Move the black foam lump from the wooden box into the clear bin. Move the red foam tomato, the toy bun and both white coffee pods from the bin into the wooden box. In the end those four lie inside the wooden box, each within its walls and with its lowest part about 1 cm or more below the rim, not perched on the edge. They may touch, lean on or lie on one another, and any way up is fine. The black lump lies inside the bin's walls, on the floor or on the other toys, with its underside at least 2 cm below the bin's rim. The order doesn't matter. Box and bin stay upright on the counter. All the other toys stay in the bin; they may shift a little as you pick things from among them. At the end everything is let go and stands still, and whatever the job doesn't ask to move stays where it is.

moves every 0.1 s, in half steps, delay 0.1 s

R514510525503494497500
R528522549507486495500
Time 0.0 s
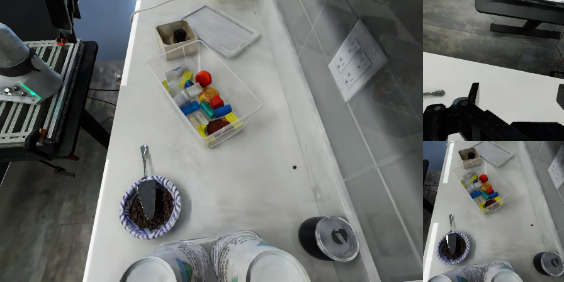C564 R424574353471595489476504597084e328486381

R532526554507486495500
R539532564508480493500
R543538569512478491500
R546540577513474488500
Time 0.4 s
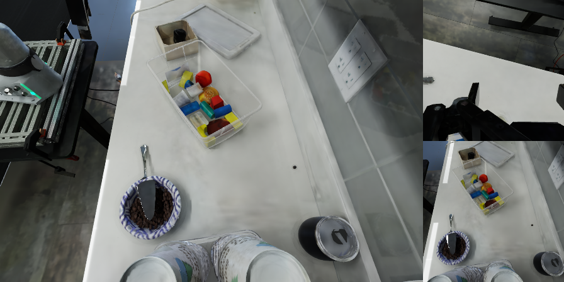C564 R429577361474596489469502595084e329486381

R534532559512480491500
R534532559512476491477
R538534562513472488477
R542536567514470488480
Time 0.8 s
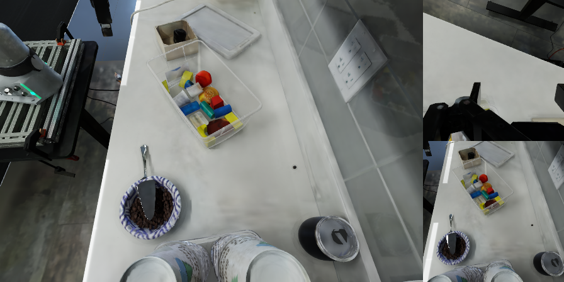C564 R435582370480598491458499591076e331486381

R545540575516468487490
R546544577516466487500
R541540570514468488500
R541540570516468487500
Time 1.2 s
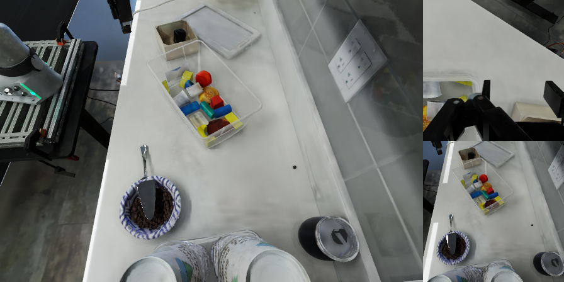C564 R441588381488599496444497583061e334486381

R543542571516466487500
R540536562514468488500
R541538565514468488500
R545540568516466487500
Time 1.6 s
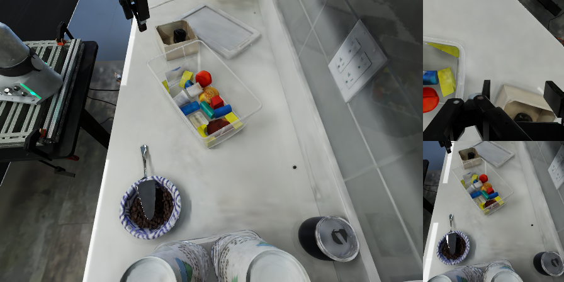C564 R447593391494600501431495572061e338486382

R540538564514468488500
R541540565514468488500
R544542567516466487500
R542538563514468488500
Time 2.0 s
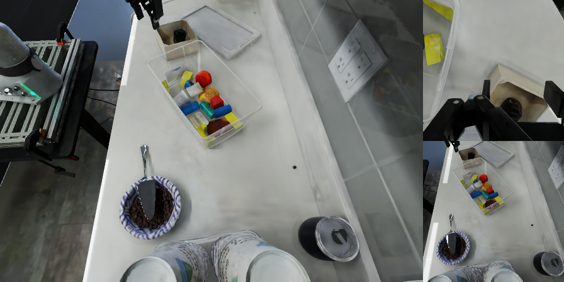C564 R453599401500600508420495560061e344486383

R545540564514470488500
R550540566514470488500
R553538569514468488500
R560538571514470488500
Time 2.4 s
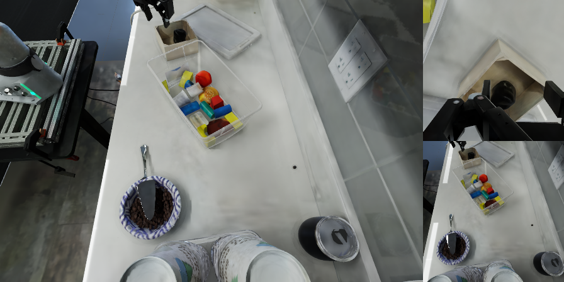C564 R458605411504599515411497546061e350486385

R562534568513472488500
R559530562509476490500
R552526555508480493500
R542518541506484493500
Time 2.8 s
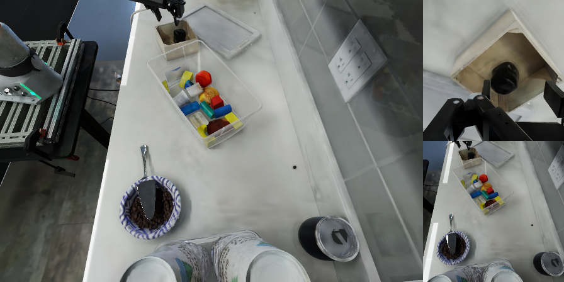C564 R465610421507597521406499533061e358488389

R537516533507488495500
R533514528505490496500
R529512525505492496500
R527512524505494496500
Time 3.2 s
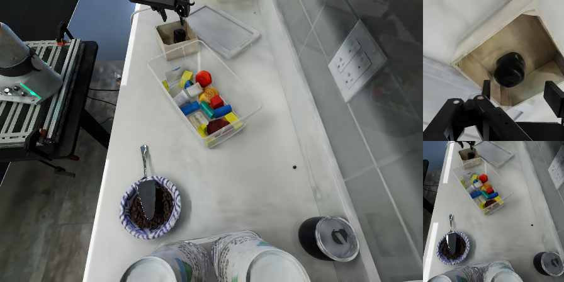C564 R468612425507597524404500528061e363490391

R524510523505494496500
R524510523505494496500
R523510521503494497500
R523510521503494497500
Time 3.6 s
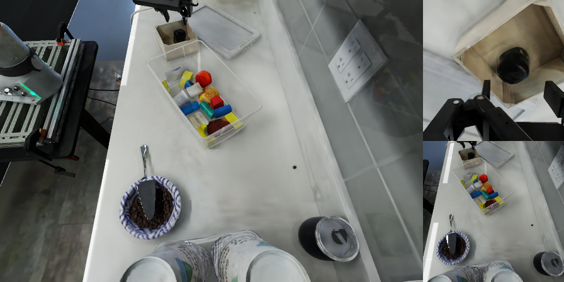C564 R470614427507596525403501525061e365491392

R519506516
R516504513
R514502509
R512500508
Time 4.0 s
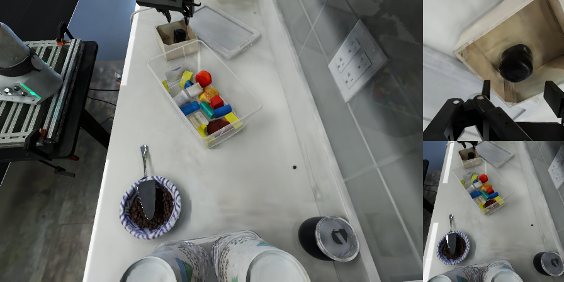C564 R471615429507596526403501523061e367491393

R512500508
R509500507
R506502504
R504502500
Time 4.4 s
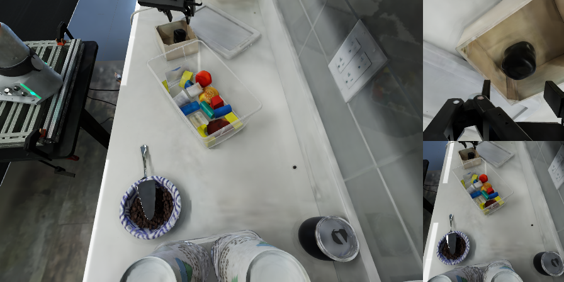C564 R473615430508596527403502523061e368491393

hold
hold
hold
hold
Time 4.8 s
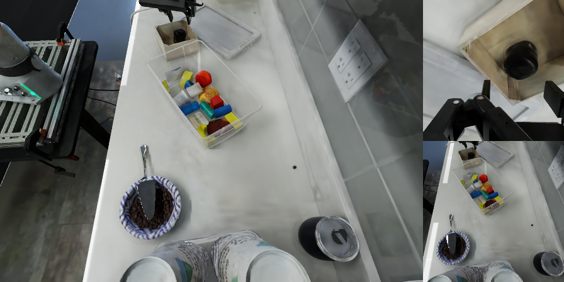C564 R473615430508596527403502523061e368492393

R490506491
R480512482499502498500
R470528484499508496500
R461542483499512496500
R465552494499508496500
R474554504
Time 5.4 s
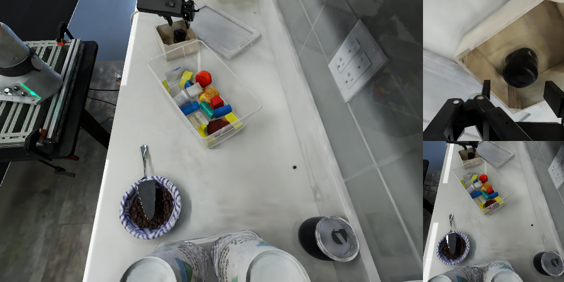C564 R471619428511596526404503526061e368492394

R483542507
R490540508
R494534507
R495526504
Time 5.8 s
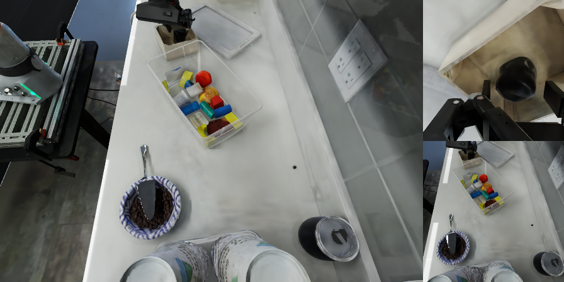C564 R470626429512596526404504527061e371493395

R495524504
R498520505
R498518505
R500514504
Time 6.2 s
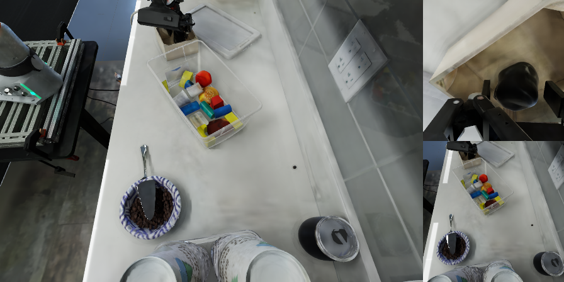C564 R469629430512596526404504528061e373494396

R500514506
R502516506
R502514506
R501510504
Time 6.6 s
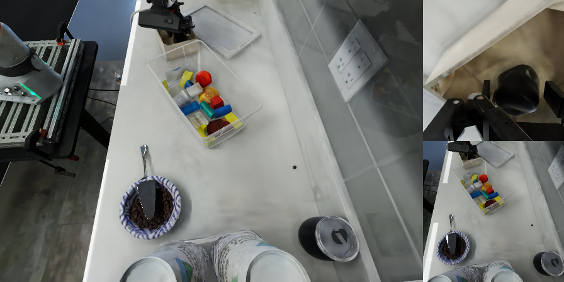C564 R469631431512596526404504528061e374495397

R501506504
hold
hold
R501500502500500500460
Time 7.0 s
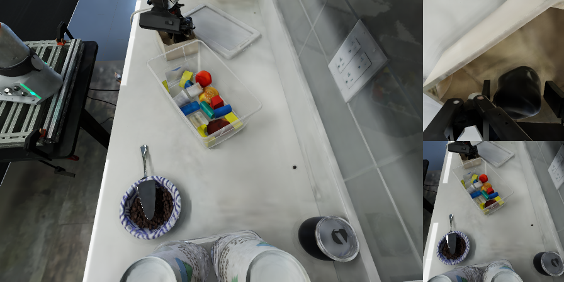C564 R470633431512596526404504527061e375496397

R500500500500500500460
R500500500500500500460
R499502498501500502460
R499502498501500502460
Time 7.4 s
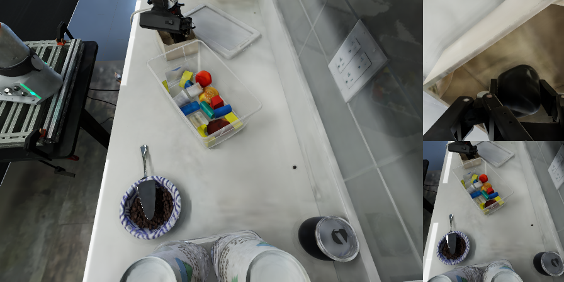C564 R470632431512596526404505527046e375496397

R499502498501500502460
R499502498500500500460
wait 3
R497470486498500501490
R496438474
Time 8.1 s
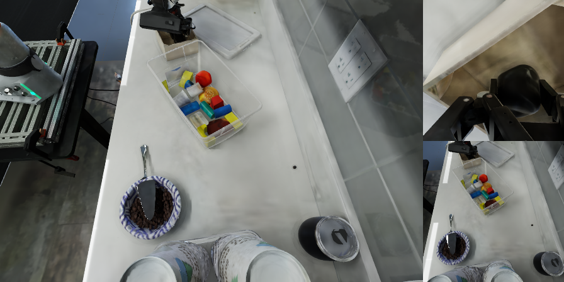C564 R470633431512596526404504527046e375495397

R496400448495500504490
R494368427494502507490
R498354404492504507490
R499356390490504508490
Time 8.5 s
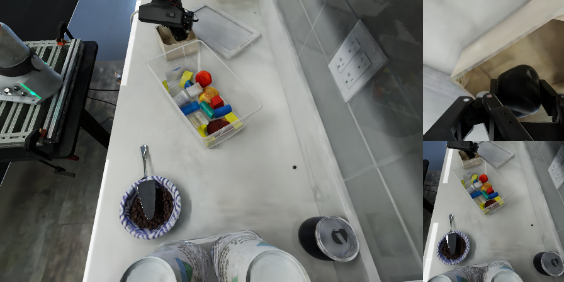C564 R472622424511596524404505526046e370493394

R501384394490504508490
R502412402490504508490
R504434412490504508490
R501458437490504508490
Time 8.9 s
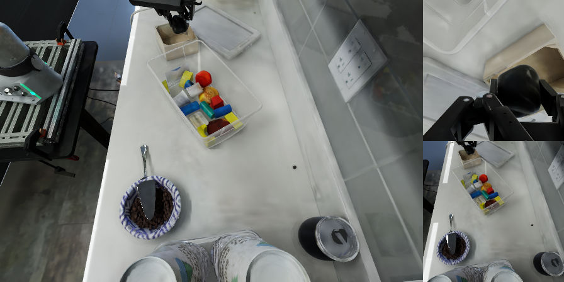C564 R475605409510597521404504527046e362489388

R505466436490504508490
R510466429488504509490
R516464416488502509490
R515470429490502508490
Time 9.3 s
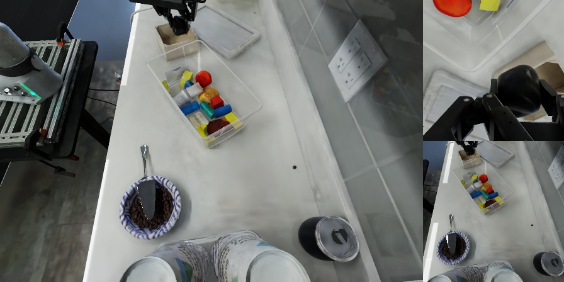C564 R477600399508598518404503527046e362489386

R520478425490502508490
R525486421488500509490
R531488410488500509490
R526492425488500509490
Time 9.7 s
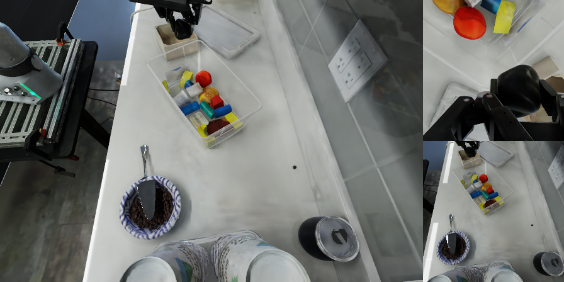C564 R481597388507599515404502529046e364490385

R529496422488500509490
R530498419488500509490
R535500411488500509490
R529500426488500509490
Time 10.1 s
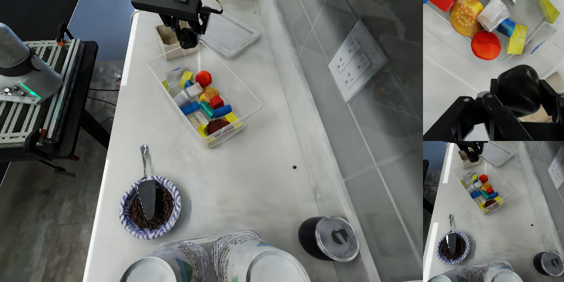C564 R485596377505599512404501529046e370492384

R532502423488498509490
R533506422488498509490
R539508413488498509490
R533506426488500509490
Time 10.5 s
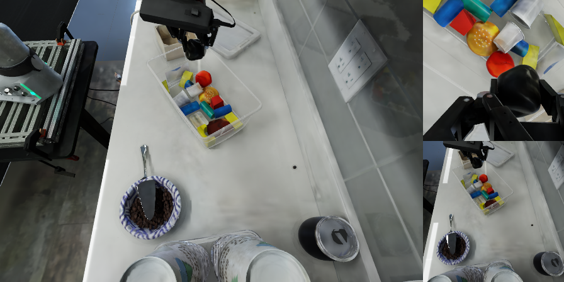C564 R490597367503600509404500529046e376495383

R534510424488500509490
R538510422488500509490
R544512416488500509490
R536510428488500507490
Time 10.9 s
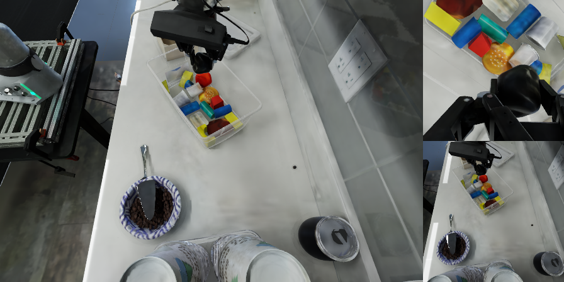C564 R496599356501600507404499529046e383499381

R539512426490500506490
R537512431490500508490
R538510433490500508490
R536508438490500508490
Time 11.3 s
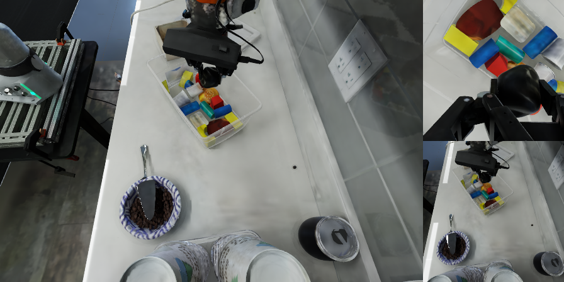C564 R501602346500600504405499530046e390505379

R528506452492500507490
R524506463491500506490
R518504469493500505490
R516502474493500505490
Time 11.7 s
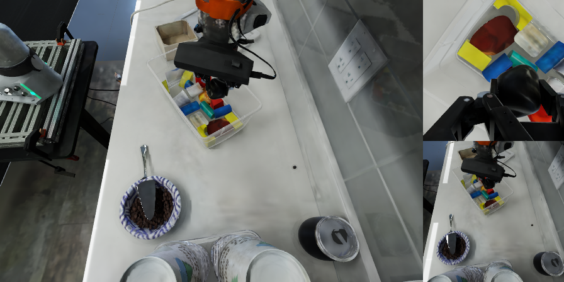C564 R506605339499600502405499530046e396510377

R512500476496500506490
R510500477496500506490
R509500479495500504490
R509500479495500504490
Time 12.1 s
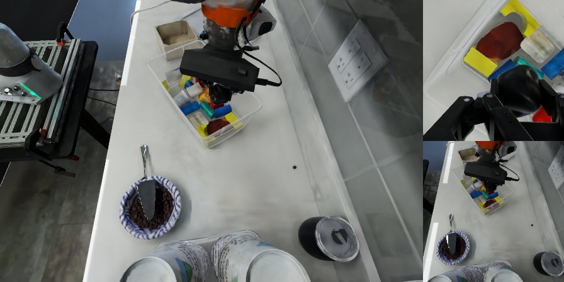C564 R507606336498600501404498529046e398513376

R509500484495500504490
R506496487495500504490
R503494492
R500492496
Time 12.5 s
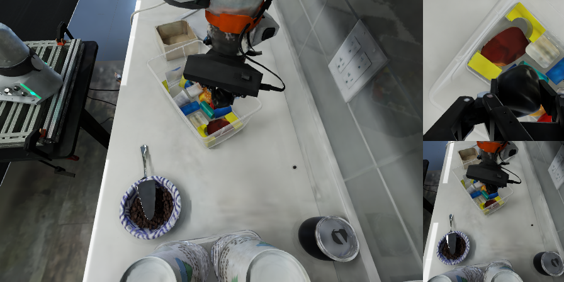C564 R509607334498600500404498529045e400515375

R499490496
R496490495
R496492495
R498494494
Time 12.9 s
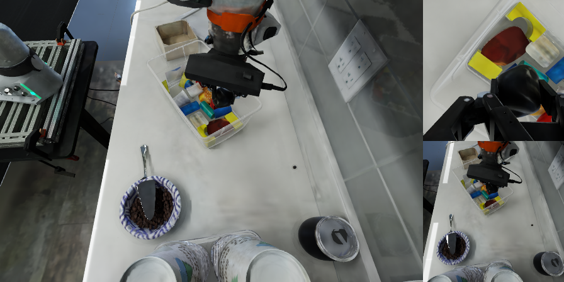C564 R509607335498600500404498529045e400515375

R499498496
hold
hold
hold
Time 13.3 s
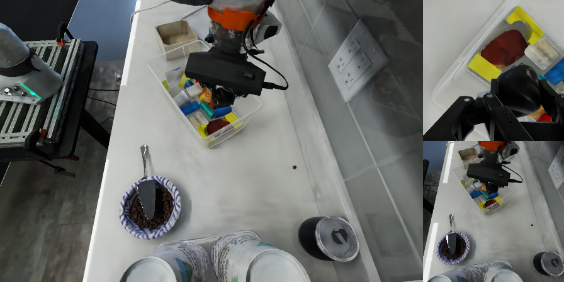C564 R509606334497600499404497529045e400515375

hold
hold
hold
hold
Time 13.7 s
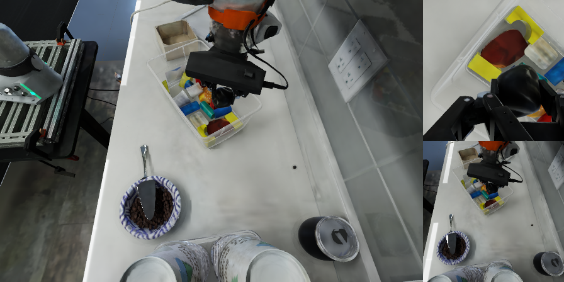C564 R509606334497600499404497529045e401516375

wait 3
R493524499502502499490
R487546494
R487566494
R491574495504502499490
R494568496
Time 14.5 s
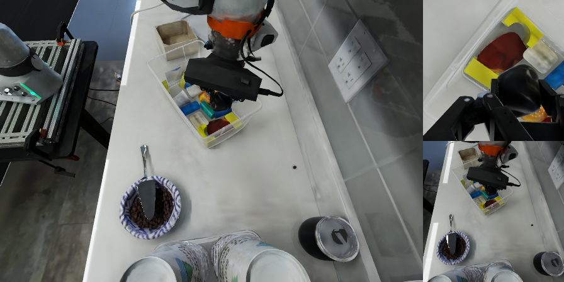C564 R507611333495600499405496530045e401516375

R499548498504500494490
R501538502506500493490
R502530506506500493490
R503528507506500493490
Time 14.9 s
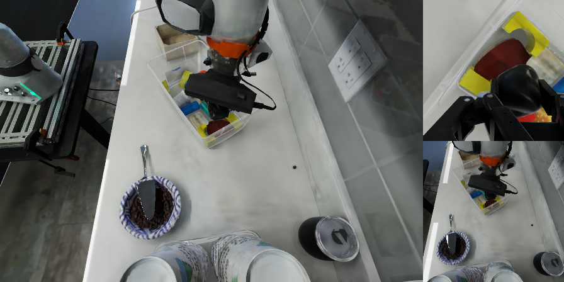C564 R506619332494600498405495531045e403519375

R504528509506500493490
R504526509506500493490
R504526509506500493490
R504526509508500493490
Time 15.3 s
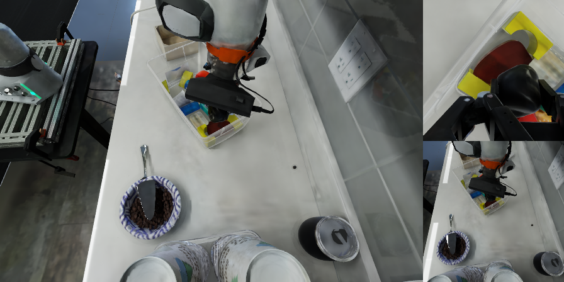C564 R506622332494600497405495531045e403519375

R504524509508500493490
R504520509508500493490
R503514507506500493490
R503510507506500493519
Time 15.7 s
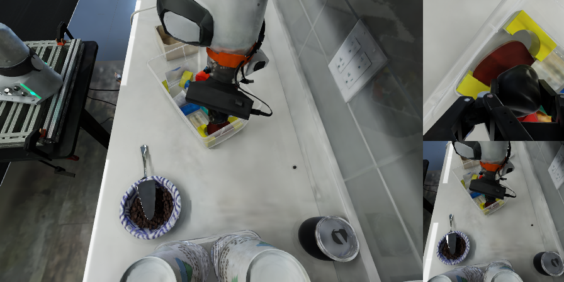C564 R506624332494600497405495531045e404520375

R503508507506500493519
R503508507506500493519
R503508507506500493512
R501506508507500495500
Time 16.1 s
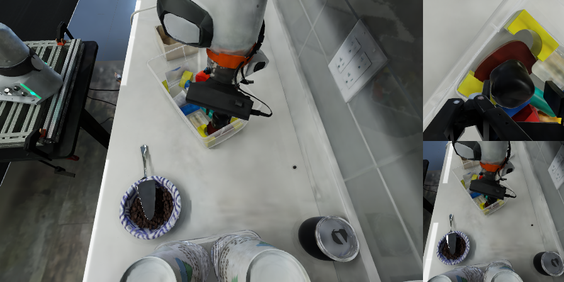C564 R507624332495600498405496531062e404520375

R498502505505498496500
R495498504
R495496504
R495494504
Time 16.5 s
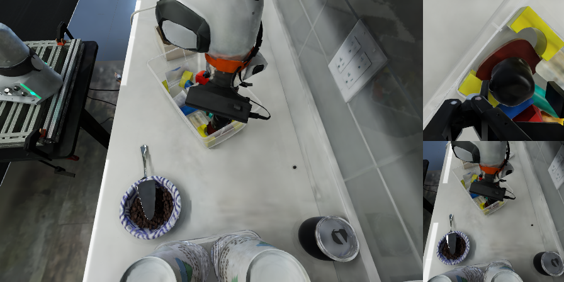C564 R507626332497600500405497531064e404520374

R497492503
R499494503
hold
hold
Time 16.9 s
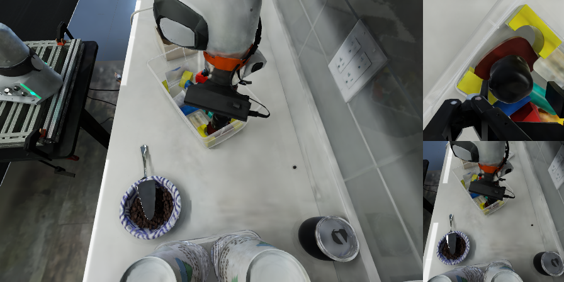C564 R507625333497600500405497530064e403519374

hold
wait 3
R502496516
R503490533
R494488554496516501500
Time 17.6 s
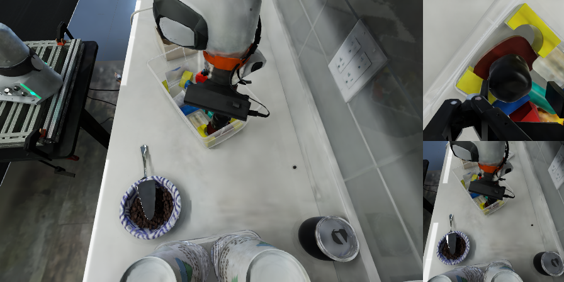C564 R507625334497600501405497530064e403519375

R484486569491534504500
R474486569486546503500
R466484561482552503500
R460482546482554503487
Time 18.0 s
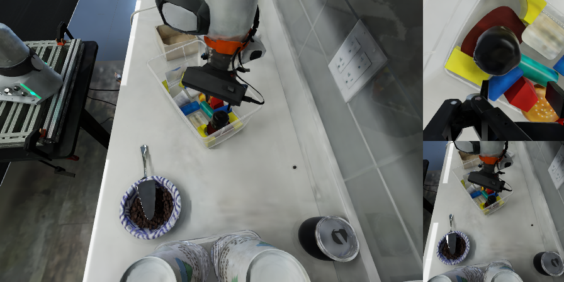C564 R506624344496600500410497543064e401516379

R458480536480554504487
R458478530480554504490
R457478528480556504500
R458478530479556502500
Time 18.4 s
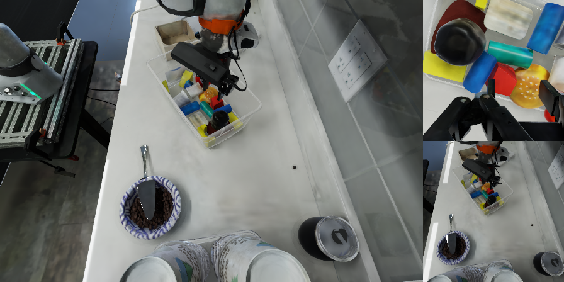C564 R502622352493600494424499565051e398512385

R456480530479556502500
R455480529482552503500
R458482525482546503500
R462482517484540502500
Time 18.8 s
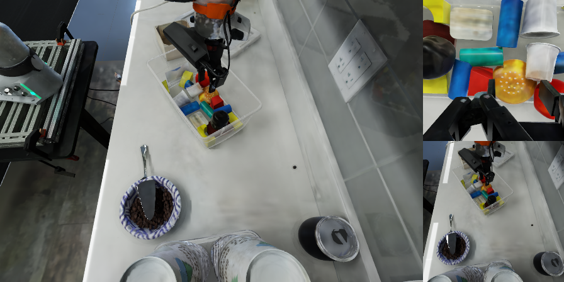C564 R497621359490599490443503582051e395509390

R470484506486528503500
R473488502488522503500
R476492499488520503500
R476494499488520503500
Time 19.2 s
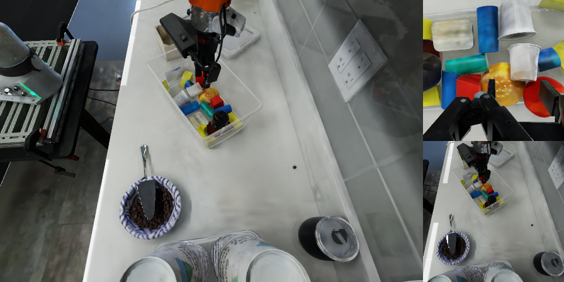C564 R493620362488599488455506589051e393507392

R477494501488518503500
R479494502490518502500
R479494502490518502500
R484490498490514502500
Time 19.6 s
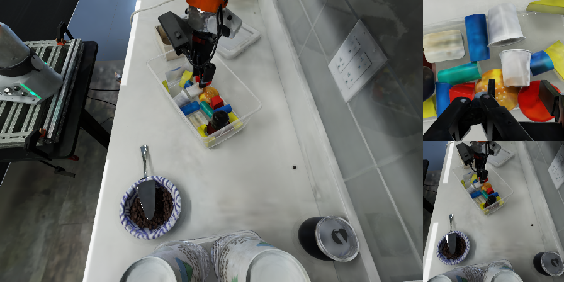C564 R491622364486598487462507592051e392506393

R489488494490510502500
R492486490492506501500
R494486490492506501500
R494486490492504501500
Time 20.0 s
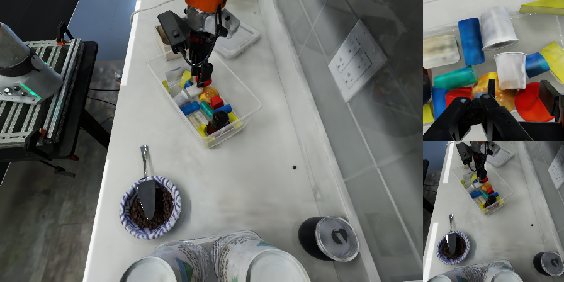C564 R489622365486598487464507593051e392506394

R496486489492504501500
R495488493494504500500
R495490498
R495494498
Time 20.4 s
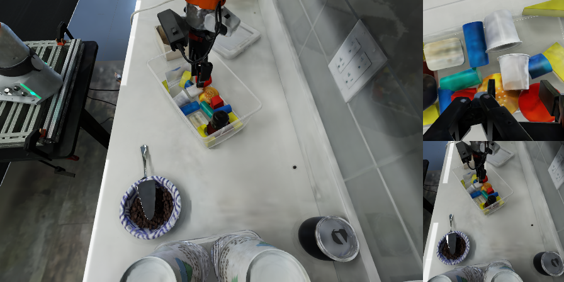C564 R489621364486598484466510593051e391506394

R496498500
hold
hold
hold
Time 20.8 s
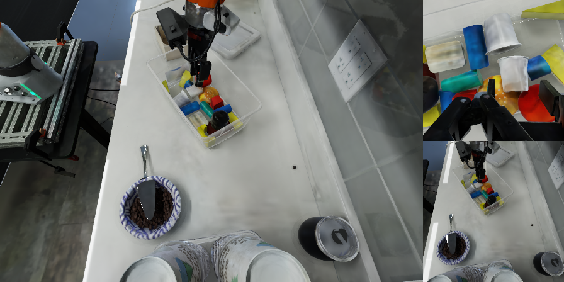C564 R489620363485598484467511594051e390505394

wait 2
R488498496
R472494494
R455498485497490493511
R445500481495482483511
R445500481493470473509
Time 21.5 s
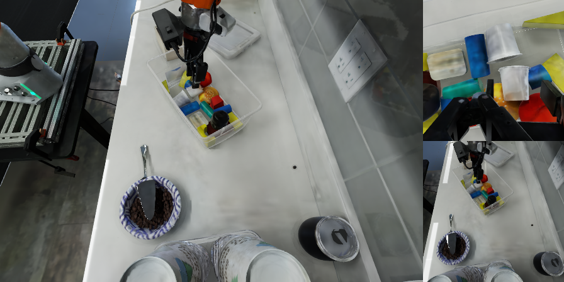C564 R485620361486597481465513593058e388503394

R445496485493464466500
R445496485492458464500
R447494487492458464500
R463514489498470473500
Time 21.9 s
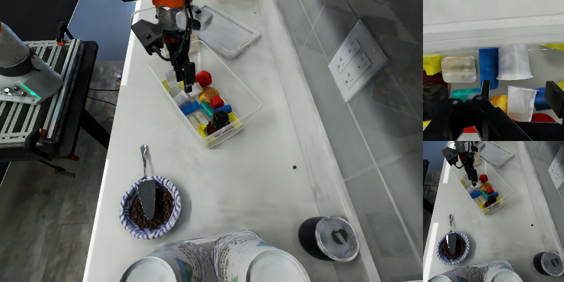C564 R479621357503596473452525584062e378496391

R482532492502482482500
R500538494504492490500
R514540488501494493500
R521538483500494496500
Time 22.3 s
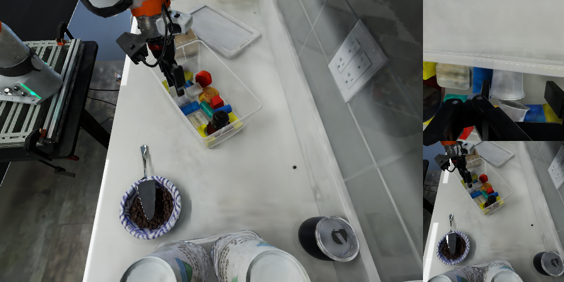C564 R474625356513596474448529580062e373493388

R525538481500496496500
R526536483
R526532485
R525522488
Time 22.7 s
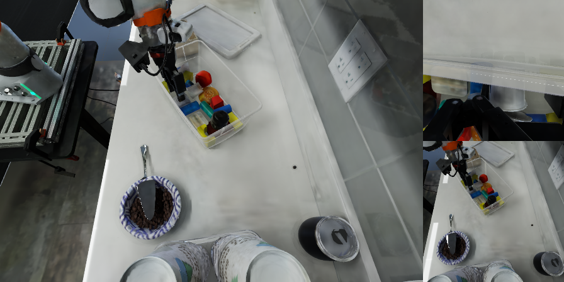C564 R474630355514595473447530580062e376495389

R525514488
R526506490
R526502490
R526502490500496496460
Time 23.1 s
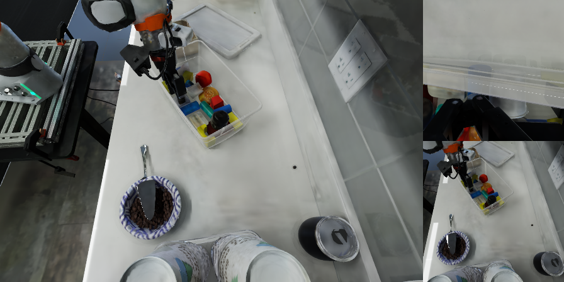C564 R474632354513595473447530580062e378496390

R526502490500496496460
R522504489501498497460
R516504491499498498460
R509504496500498500460
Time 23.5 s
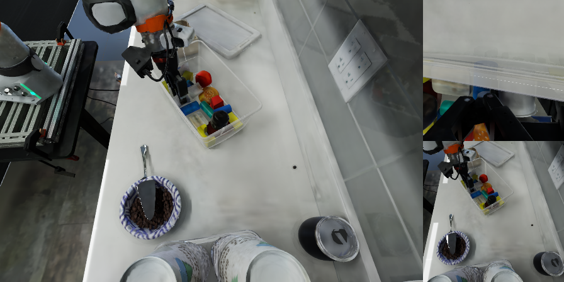C564 R476632353515595474447530579045e379497390

R504504500500500500460
R496492506500500500460
R491478510
R487452516
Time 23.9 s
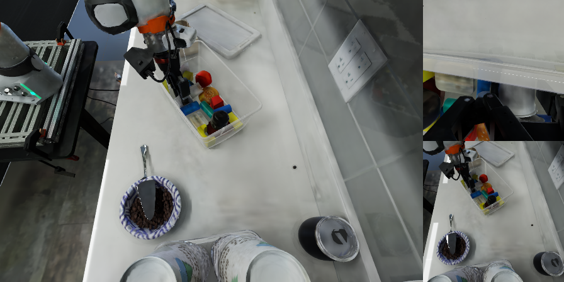C564 R477632353516595474446530579045e379497390

R483428522
R474402527
R467384530
R466406522
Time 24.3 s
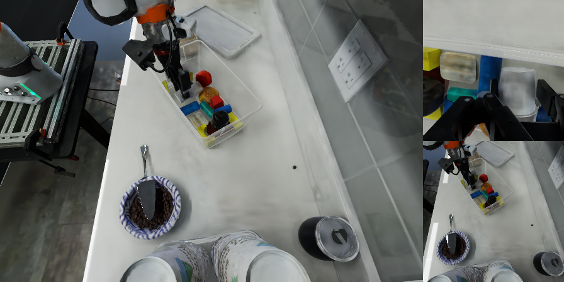C564 R478625355517595474445531578045e375495389

R467434515
R468466506
R469486504
R469494504500504504490
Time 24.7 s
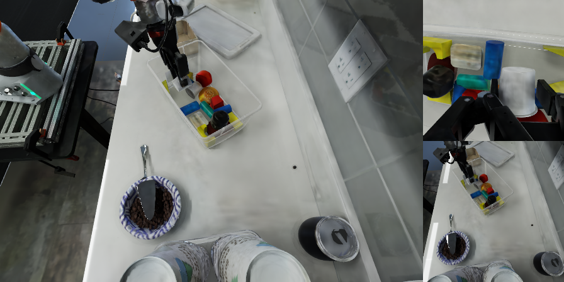C564 R478616357518595475445531578045e368491386

R471494503
R476490505
R484490504
R490490502
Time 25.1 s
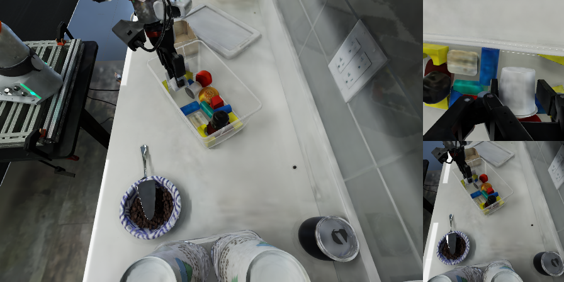C564 R475616357515595474446530578045e367491386

R496494500
hold
hold
R504504500
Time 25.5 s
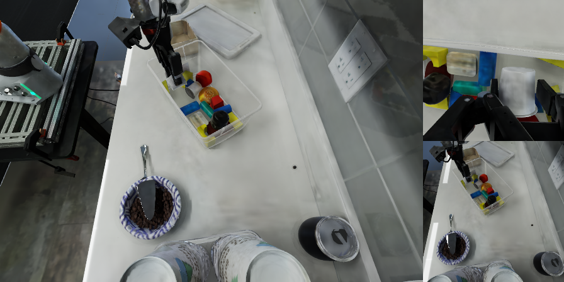C564 R474615358516595475446530579045e365490385

R504504500
R504504500
R504504499
R504504499
R504504499
R504504499
R504502499
R504502499
R506500500
R506498500
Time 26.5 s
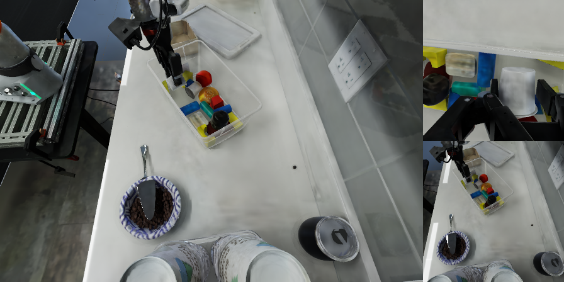C564 R473615358515595474446530579045e365490385

R506498500
R506498500
R504498500
hold
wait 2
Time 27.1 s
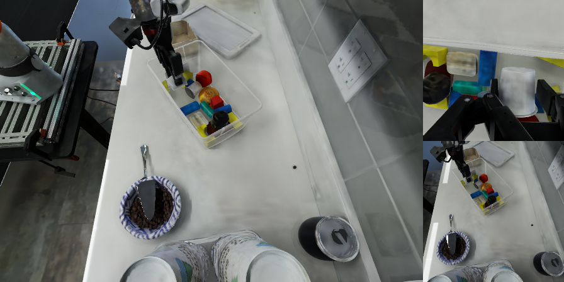C564 R474615358515595474446530579045e365490385

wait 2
R494470513
R487440527
R472414561506506504490
R458394590514512507490
R452408605519514510490
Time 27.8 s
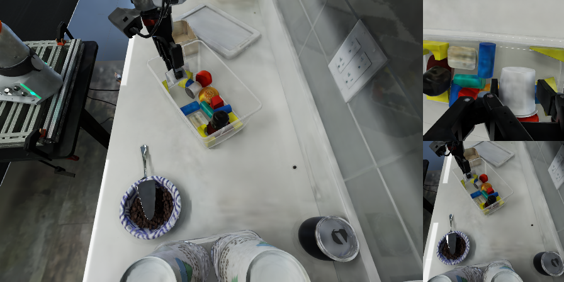C564 R474609362514596474447529579045e362489384

R452430607521514509490
R453454603522514511490
R461476574514512509490
R465492574515512511490
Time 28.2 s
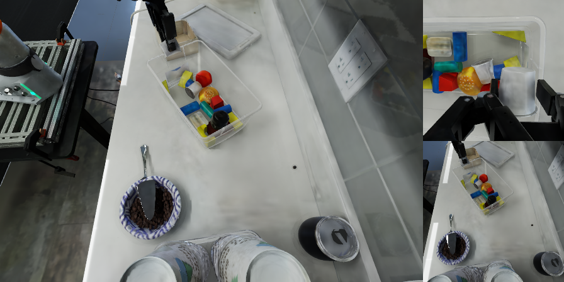C564 R470599377510598482451521584045e354487382

R468500582518514512490
R469504594520516513490
R475502577515512511490
R479510577513512512490
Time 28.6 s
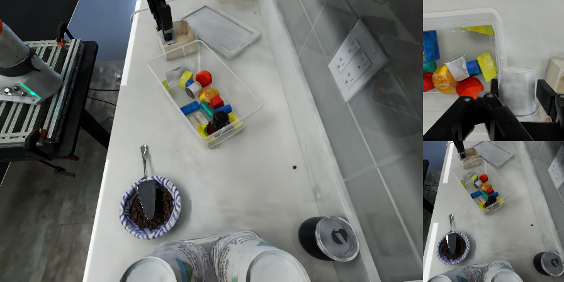C564 R466599389505599489455512588045e353487383

R482518580516514513490
R482524589517516515490
R488520572513512512490
R490524573512512513490
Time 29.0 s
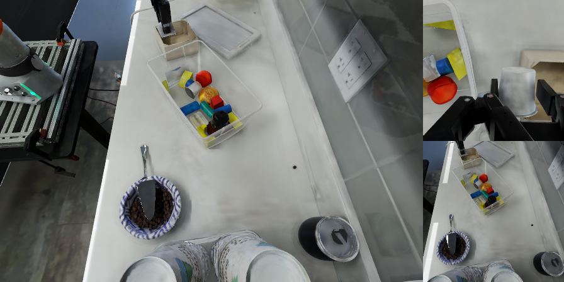C564 R464601400500600497459503591045e355487385

R493526578513512512490
R492530587516514513490
R494524571511512511490
R497528572511512511490
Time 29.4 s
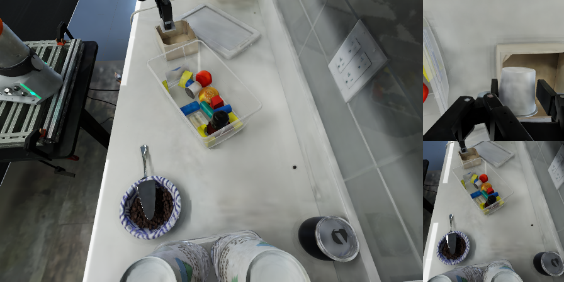C564 R463605412496600504464495593045e359488389

R498530576511512511490
R500528569510510509490
R497542553507508506490
R493554537504506505490
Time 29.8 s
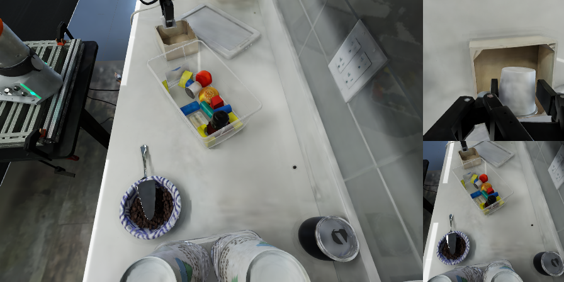C564 R462609422492599509468489594045e363490393

R489566522503506503490
R486570512
R483562507
R482554503
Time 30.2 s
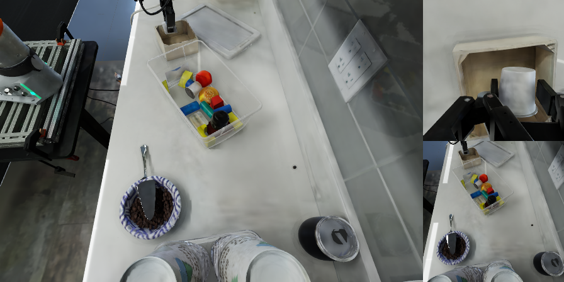C564 R462618425490599510470488595045e367492396

R482544503
R484536502
R484530504
R488520503
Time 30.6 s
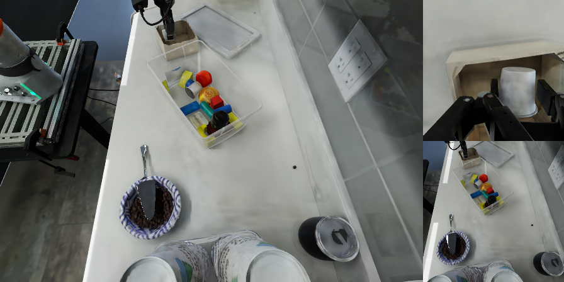C564 R460625426490599510471488595045e369493399

R488518503
R487518501
R487520501
R487522501
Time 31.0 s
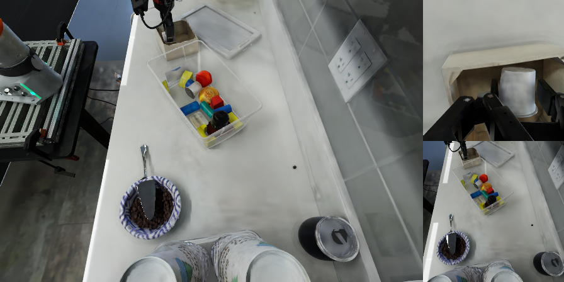C564 R459627426490599510471488595045e370493399

R487518501
R489514500
R491508499
R491504499504500499514
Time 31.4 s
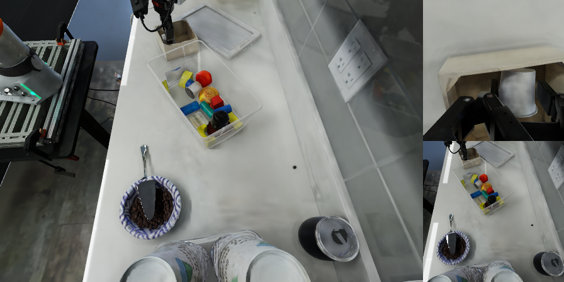C564 R459629426490599510471488595045e371494400

R492504501504500499511
R491504499504500499511
R491502499504500499505
R493500499
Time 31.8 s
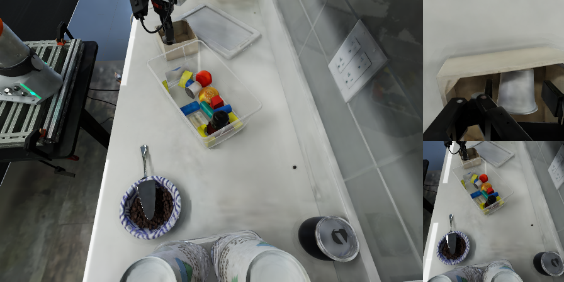C564 R459630426491599511471487595056e371494400

R496496500
R497494499
R498494501
R498494501
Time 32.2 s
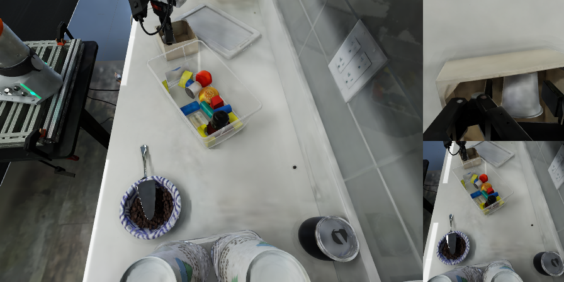C564 R458630426491599511471487595056e371494400

R497496499
hold
hold
hold
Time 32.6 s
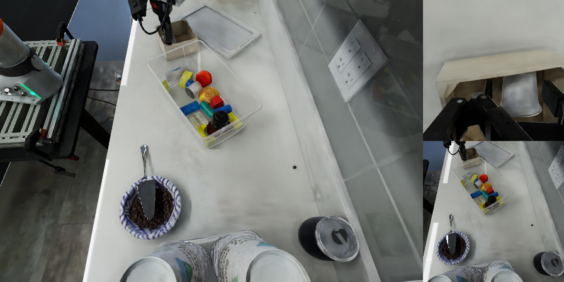C564 R458630426491599512471486595056e370493399

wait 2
R509468490497498499500
R516438481497496499500
R531404453496492495500
R540382428496488495500
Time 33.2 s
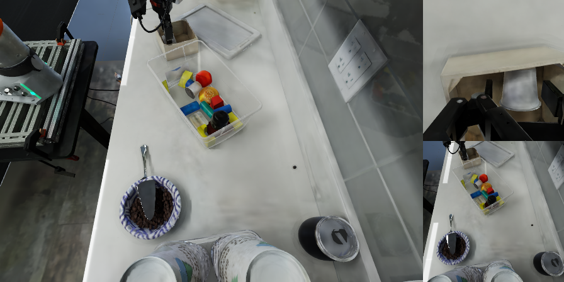C564 R459626425493599512470487594056e368493398

R553382401493486494509
R560392386493484492509
R558420391491484493506
R553446401490484496500
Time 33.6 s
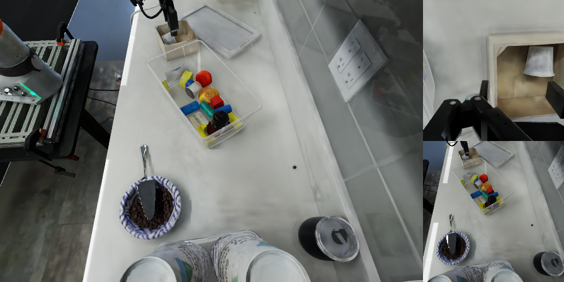C564 R467610412498599511463489592065e363490391

R551464413490484497500
R540478439489488500500
R544486437489488500500
R550492431488488498500
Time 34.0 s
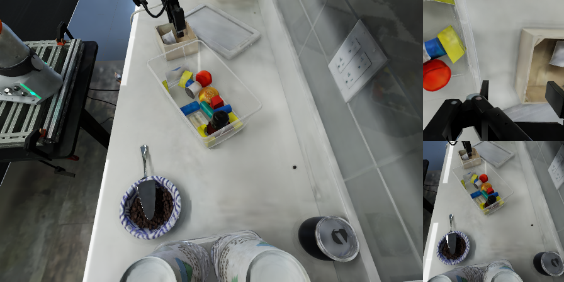C564 R474603400503599510457492590064e362489388

R558496419488486498500
R552500430489490500500
R556510430489490500500
R561520432488488498500
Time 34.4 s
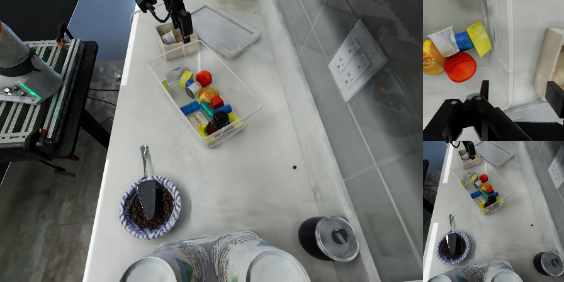C564 R479601390506600508453496588064e365490387

R568526428490488497500
R560524446493492499500
R561542452492492497500
R558554462492492497500
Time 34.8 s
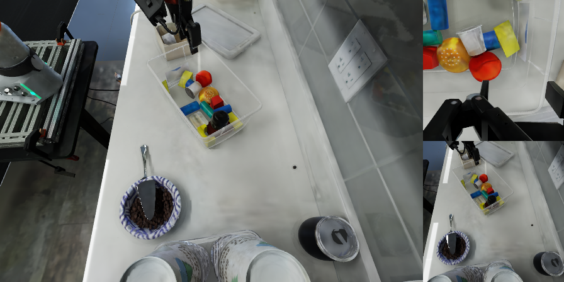C564 R485603380507600506448499586064e370492388

R556562467492492497500
R548554474493494499500
R543550485495494498500
R536544494496496500500
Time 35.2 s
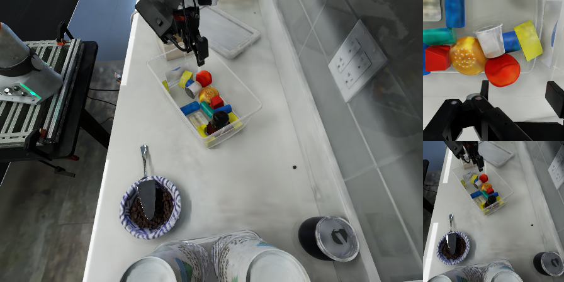C564 R489610375509600504446502584064e376495390

R532540498497496499500
R530536499
R528532500
R526530500497496499500
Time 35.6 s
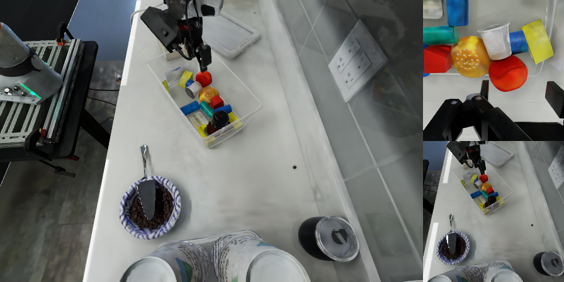C564 R491615374509599503444502583064e379497390

R526530500
R526530500
R523528499
R523522499
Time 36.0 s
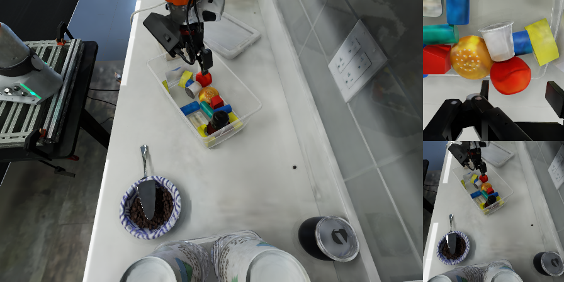C564 R491618374510599503444503583064e381498391

R522516500
R522512502
R520510503
R520510503
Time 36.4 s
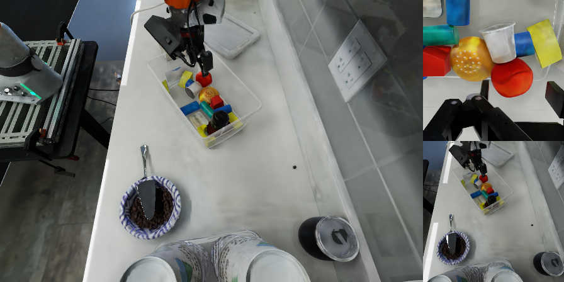C564 R492619374510599503444503582064e382499391

R520510501
R518510502
R513508499
R508504499
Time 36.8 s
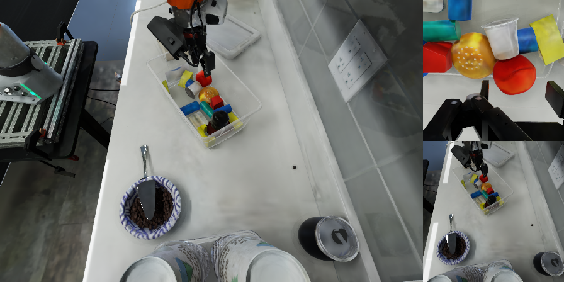C564 R494620374510599503443504582064e383500391

hold
hold
R496496501
R494496502
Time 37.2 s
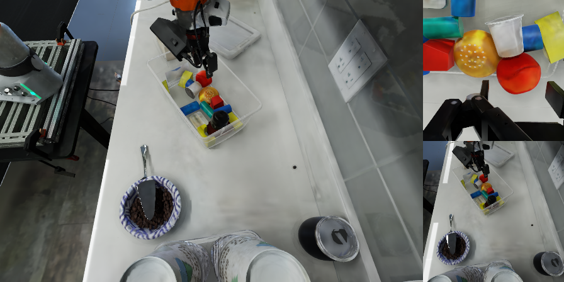C564 R495621374510599502443504582064e385501392

R494498502
R494498502
R494498502
R494498502
R494498502
R494498502
R490516508507500501500
R486534512513500506500
R487544510510500504500
R493548503506500504500
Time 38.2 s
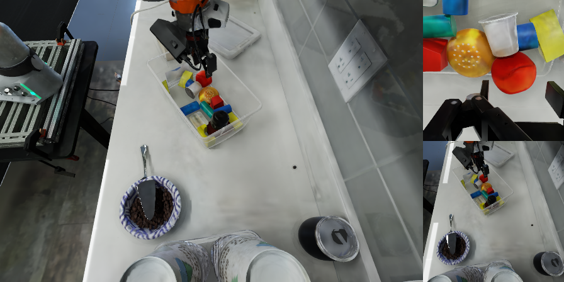C564 R494622376509599506443500582064e385501391

R500548500
R504546500
R508542499
R511538496
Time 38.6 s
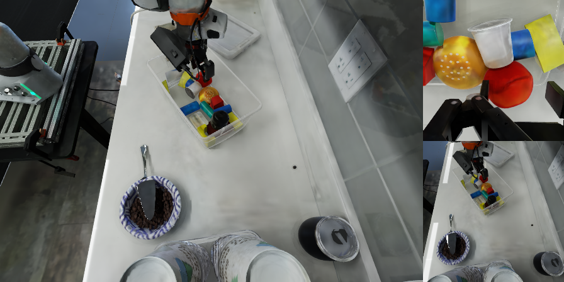C564 R492628377507599509443496582064e387502391

R513528495
R514522492
R514516492
R514512492
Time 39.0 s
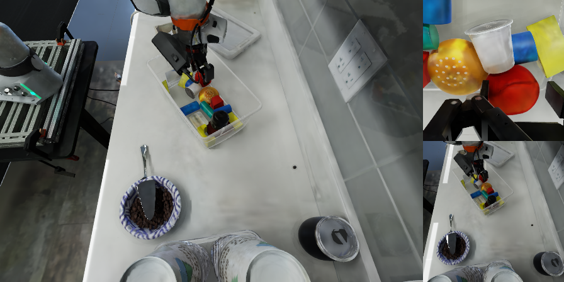C564 R492631377506599509443496582064e389504391

R515510494497500497460
R515510494497500497460
R513510495497500497460
R509510496497500499460
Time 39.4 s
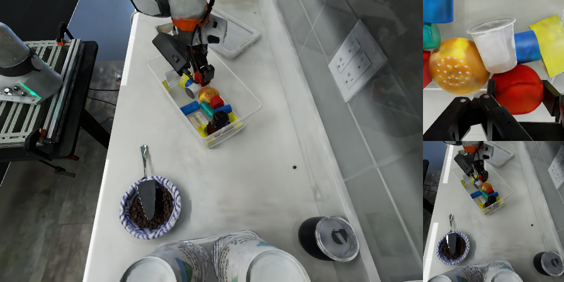C564 R493631377507599509443497582050e389504391

R507508497499500498460
R505506496499500498460
R501492497500500500460
R499478496
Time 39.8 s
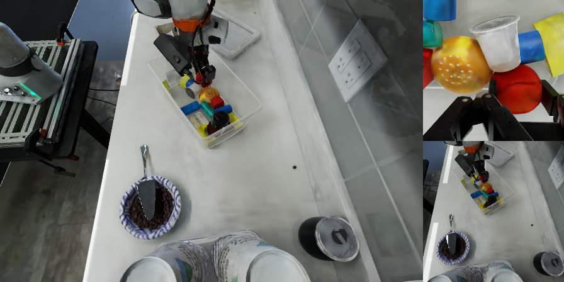C564 R494632377508599508443498582048e390504392

R493452494
R491428493
R482400492
R474380493500502504460
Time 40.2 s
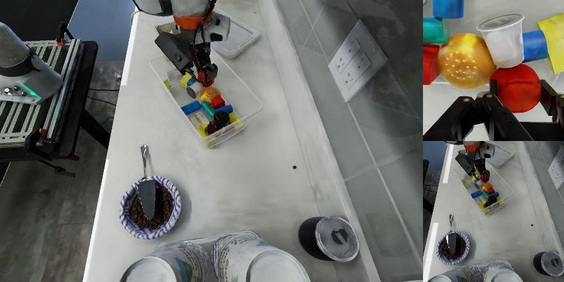C564 R496628376510599508442499582046e389504391

R471398497500502504460
R468428500500504504460
R467460503500504506490
R467482503499504507490
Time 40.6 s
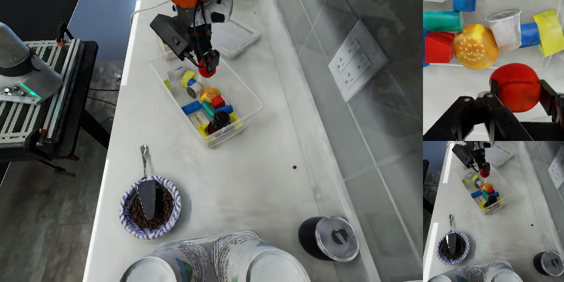C564 R497616375511599508442500582045e384500389

R467490503499502509490
R467490503499502507490
R471486503498502505490
R478486504
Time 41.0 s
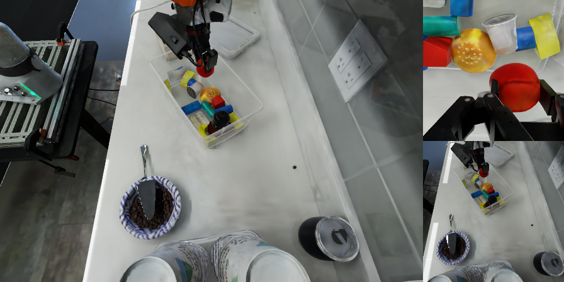C564 R495616374509599508443499582045e383499389

R484488504
R492492501
R497498499
hold
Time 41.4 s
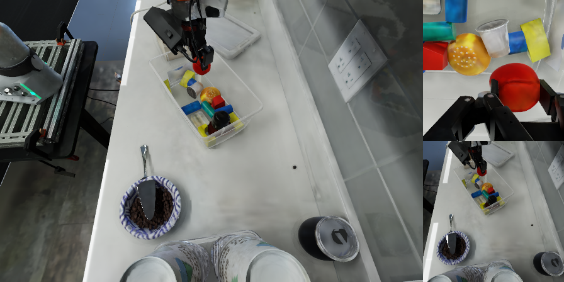C564 R492614375508599508443498582044e381498389

R504504499
R504504500
R506502500
R506502500
R506502500
R506502500
R506502500
R506502500
R500470500
R496438501497502499490
R480408521496504500490
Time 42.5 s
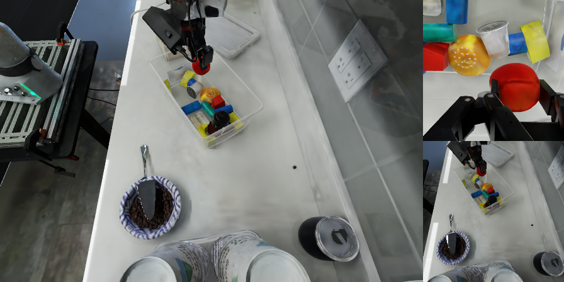C564 R492613375508599507443499582044e379497389

R464388540493506499490
R450404563493506499490
R438430576493508499490
R430460579493508499490
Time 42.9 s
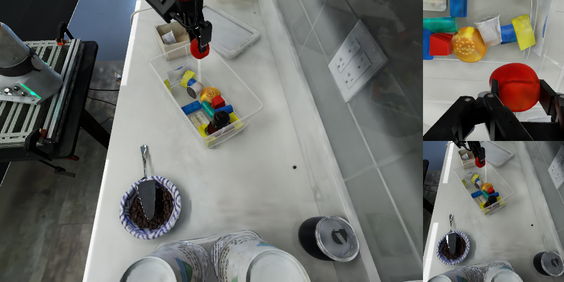C564 R490600380509600501445504583044e372493389

R427488581491508499490
R429504580491508499490
R432512583490506497490
R449510561494506496490
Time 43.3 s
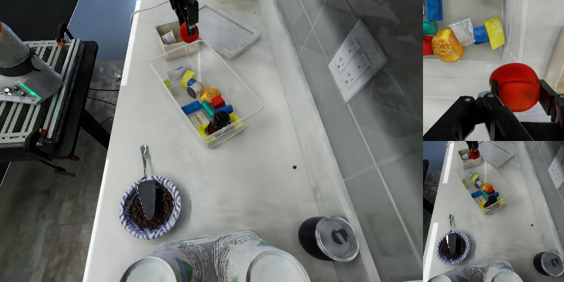C564 R482597392509599494447509584044e364490389

R453514560496506495490
R454518562495506493490
R450522569493506494490
R456518558496504495490
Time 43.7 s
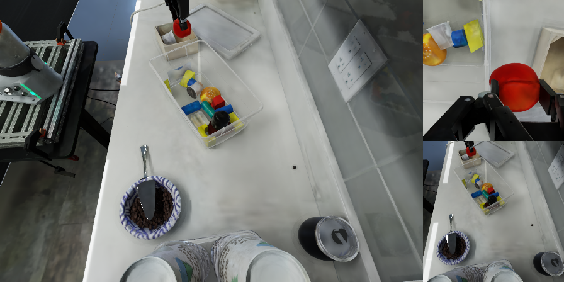C564 R476600402509599489450514585044e361489389

R455520561496504495490
R455522561495504493490
R449528568493506494490
R459520553496504495490
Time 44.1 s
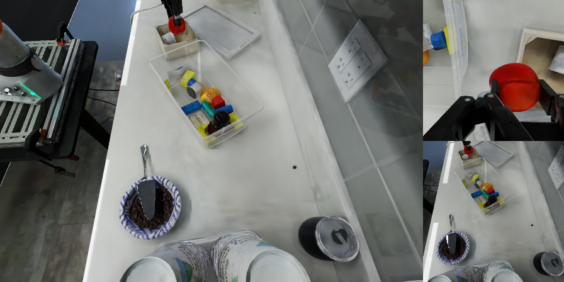C564 R470604411510598484452518585044e360489391

R460526550
R463530547499504496490
R472546526
R481556512
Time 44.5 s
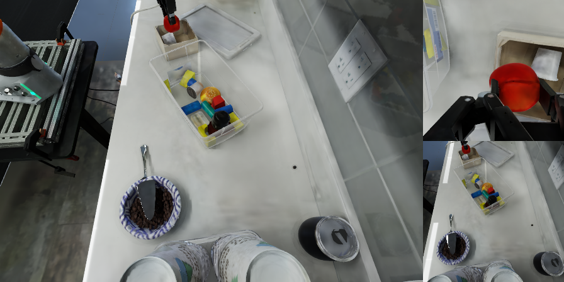C564 R465608419510598481453521586044e360489393

R491554499
R498552490
R502544488
R503538486
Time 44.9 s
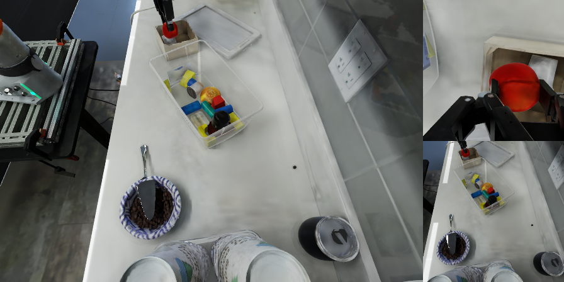C564 R463616420510598481453522586044e362490394

R504532488
R503522490
R501520491
R501518491
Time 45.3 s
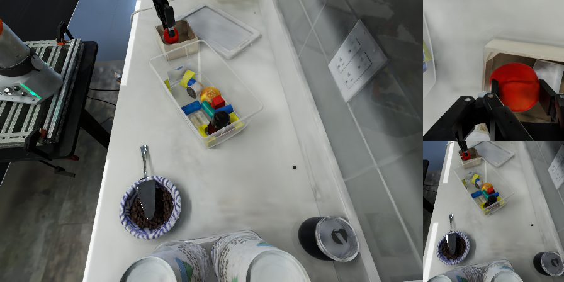C564 R463620419510598481453522586044e364490396

R501520491
R501522491
R501520491
R501514493
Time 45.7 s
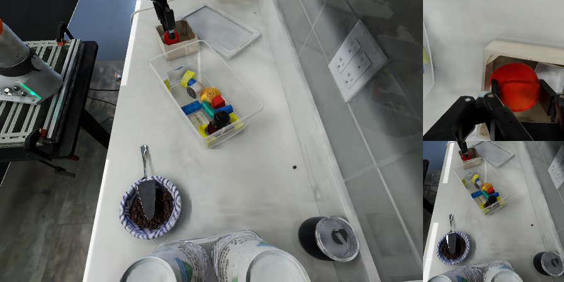C564 R463622418510598481453522586044e365491396

R501510493
R502506495501500497520
R502504495501500497520
R502504495503502497520
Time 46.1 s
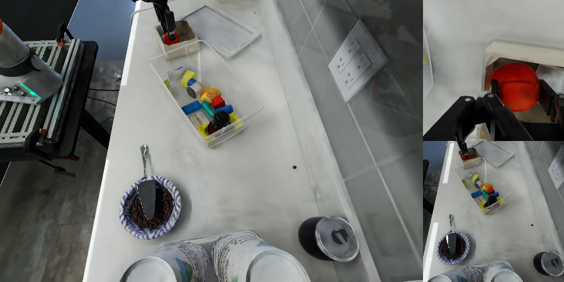C564 R463623418510598481453522586047e365491396

R500504496501502497513
R499504496
hold
hold
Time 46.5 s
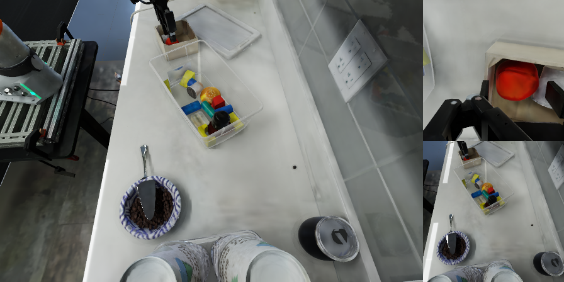C564 R463624417511598481454522586064e365491396

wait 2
R505476491
R512454480
R528430452504502499500
R543410425506504500500
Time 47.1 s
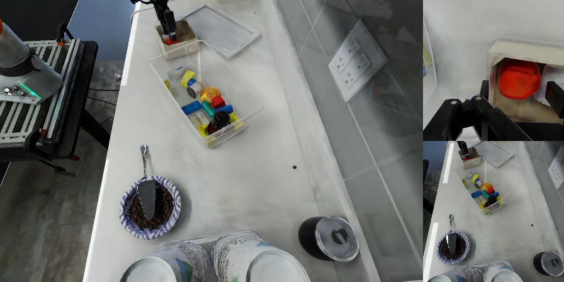C564 R464622416512598481455522587064e365491395

R546414411507504501493
R542424412508504503493
R538438422508504503495
R522460457506500504500
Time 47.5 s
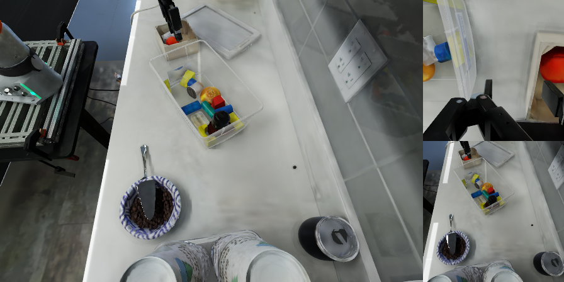C564 R472611403515598483459521589057e362489390

R524470458509500505500
R527472455509502505500
R538470438510504504500
R530476451509502505500
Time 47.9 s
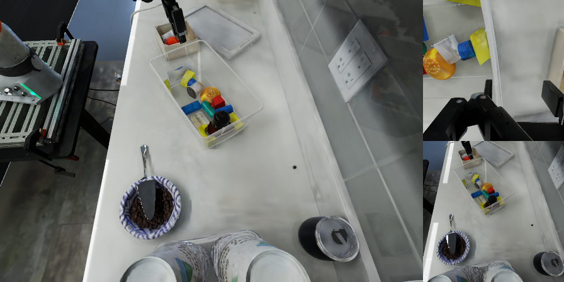C564 R477607394516598486462519590057e361489388

R535484447509502505500
R541492447509502505500
R548496438510502503500
R540498454508500503500
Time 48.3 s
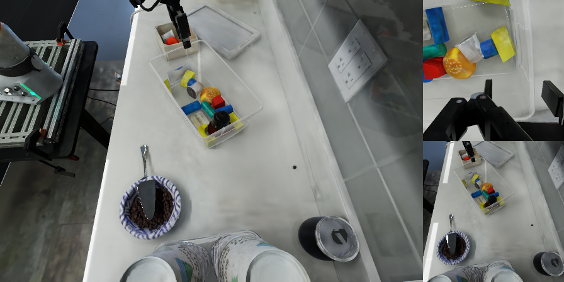C564 R481604384516598489465516592057e363489387

R545506450508500503500
R551514450508502503500
R558520440510502503500
R549518455507500501500
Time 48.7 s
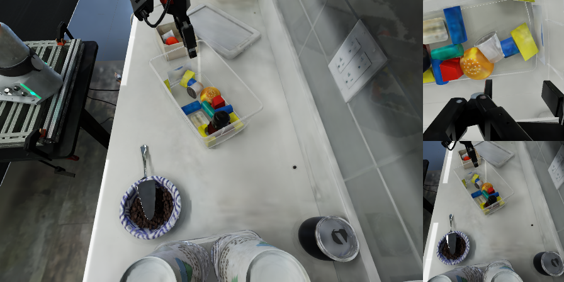C564 R486604375516598492468513594057e367491387

R549534457507500501500
R549542466506500500500
R550548469508500499500
R547546473508498499500
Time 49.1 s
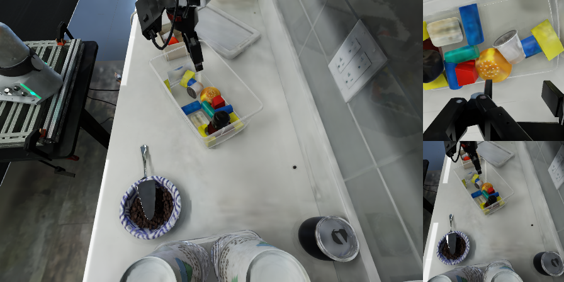C564 R491609367516599494471510595057e374494387

R543542483506498500500
R538538493506496498500
R534532504506496498500
R529528508506496498500
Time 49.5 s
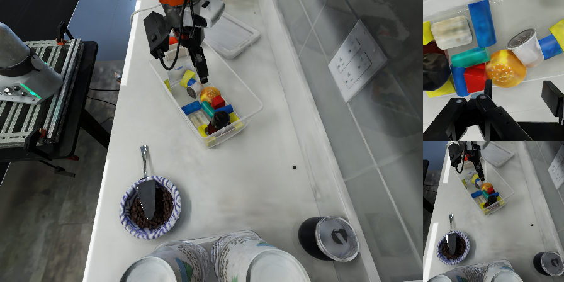C564 R494615362516599495472509596057e380497387

R525522507506496500500
R525520507506496500500
R524518506506496498500
R524520506
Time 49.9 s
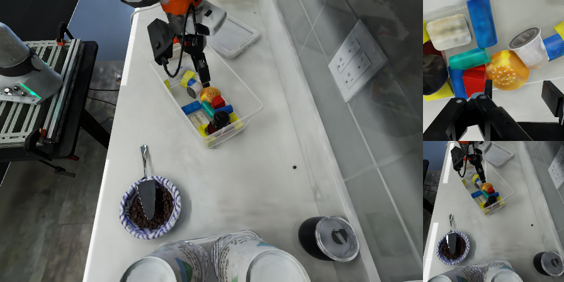C564 R495618362516599496473508596057e383499387

R522516506
R519512510
R519506510
R517502510
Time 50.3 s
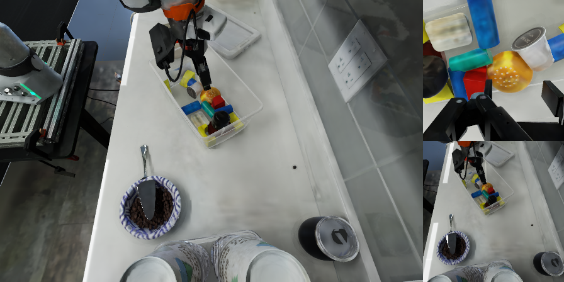C564 R496621361517599496473508596057e384500387

R517502510
R517502510
R514502507
R509502505
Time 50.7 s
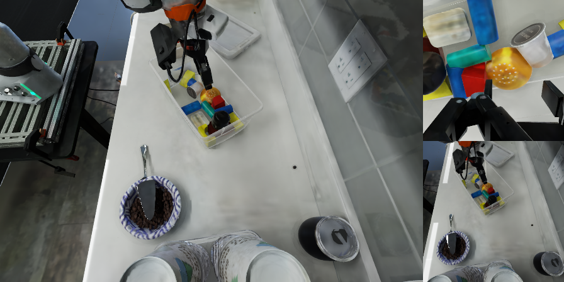C564 R497620362518598498472507596057e385500387

R503502503
hold
hold
hold
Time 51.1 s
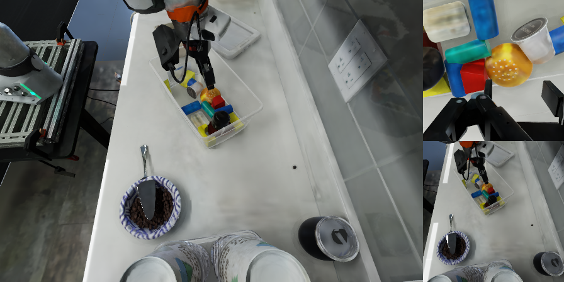C564 R499621363518598498471507595057e386501387

R496498501
R496498501
R496498501
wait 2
R500516500
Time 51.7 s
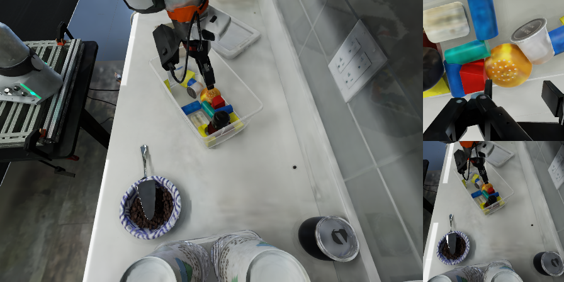C564 R499621363517598498471507595057e386501387

R503532501
R504542500
R508546499
R514544497
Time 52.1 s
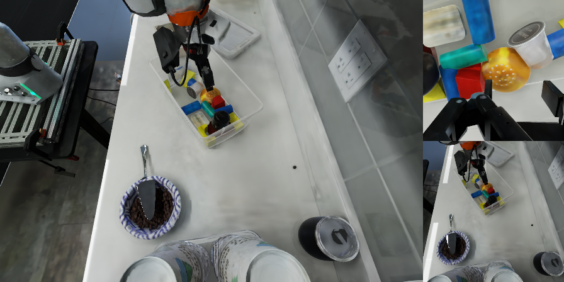C564 R498624363516599499471505595057e387502387

R519540494
R519534494
R519530493
R517522493498500494500
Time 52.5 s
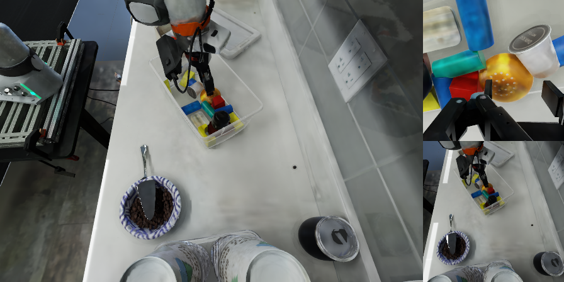C564 R498630363515599500471505596057e390504387

R515516494498500494500
R515514494498500494505
R514514497498500494505
R516518496498500494512
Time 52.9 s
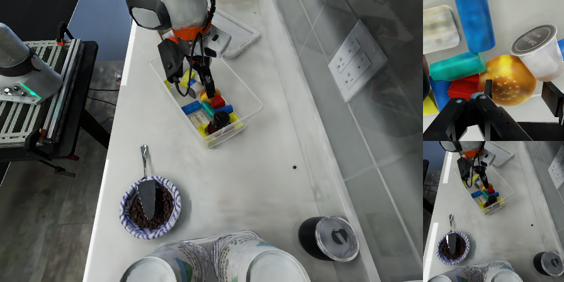C564 R499632363515599500471505596059e391505387

R516522496496498495507
R515528494496498495514
R517532493496500495507
R515526494498500494513
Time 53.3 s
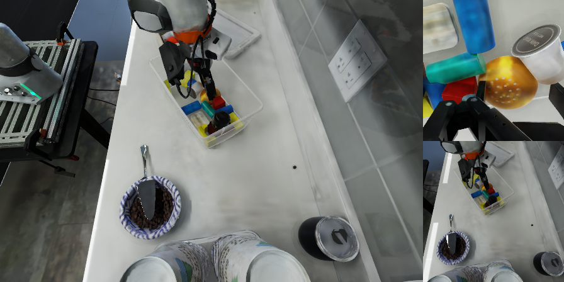C564 R499634363515599500470505595074e393506387

R515518494498500494507
R515510494498500494506
R512506493
R513504495498500494500
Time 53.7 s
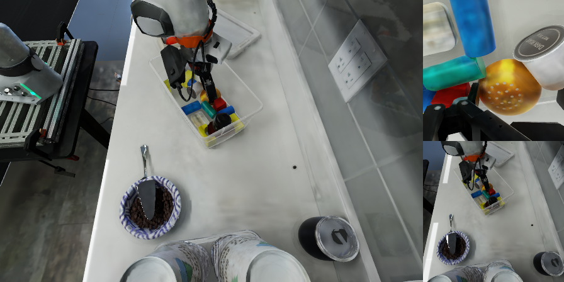C564 R499636363515599500471505595084e394508387

R511504496
R509506494497500497460
R505506496497500499460
R503504497499500498460
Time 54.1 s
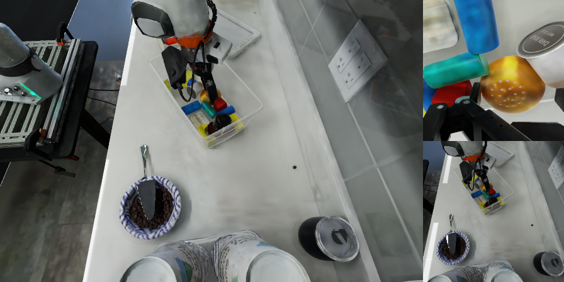C564 R501637363517599499471506595076e394508387

R500502500500500500460
R500502500500500500460
R500502500500500500460
R499486498500500500460
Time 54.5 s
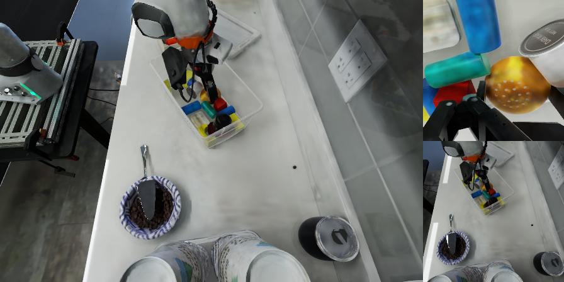C564 R501637363517598499471507595070e395508387

R499472496
R500442494
R497416493
R492388490
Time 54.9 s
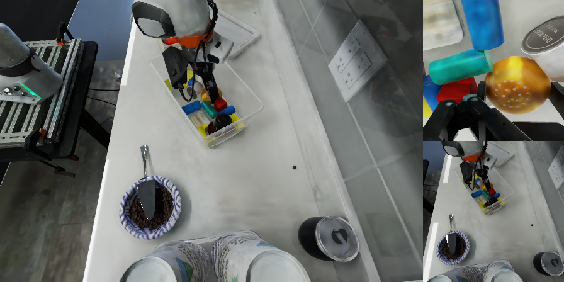C564 R502635362519598498471507595070e394508387

R485370489
R478396494
R473432498500502506490
R473466502499502507490
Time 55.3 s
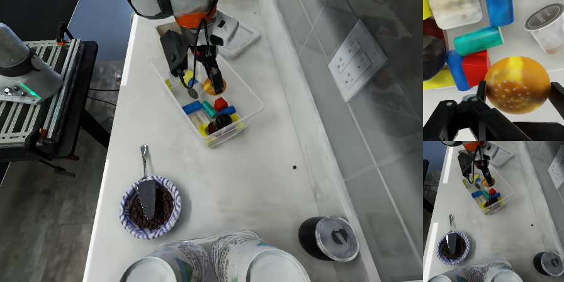C564 R504620360520598499470507595070e389503386

R474488504499502507490
R475494501497504508490
R475494501499504507490
R479492502498504505490
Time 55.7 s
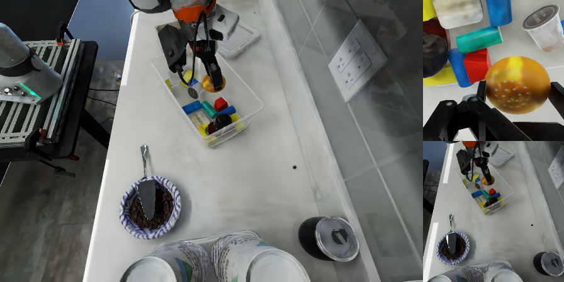C564 R503619360519598499470507595070e387502385

R484490502
R488490503
R490492502
R494496500
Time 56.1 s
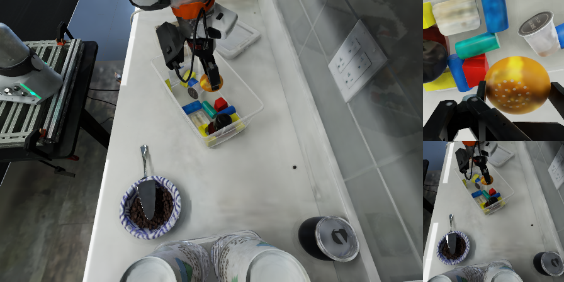C564 R501618360517598498471507595070e387502386

hold
hold
hold
R504502500
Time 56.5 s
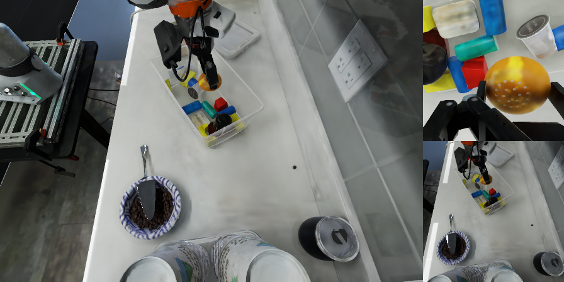C564 R500617360517599498471507595070e385501386

R504502500
R504502500
R504502500
R504500500
R504500500
R504500500
R493478516501498502490
R482454531499498503490
R461430565497498510490
R441414595498496516490
R433422602498496518490
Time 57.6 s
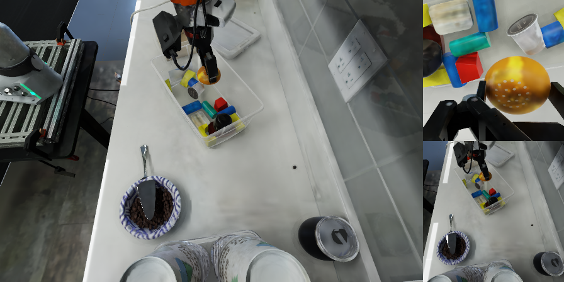C564 R499613366514599497469508595070e383499387

R433438598498498518490
R435458584498498518490
R449476557498498516490
R454488557498498516490
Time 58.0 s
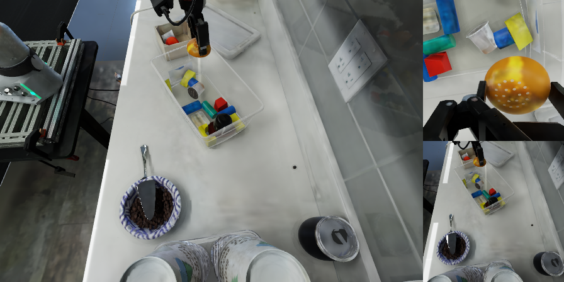C564 R491603381506600496466506594070e375495389

R455494565498498516490
R454494579497498519490
R464492566497498514490
R470494570497498514490
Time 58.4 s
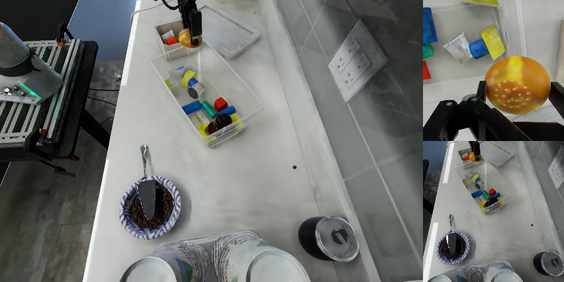C564 R484603391498600494464505593070e373494391

R471498572496498517490
R469502579497496519490
R478502565497498514490
R484512567495498515490
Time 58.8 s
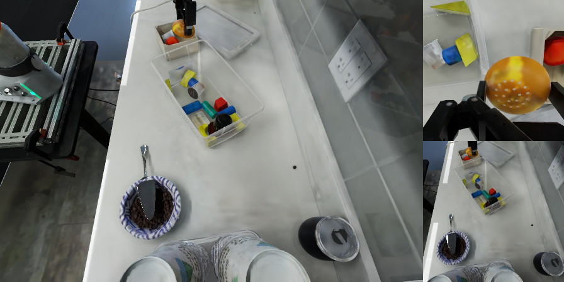C564 R478603402490599493462503593070e373494393

R484522569496498517490
R484530579495496519490
R492526566495498515490
R494530571497498514490
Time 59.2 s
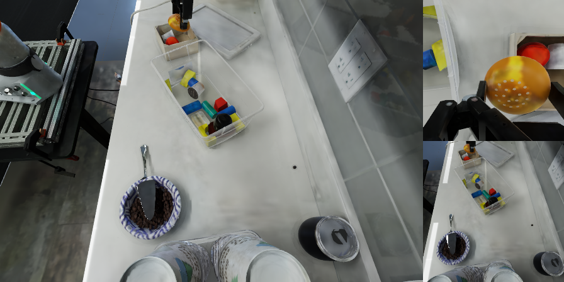C564 R474605412483598490460502592070e375495396

R491534575497498514490
R489536580498498516490
R489546575499500513490
R493554568501500513490
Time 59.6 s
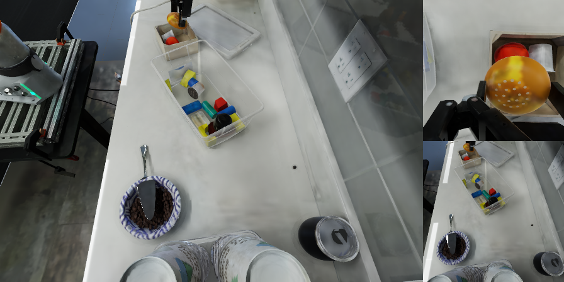C564 R471610421478597487458503591070e378498401

R501564547502502510490
R508568531503502507490
R514560520504504505490
R518556519505504502490
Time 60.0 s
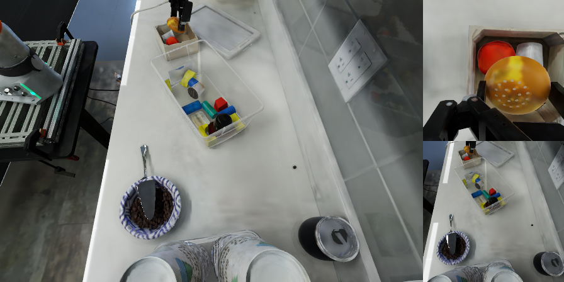C564 R469618426474595484457503590070e382501404

R521548520506504500490
R521542520506504500490
R519536520506504500490
R516526519508504499490
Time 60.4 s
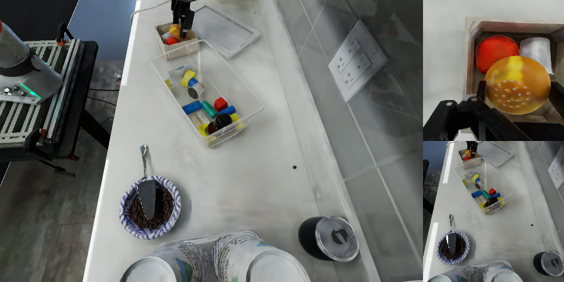C564 R470624427473595484457503590070e385504406

R516524519508504499490
R516524517508504499490
R516526517506504500490
R516530517506504500490
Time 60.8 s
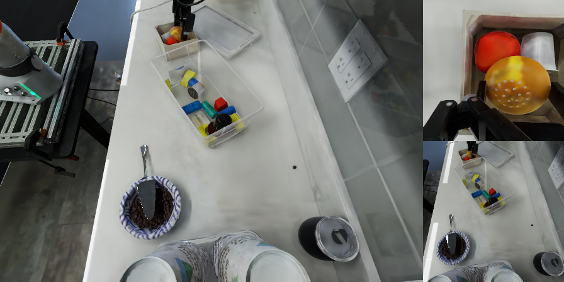C564 R470626427473595484457503590070e386505406

R513528516506504500490
R513524516507504501490
R511518517507504501490
R511514517507504501514
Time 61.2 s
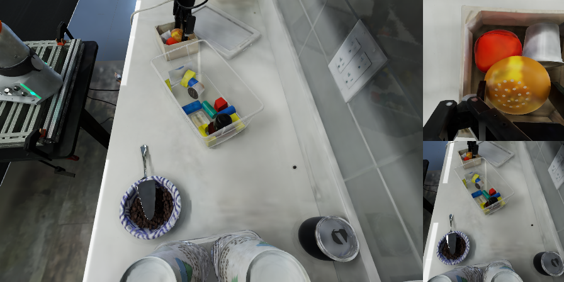C564 R471628427473595484457503590070e387506407

R511514517507504501511
R510514515507504501511
R510514513506502500505
R507510508
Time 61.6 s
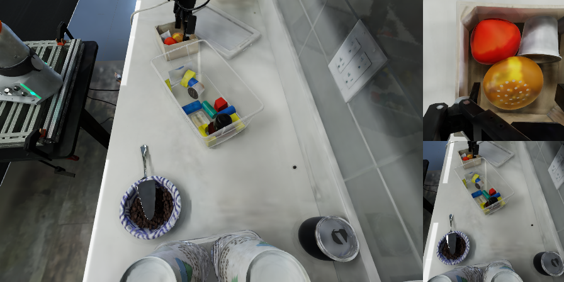C564 R471629428473595486459502591081e388507407

R506504504
hold
R501496502
hold
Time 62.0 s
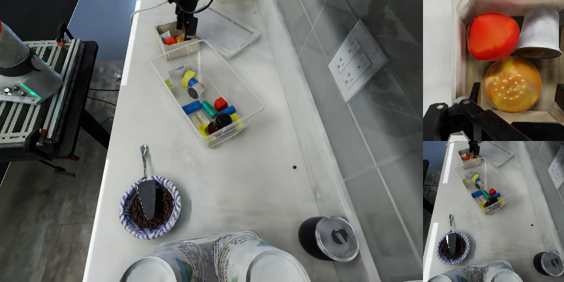C564 R472631429473595487459501591081e389508407

hold
R497498499
R497498497
R497498497
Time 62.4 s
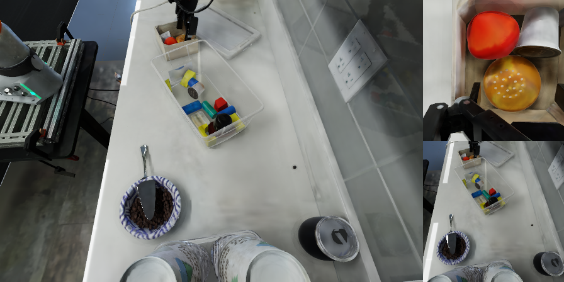C564 R472630429473596488458500591081e389507407

R497498497
R497498497
R497498499
R503464492
R510432487
R519396460499510496500
R521372434496520495500
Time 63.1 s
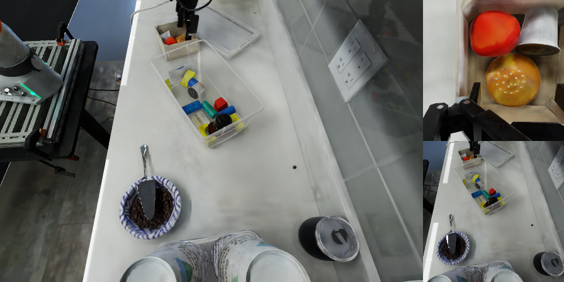C564 R474627429474596488459500591081e388506406

R522374403492534490481
R519388385490544487481
R512418385488548486484
R504444391488546487494
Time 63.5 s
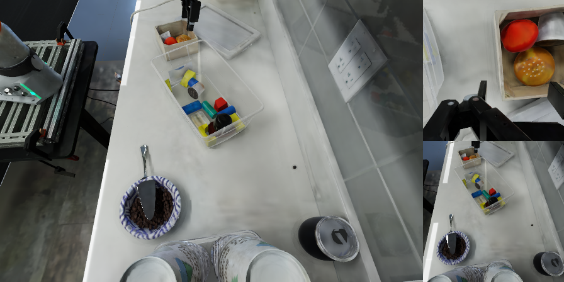C564 R480609416480598492473502596065e383501400

R495466412487538490500
R499478416489538489500
R505486416488540486500
R505490425488536487500
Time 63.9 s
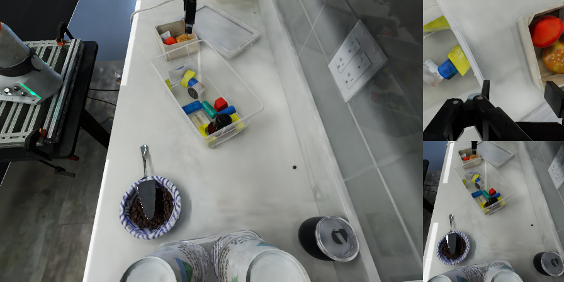C564 R482603402484598493493506600062e379497395

R506494418488538487500
R506498413490540485500
R506500422490534487500
R504510419490536487500
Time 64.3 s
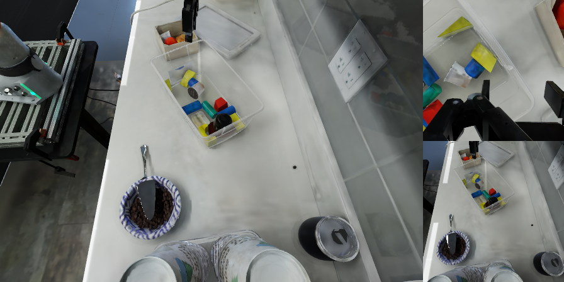C564 R485602390489599493512508599062e378496393

R505518416490538487500
R506520422488536487500
R504536423488534487500
R507546431489532489500
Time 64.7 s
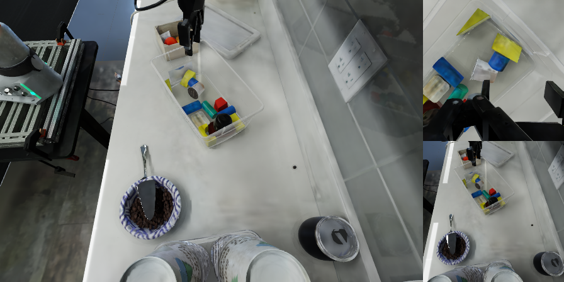C564 R487604378495600492530509595062e378496390

R505552438489530489500
R507550448490526491500
R506548461491522495500
R504544473492516497500
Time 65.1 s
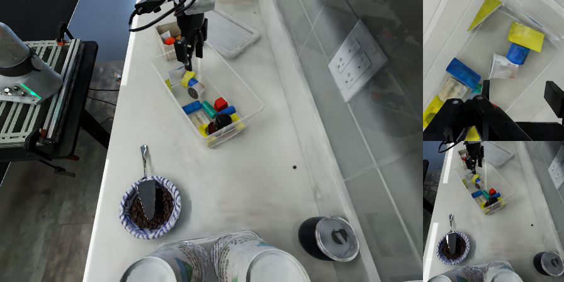C564 R488611370499600490543509590062e379497389

R505538481494514496500
R505534485494512496500
R501530487495510498500
R502526488495510498500
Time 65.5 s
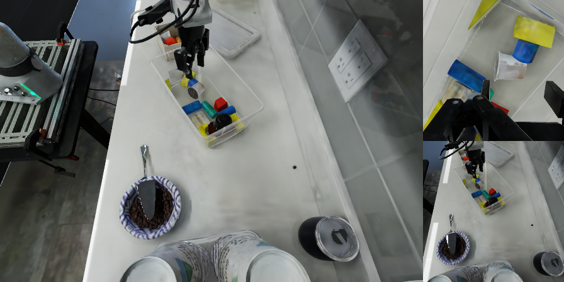C564 R488616367501599489548509587062e381498390

R502524488495510498500
R502524488495510498500
R500522489496508500500
R501518491496506500500
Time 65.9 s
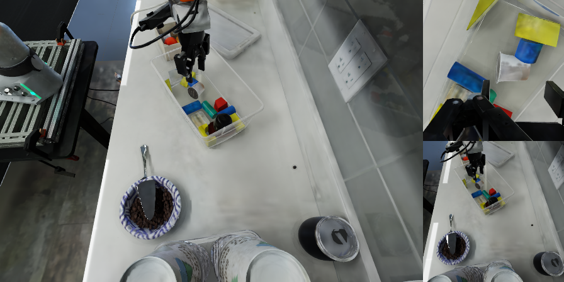C564 R489619366502599488551509585062e382499390

R501512493
R500508494
R500506494
R500506494
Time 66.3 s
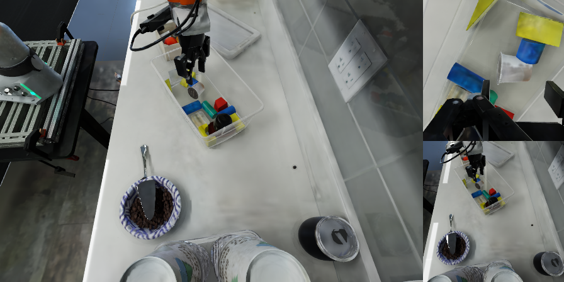C564 R489620366502599488552510585062e383499390

R500506496
R501506497
hold
hold
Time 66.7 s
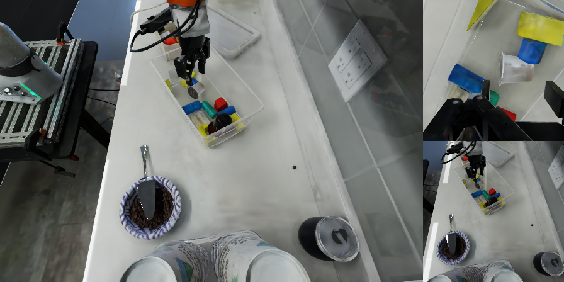C564 R489621365502599487553510584062e383499390

hold
hold
hold
hold
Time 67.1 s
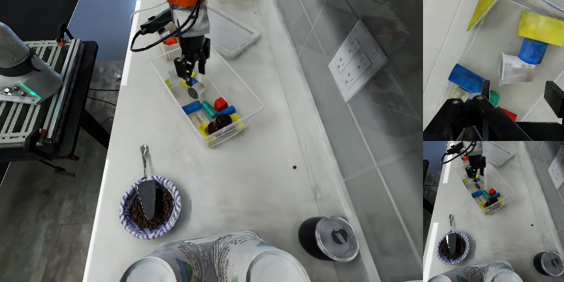C564 R489621365501599486553511584062e383500390

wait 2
R503518501499504496500
R508540503496508495500
R504554500496508495500
R502560499497506497500
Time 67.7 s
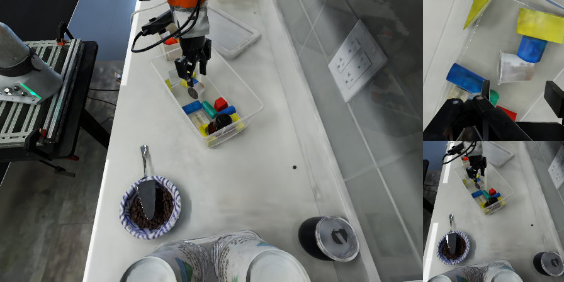C564 R490623365503599485555510583062e384500391

R500556496
R500546494
R498536494
R499530496
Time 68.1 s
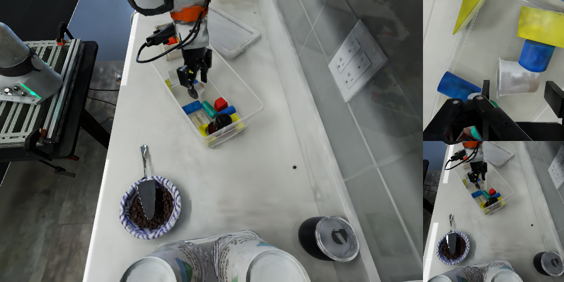C564 R490631365504599483556512582062e388503392

R497520499
R497514499
R497508499
R498506501
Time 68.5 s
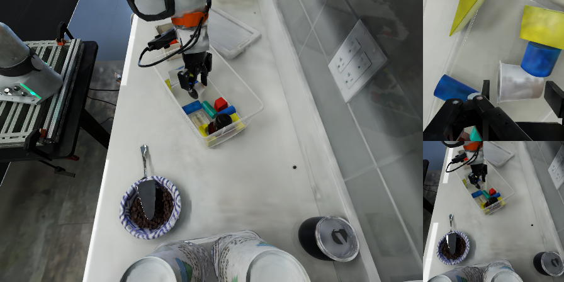C564 R490633364504598482556513582062e390504393

R498506501504502500460
R498506501504502500460
R498506501504502500460
R499504503504500500460
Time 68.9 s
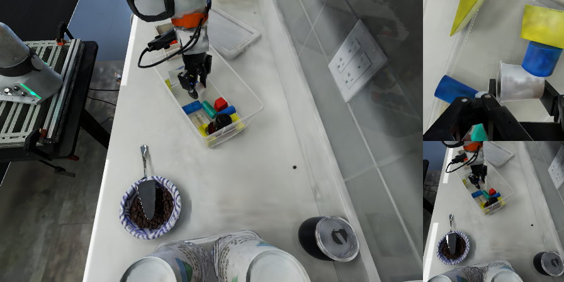C564 R490633364504598483557512581047e390504393

R497506503504498500460
R498506505503498501460
R497492508503498501460
R496478510
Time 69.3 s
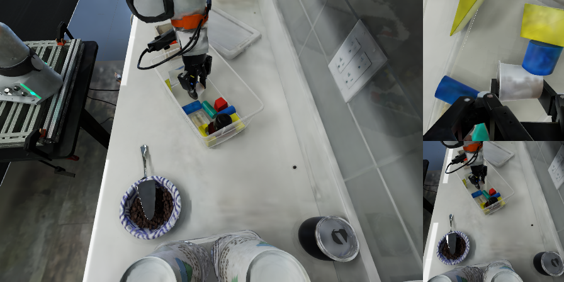C564 R490633364504599484558511581045e390504392

R494452513
R493426516
R491398516
R488378518
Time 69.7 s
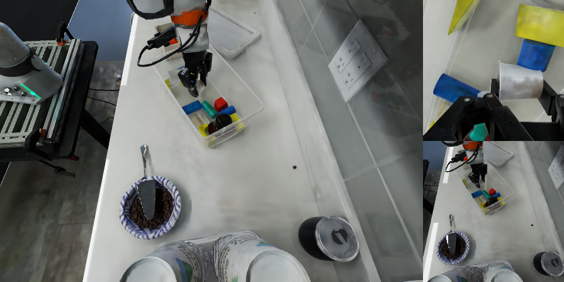C564 R491630365505599485557510581045e388503392

R487400512
R484430504
R486460497495500504490
R486480493493500505490
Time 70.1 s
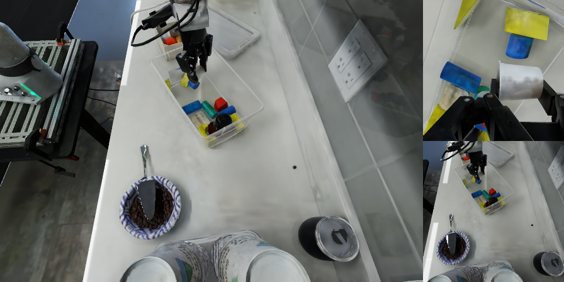C564 R491618368505599488557507582045e382499390

R486488493493500505490
R488488492493500503490
R491486493494502502490
R492488497
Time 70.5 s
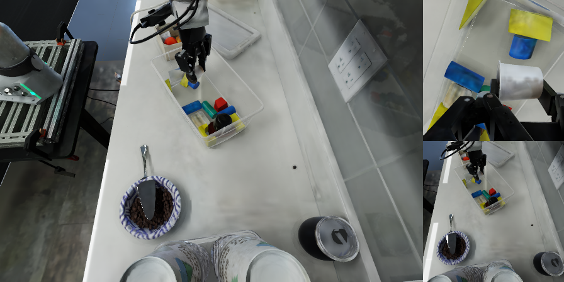C564 R490618367504599486556510582045e382498391

R496490500
R496492501
R498496501
hold
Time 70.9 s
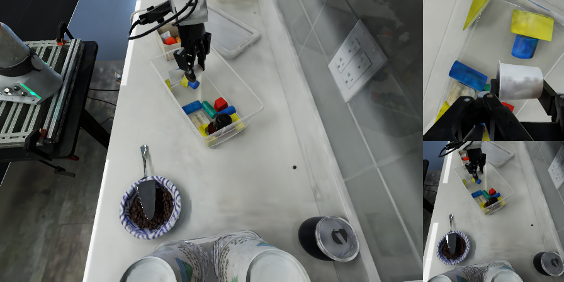C564 R489616367504599484557511582045e381498391

hold
hold
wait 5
R498468512
R494438522
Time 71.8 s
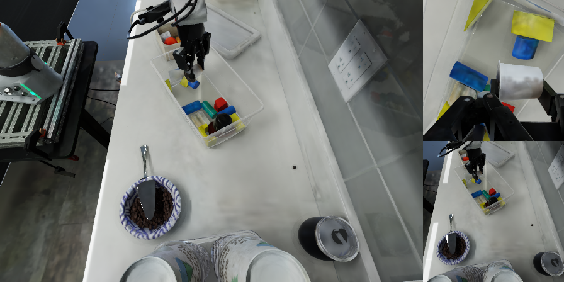C564 R489616367503599484557511582045e380497391

R478412554503498497490
R466396582509494494490
R456416595512492491490
R449444598515490490490
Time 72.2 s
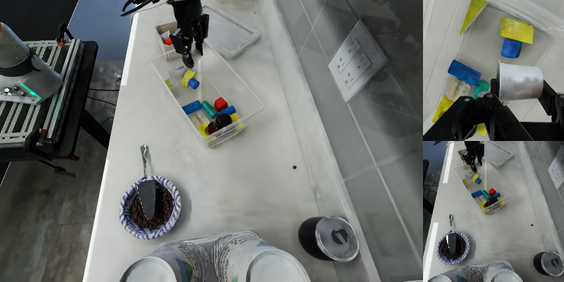C564 R488605375506599486556508583045e373494390

R445468593515490490490
R458486566512492493490
R467498567514492488490
R471504572516490485490
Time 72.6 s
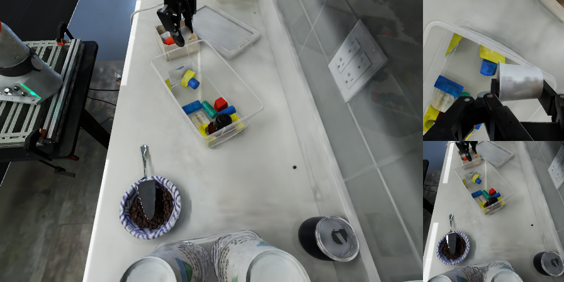C564 R480599388510599493552501586045e363489387

R469510585519490484490
R473508573516492487490
R475510577518490486490
R475512579520490486490
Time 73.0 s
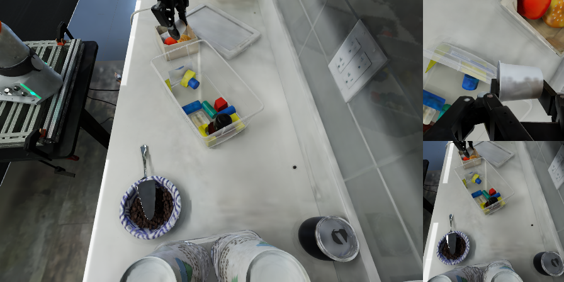C564 R476601398515599499547493588045e357488386

R475516588522488485490
R480512568518490486490
R480516568516488487490
R481518572516488485490
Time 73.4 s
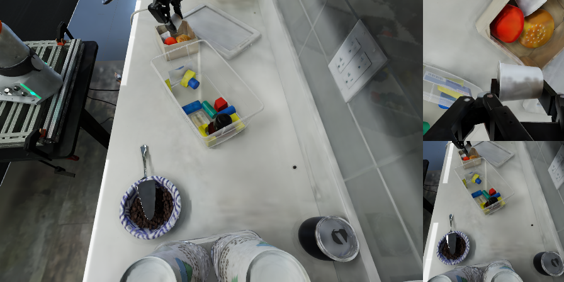C564 R472604410521598508543484589045e354487386

R481522581517488484490
R485518566514490488490
R489522565513490488490
R494526567513490488490
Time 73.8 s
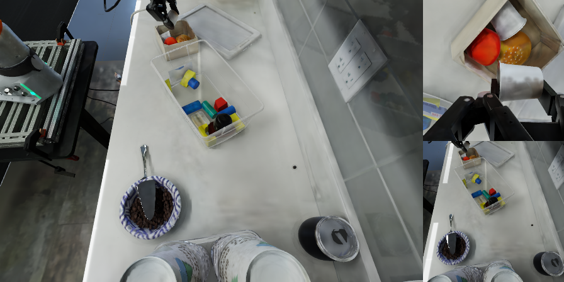C564 R468607421525596516537475589045e354487387

R500524554511492489490
R511540543507496491490
R521548530503498492490
R526548517500498494490
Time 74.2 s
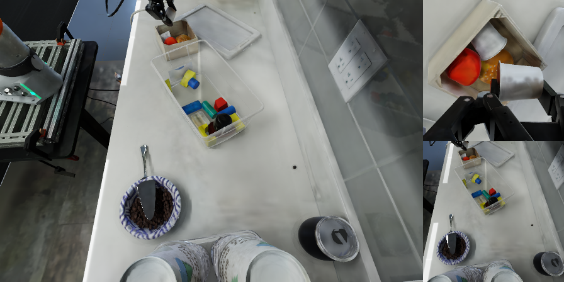C564 R465611430527594522534469589045e355487389

R529548514
R533542513
R536536514
R537530513
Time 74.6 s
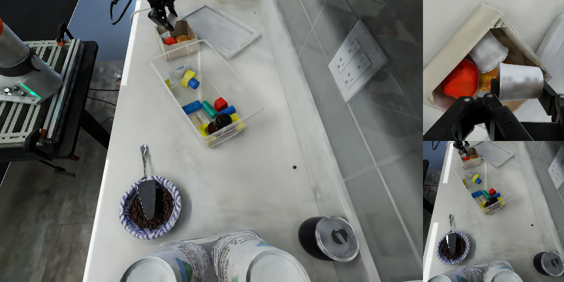C564 R465617432528593522533469589045e359489393

R536522509
R533522506
R530522505
R531522507
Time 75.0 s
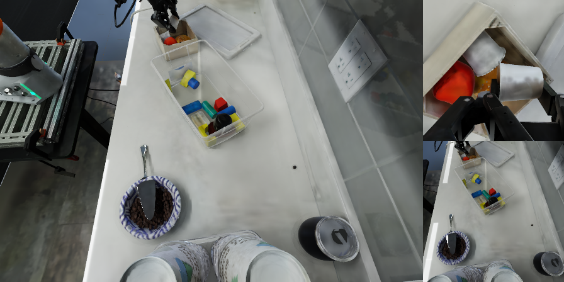C564 R466620434528593522533469589045e362490396

R531524507
R532522504
R531516503
R530512499
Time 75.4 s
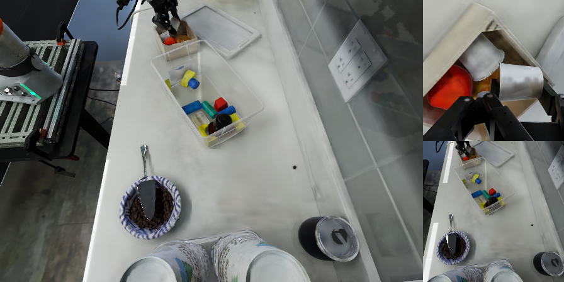C564 R466622435528593522533469589045e364491397

R530508499500500496514
R529506497500500496511
R529504497500500496511
R525506497500502496505
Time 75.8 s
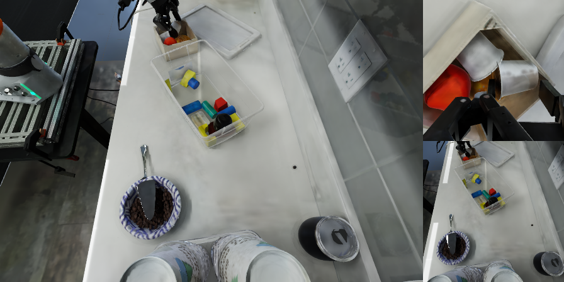C564 R468623435528593523532468589054e365491398

R516506498
R508506499
hold
hold
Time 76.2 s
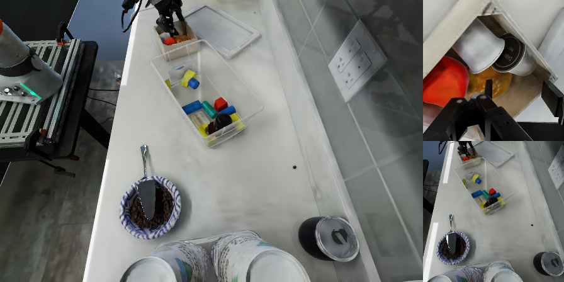C564 R470624435530593522532468589056e367492399

R498496501
R497496499
R497496499
R496496500
R496496500
R496496500
R496496500
R496496500
R486464493
R476432484
R463404476
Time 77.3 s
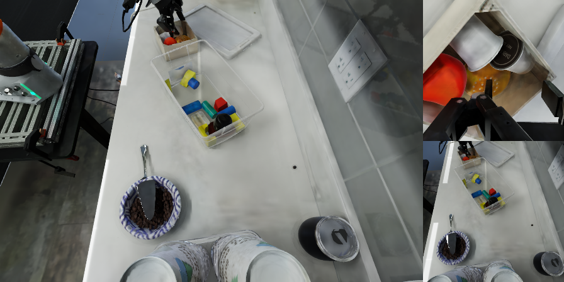C564 R471622435531592522532468589056e365492398

R448390471
R437386471502500506500
R432388469503500507500
R444424473501502508500
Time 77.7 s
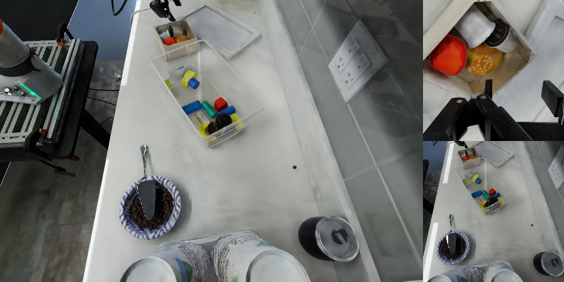C564 R469606432532592523530467589056e355487390

R457460478500502506500
R471492486498504505500
R479512491496502506500
R484516493496502506500
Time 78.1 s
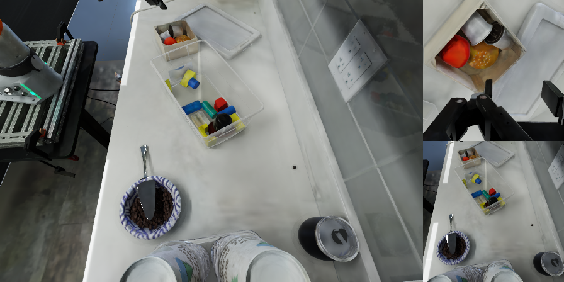C564 R464597430532592525530466589056e345486383

R489514494496502506500
R491508495498502505500
R497504497
hold
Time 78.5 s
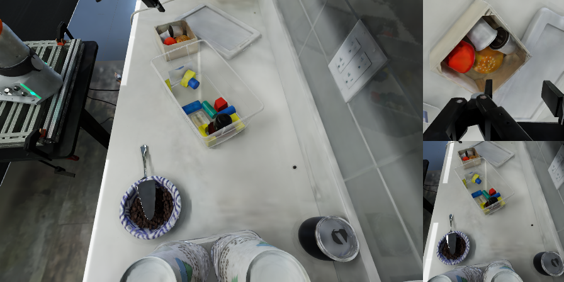C564 R463599429530593523532467589056e345486383

hold
hold
hold
hold
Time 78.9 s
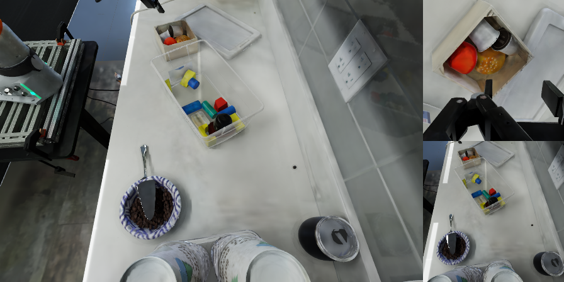C564 R462599429529593523532468589056e345486383

hold
hold
hold
hold
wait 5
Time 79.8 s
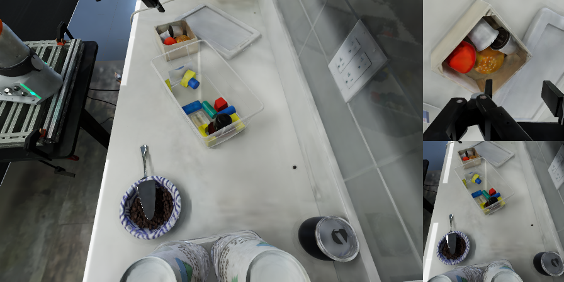C564 R463599429529593523532468589056e345486383

hold
hold
hold
hold
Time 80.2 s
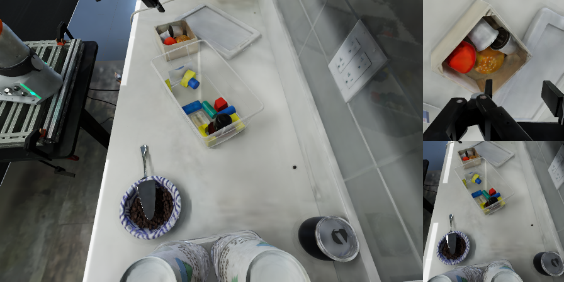C564 R463599429529593523532468589056e345486383

hold
hold
hold
hold
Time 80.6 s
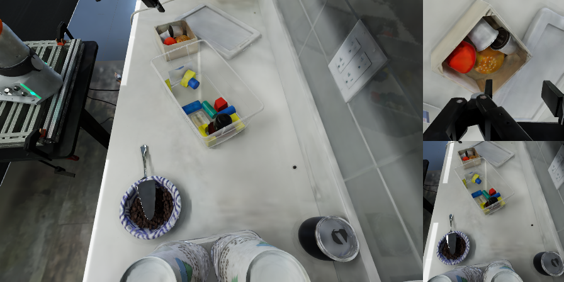C564 R463599429529593523532468589056e345486383

hold
hold
hold
hold
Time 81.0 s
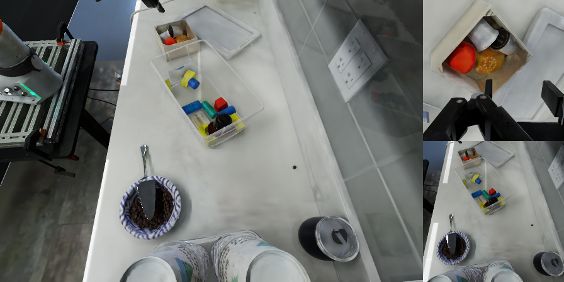C564 R463599429529593523532468589056e345486383

done
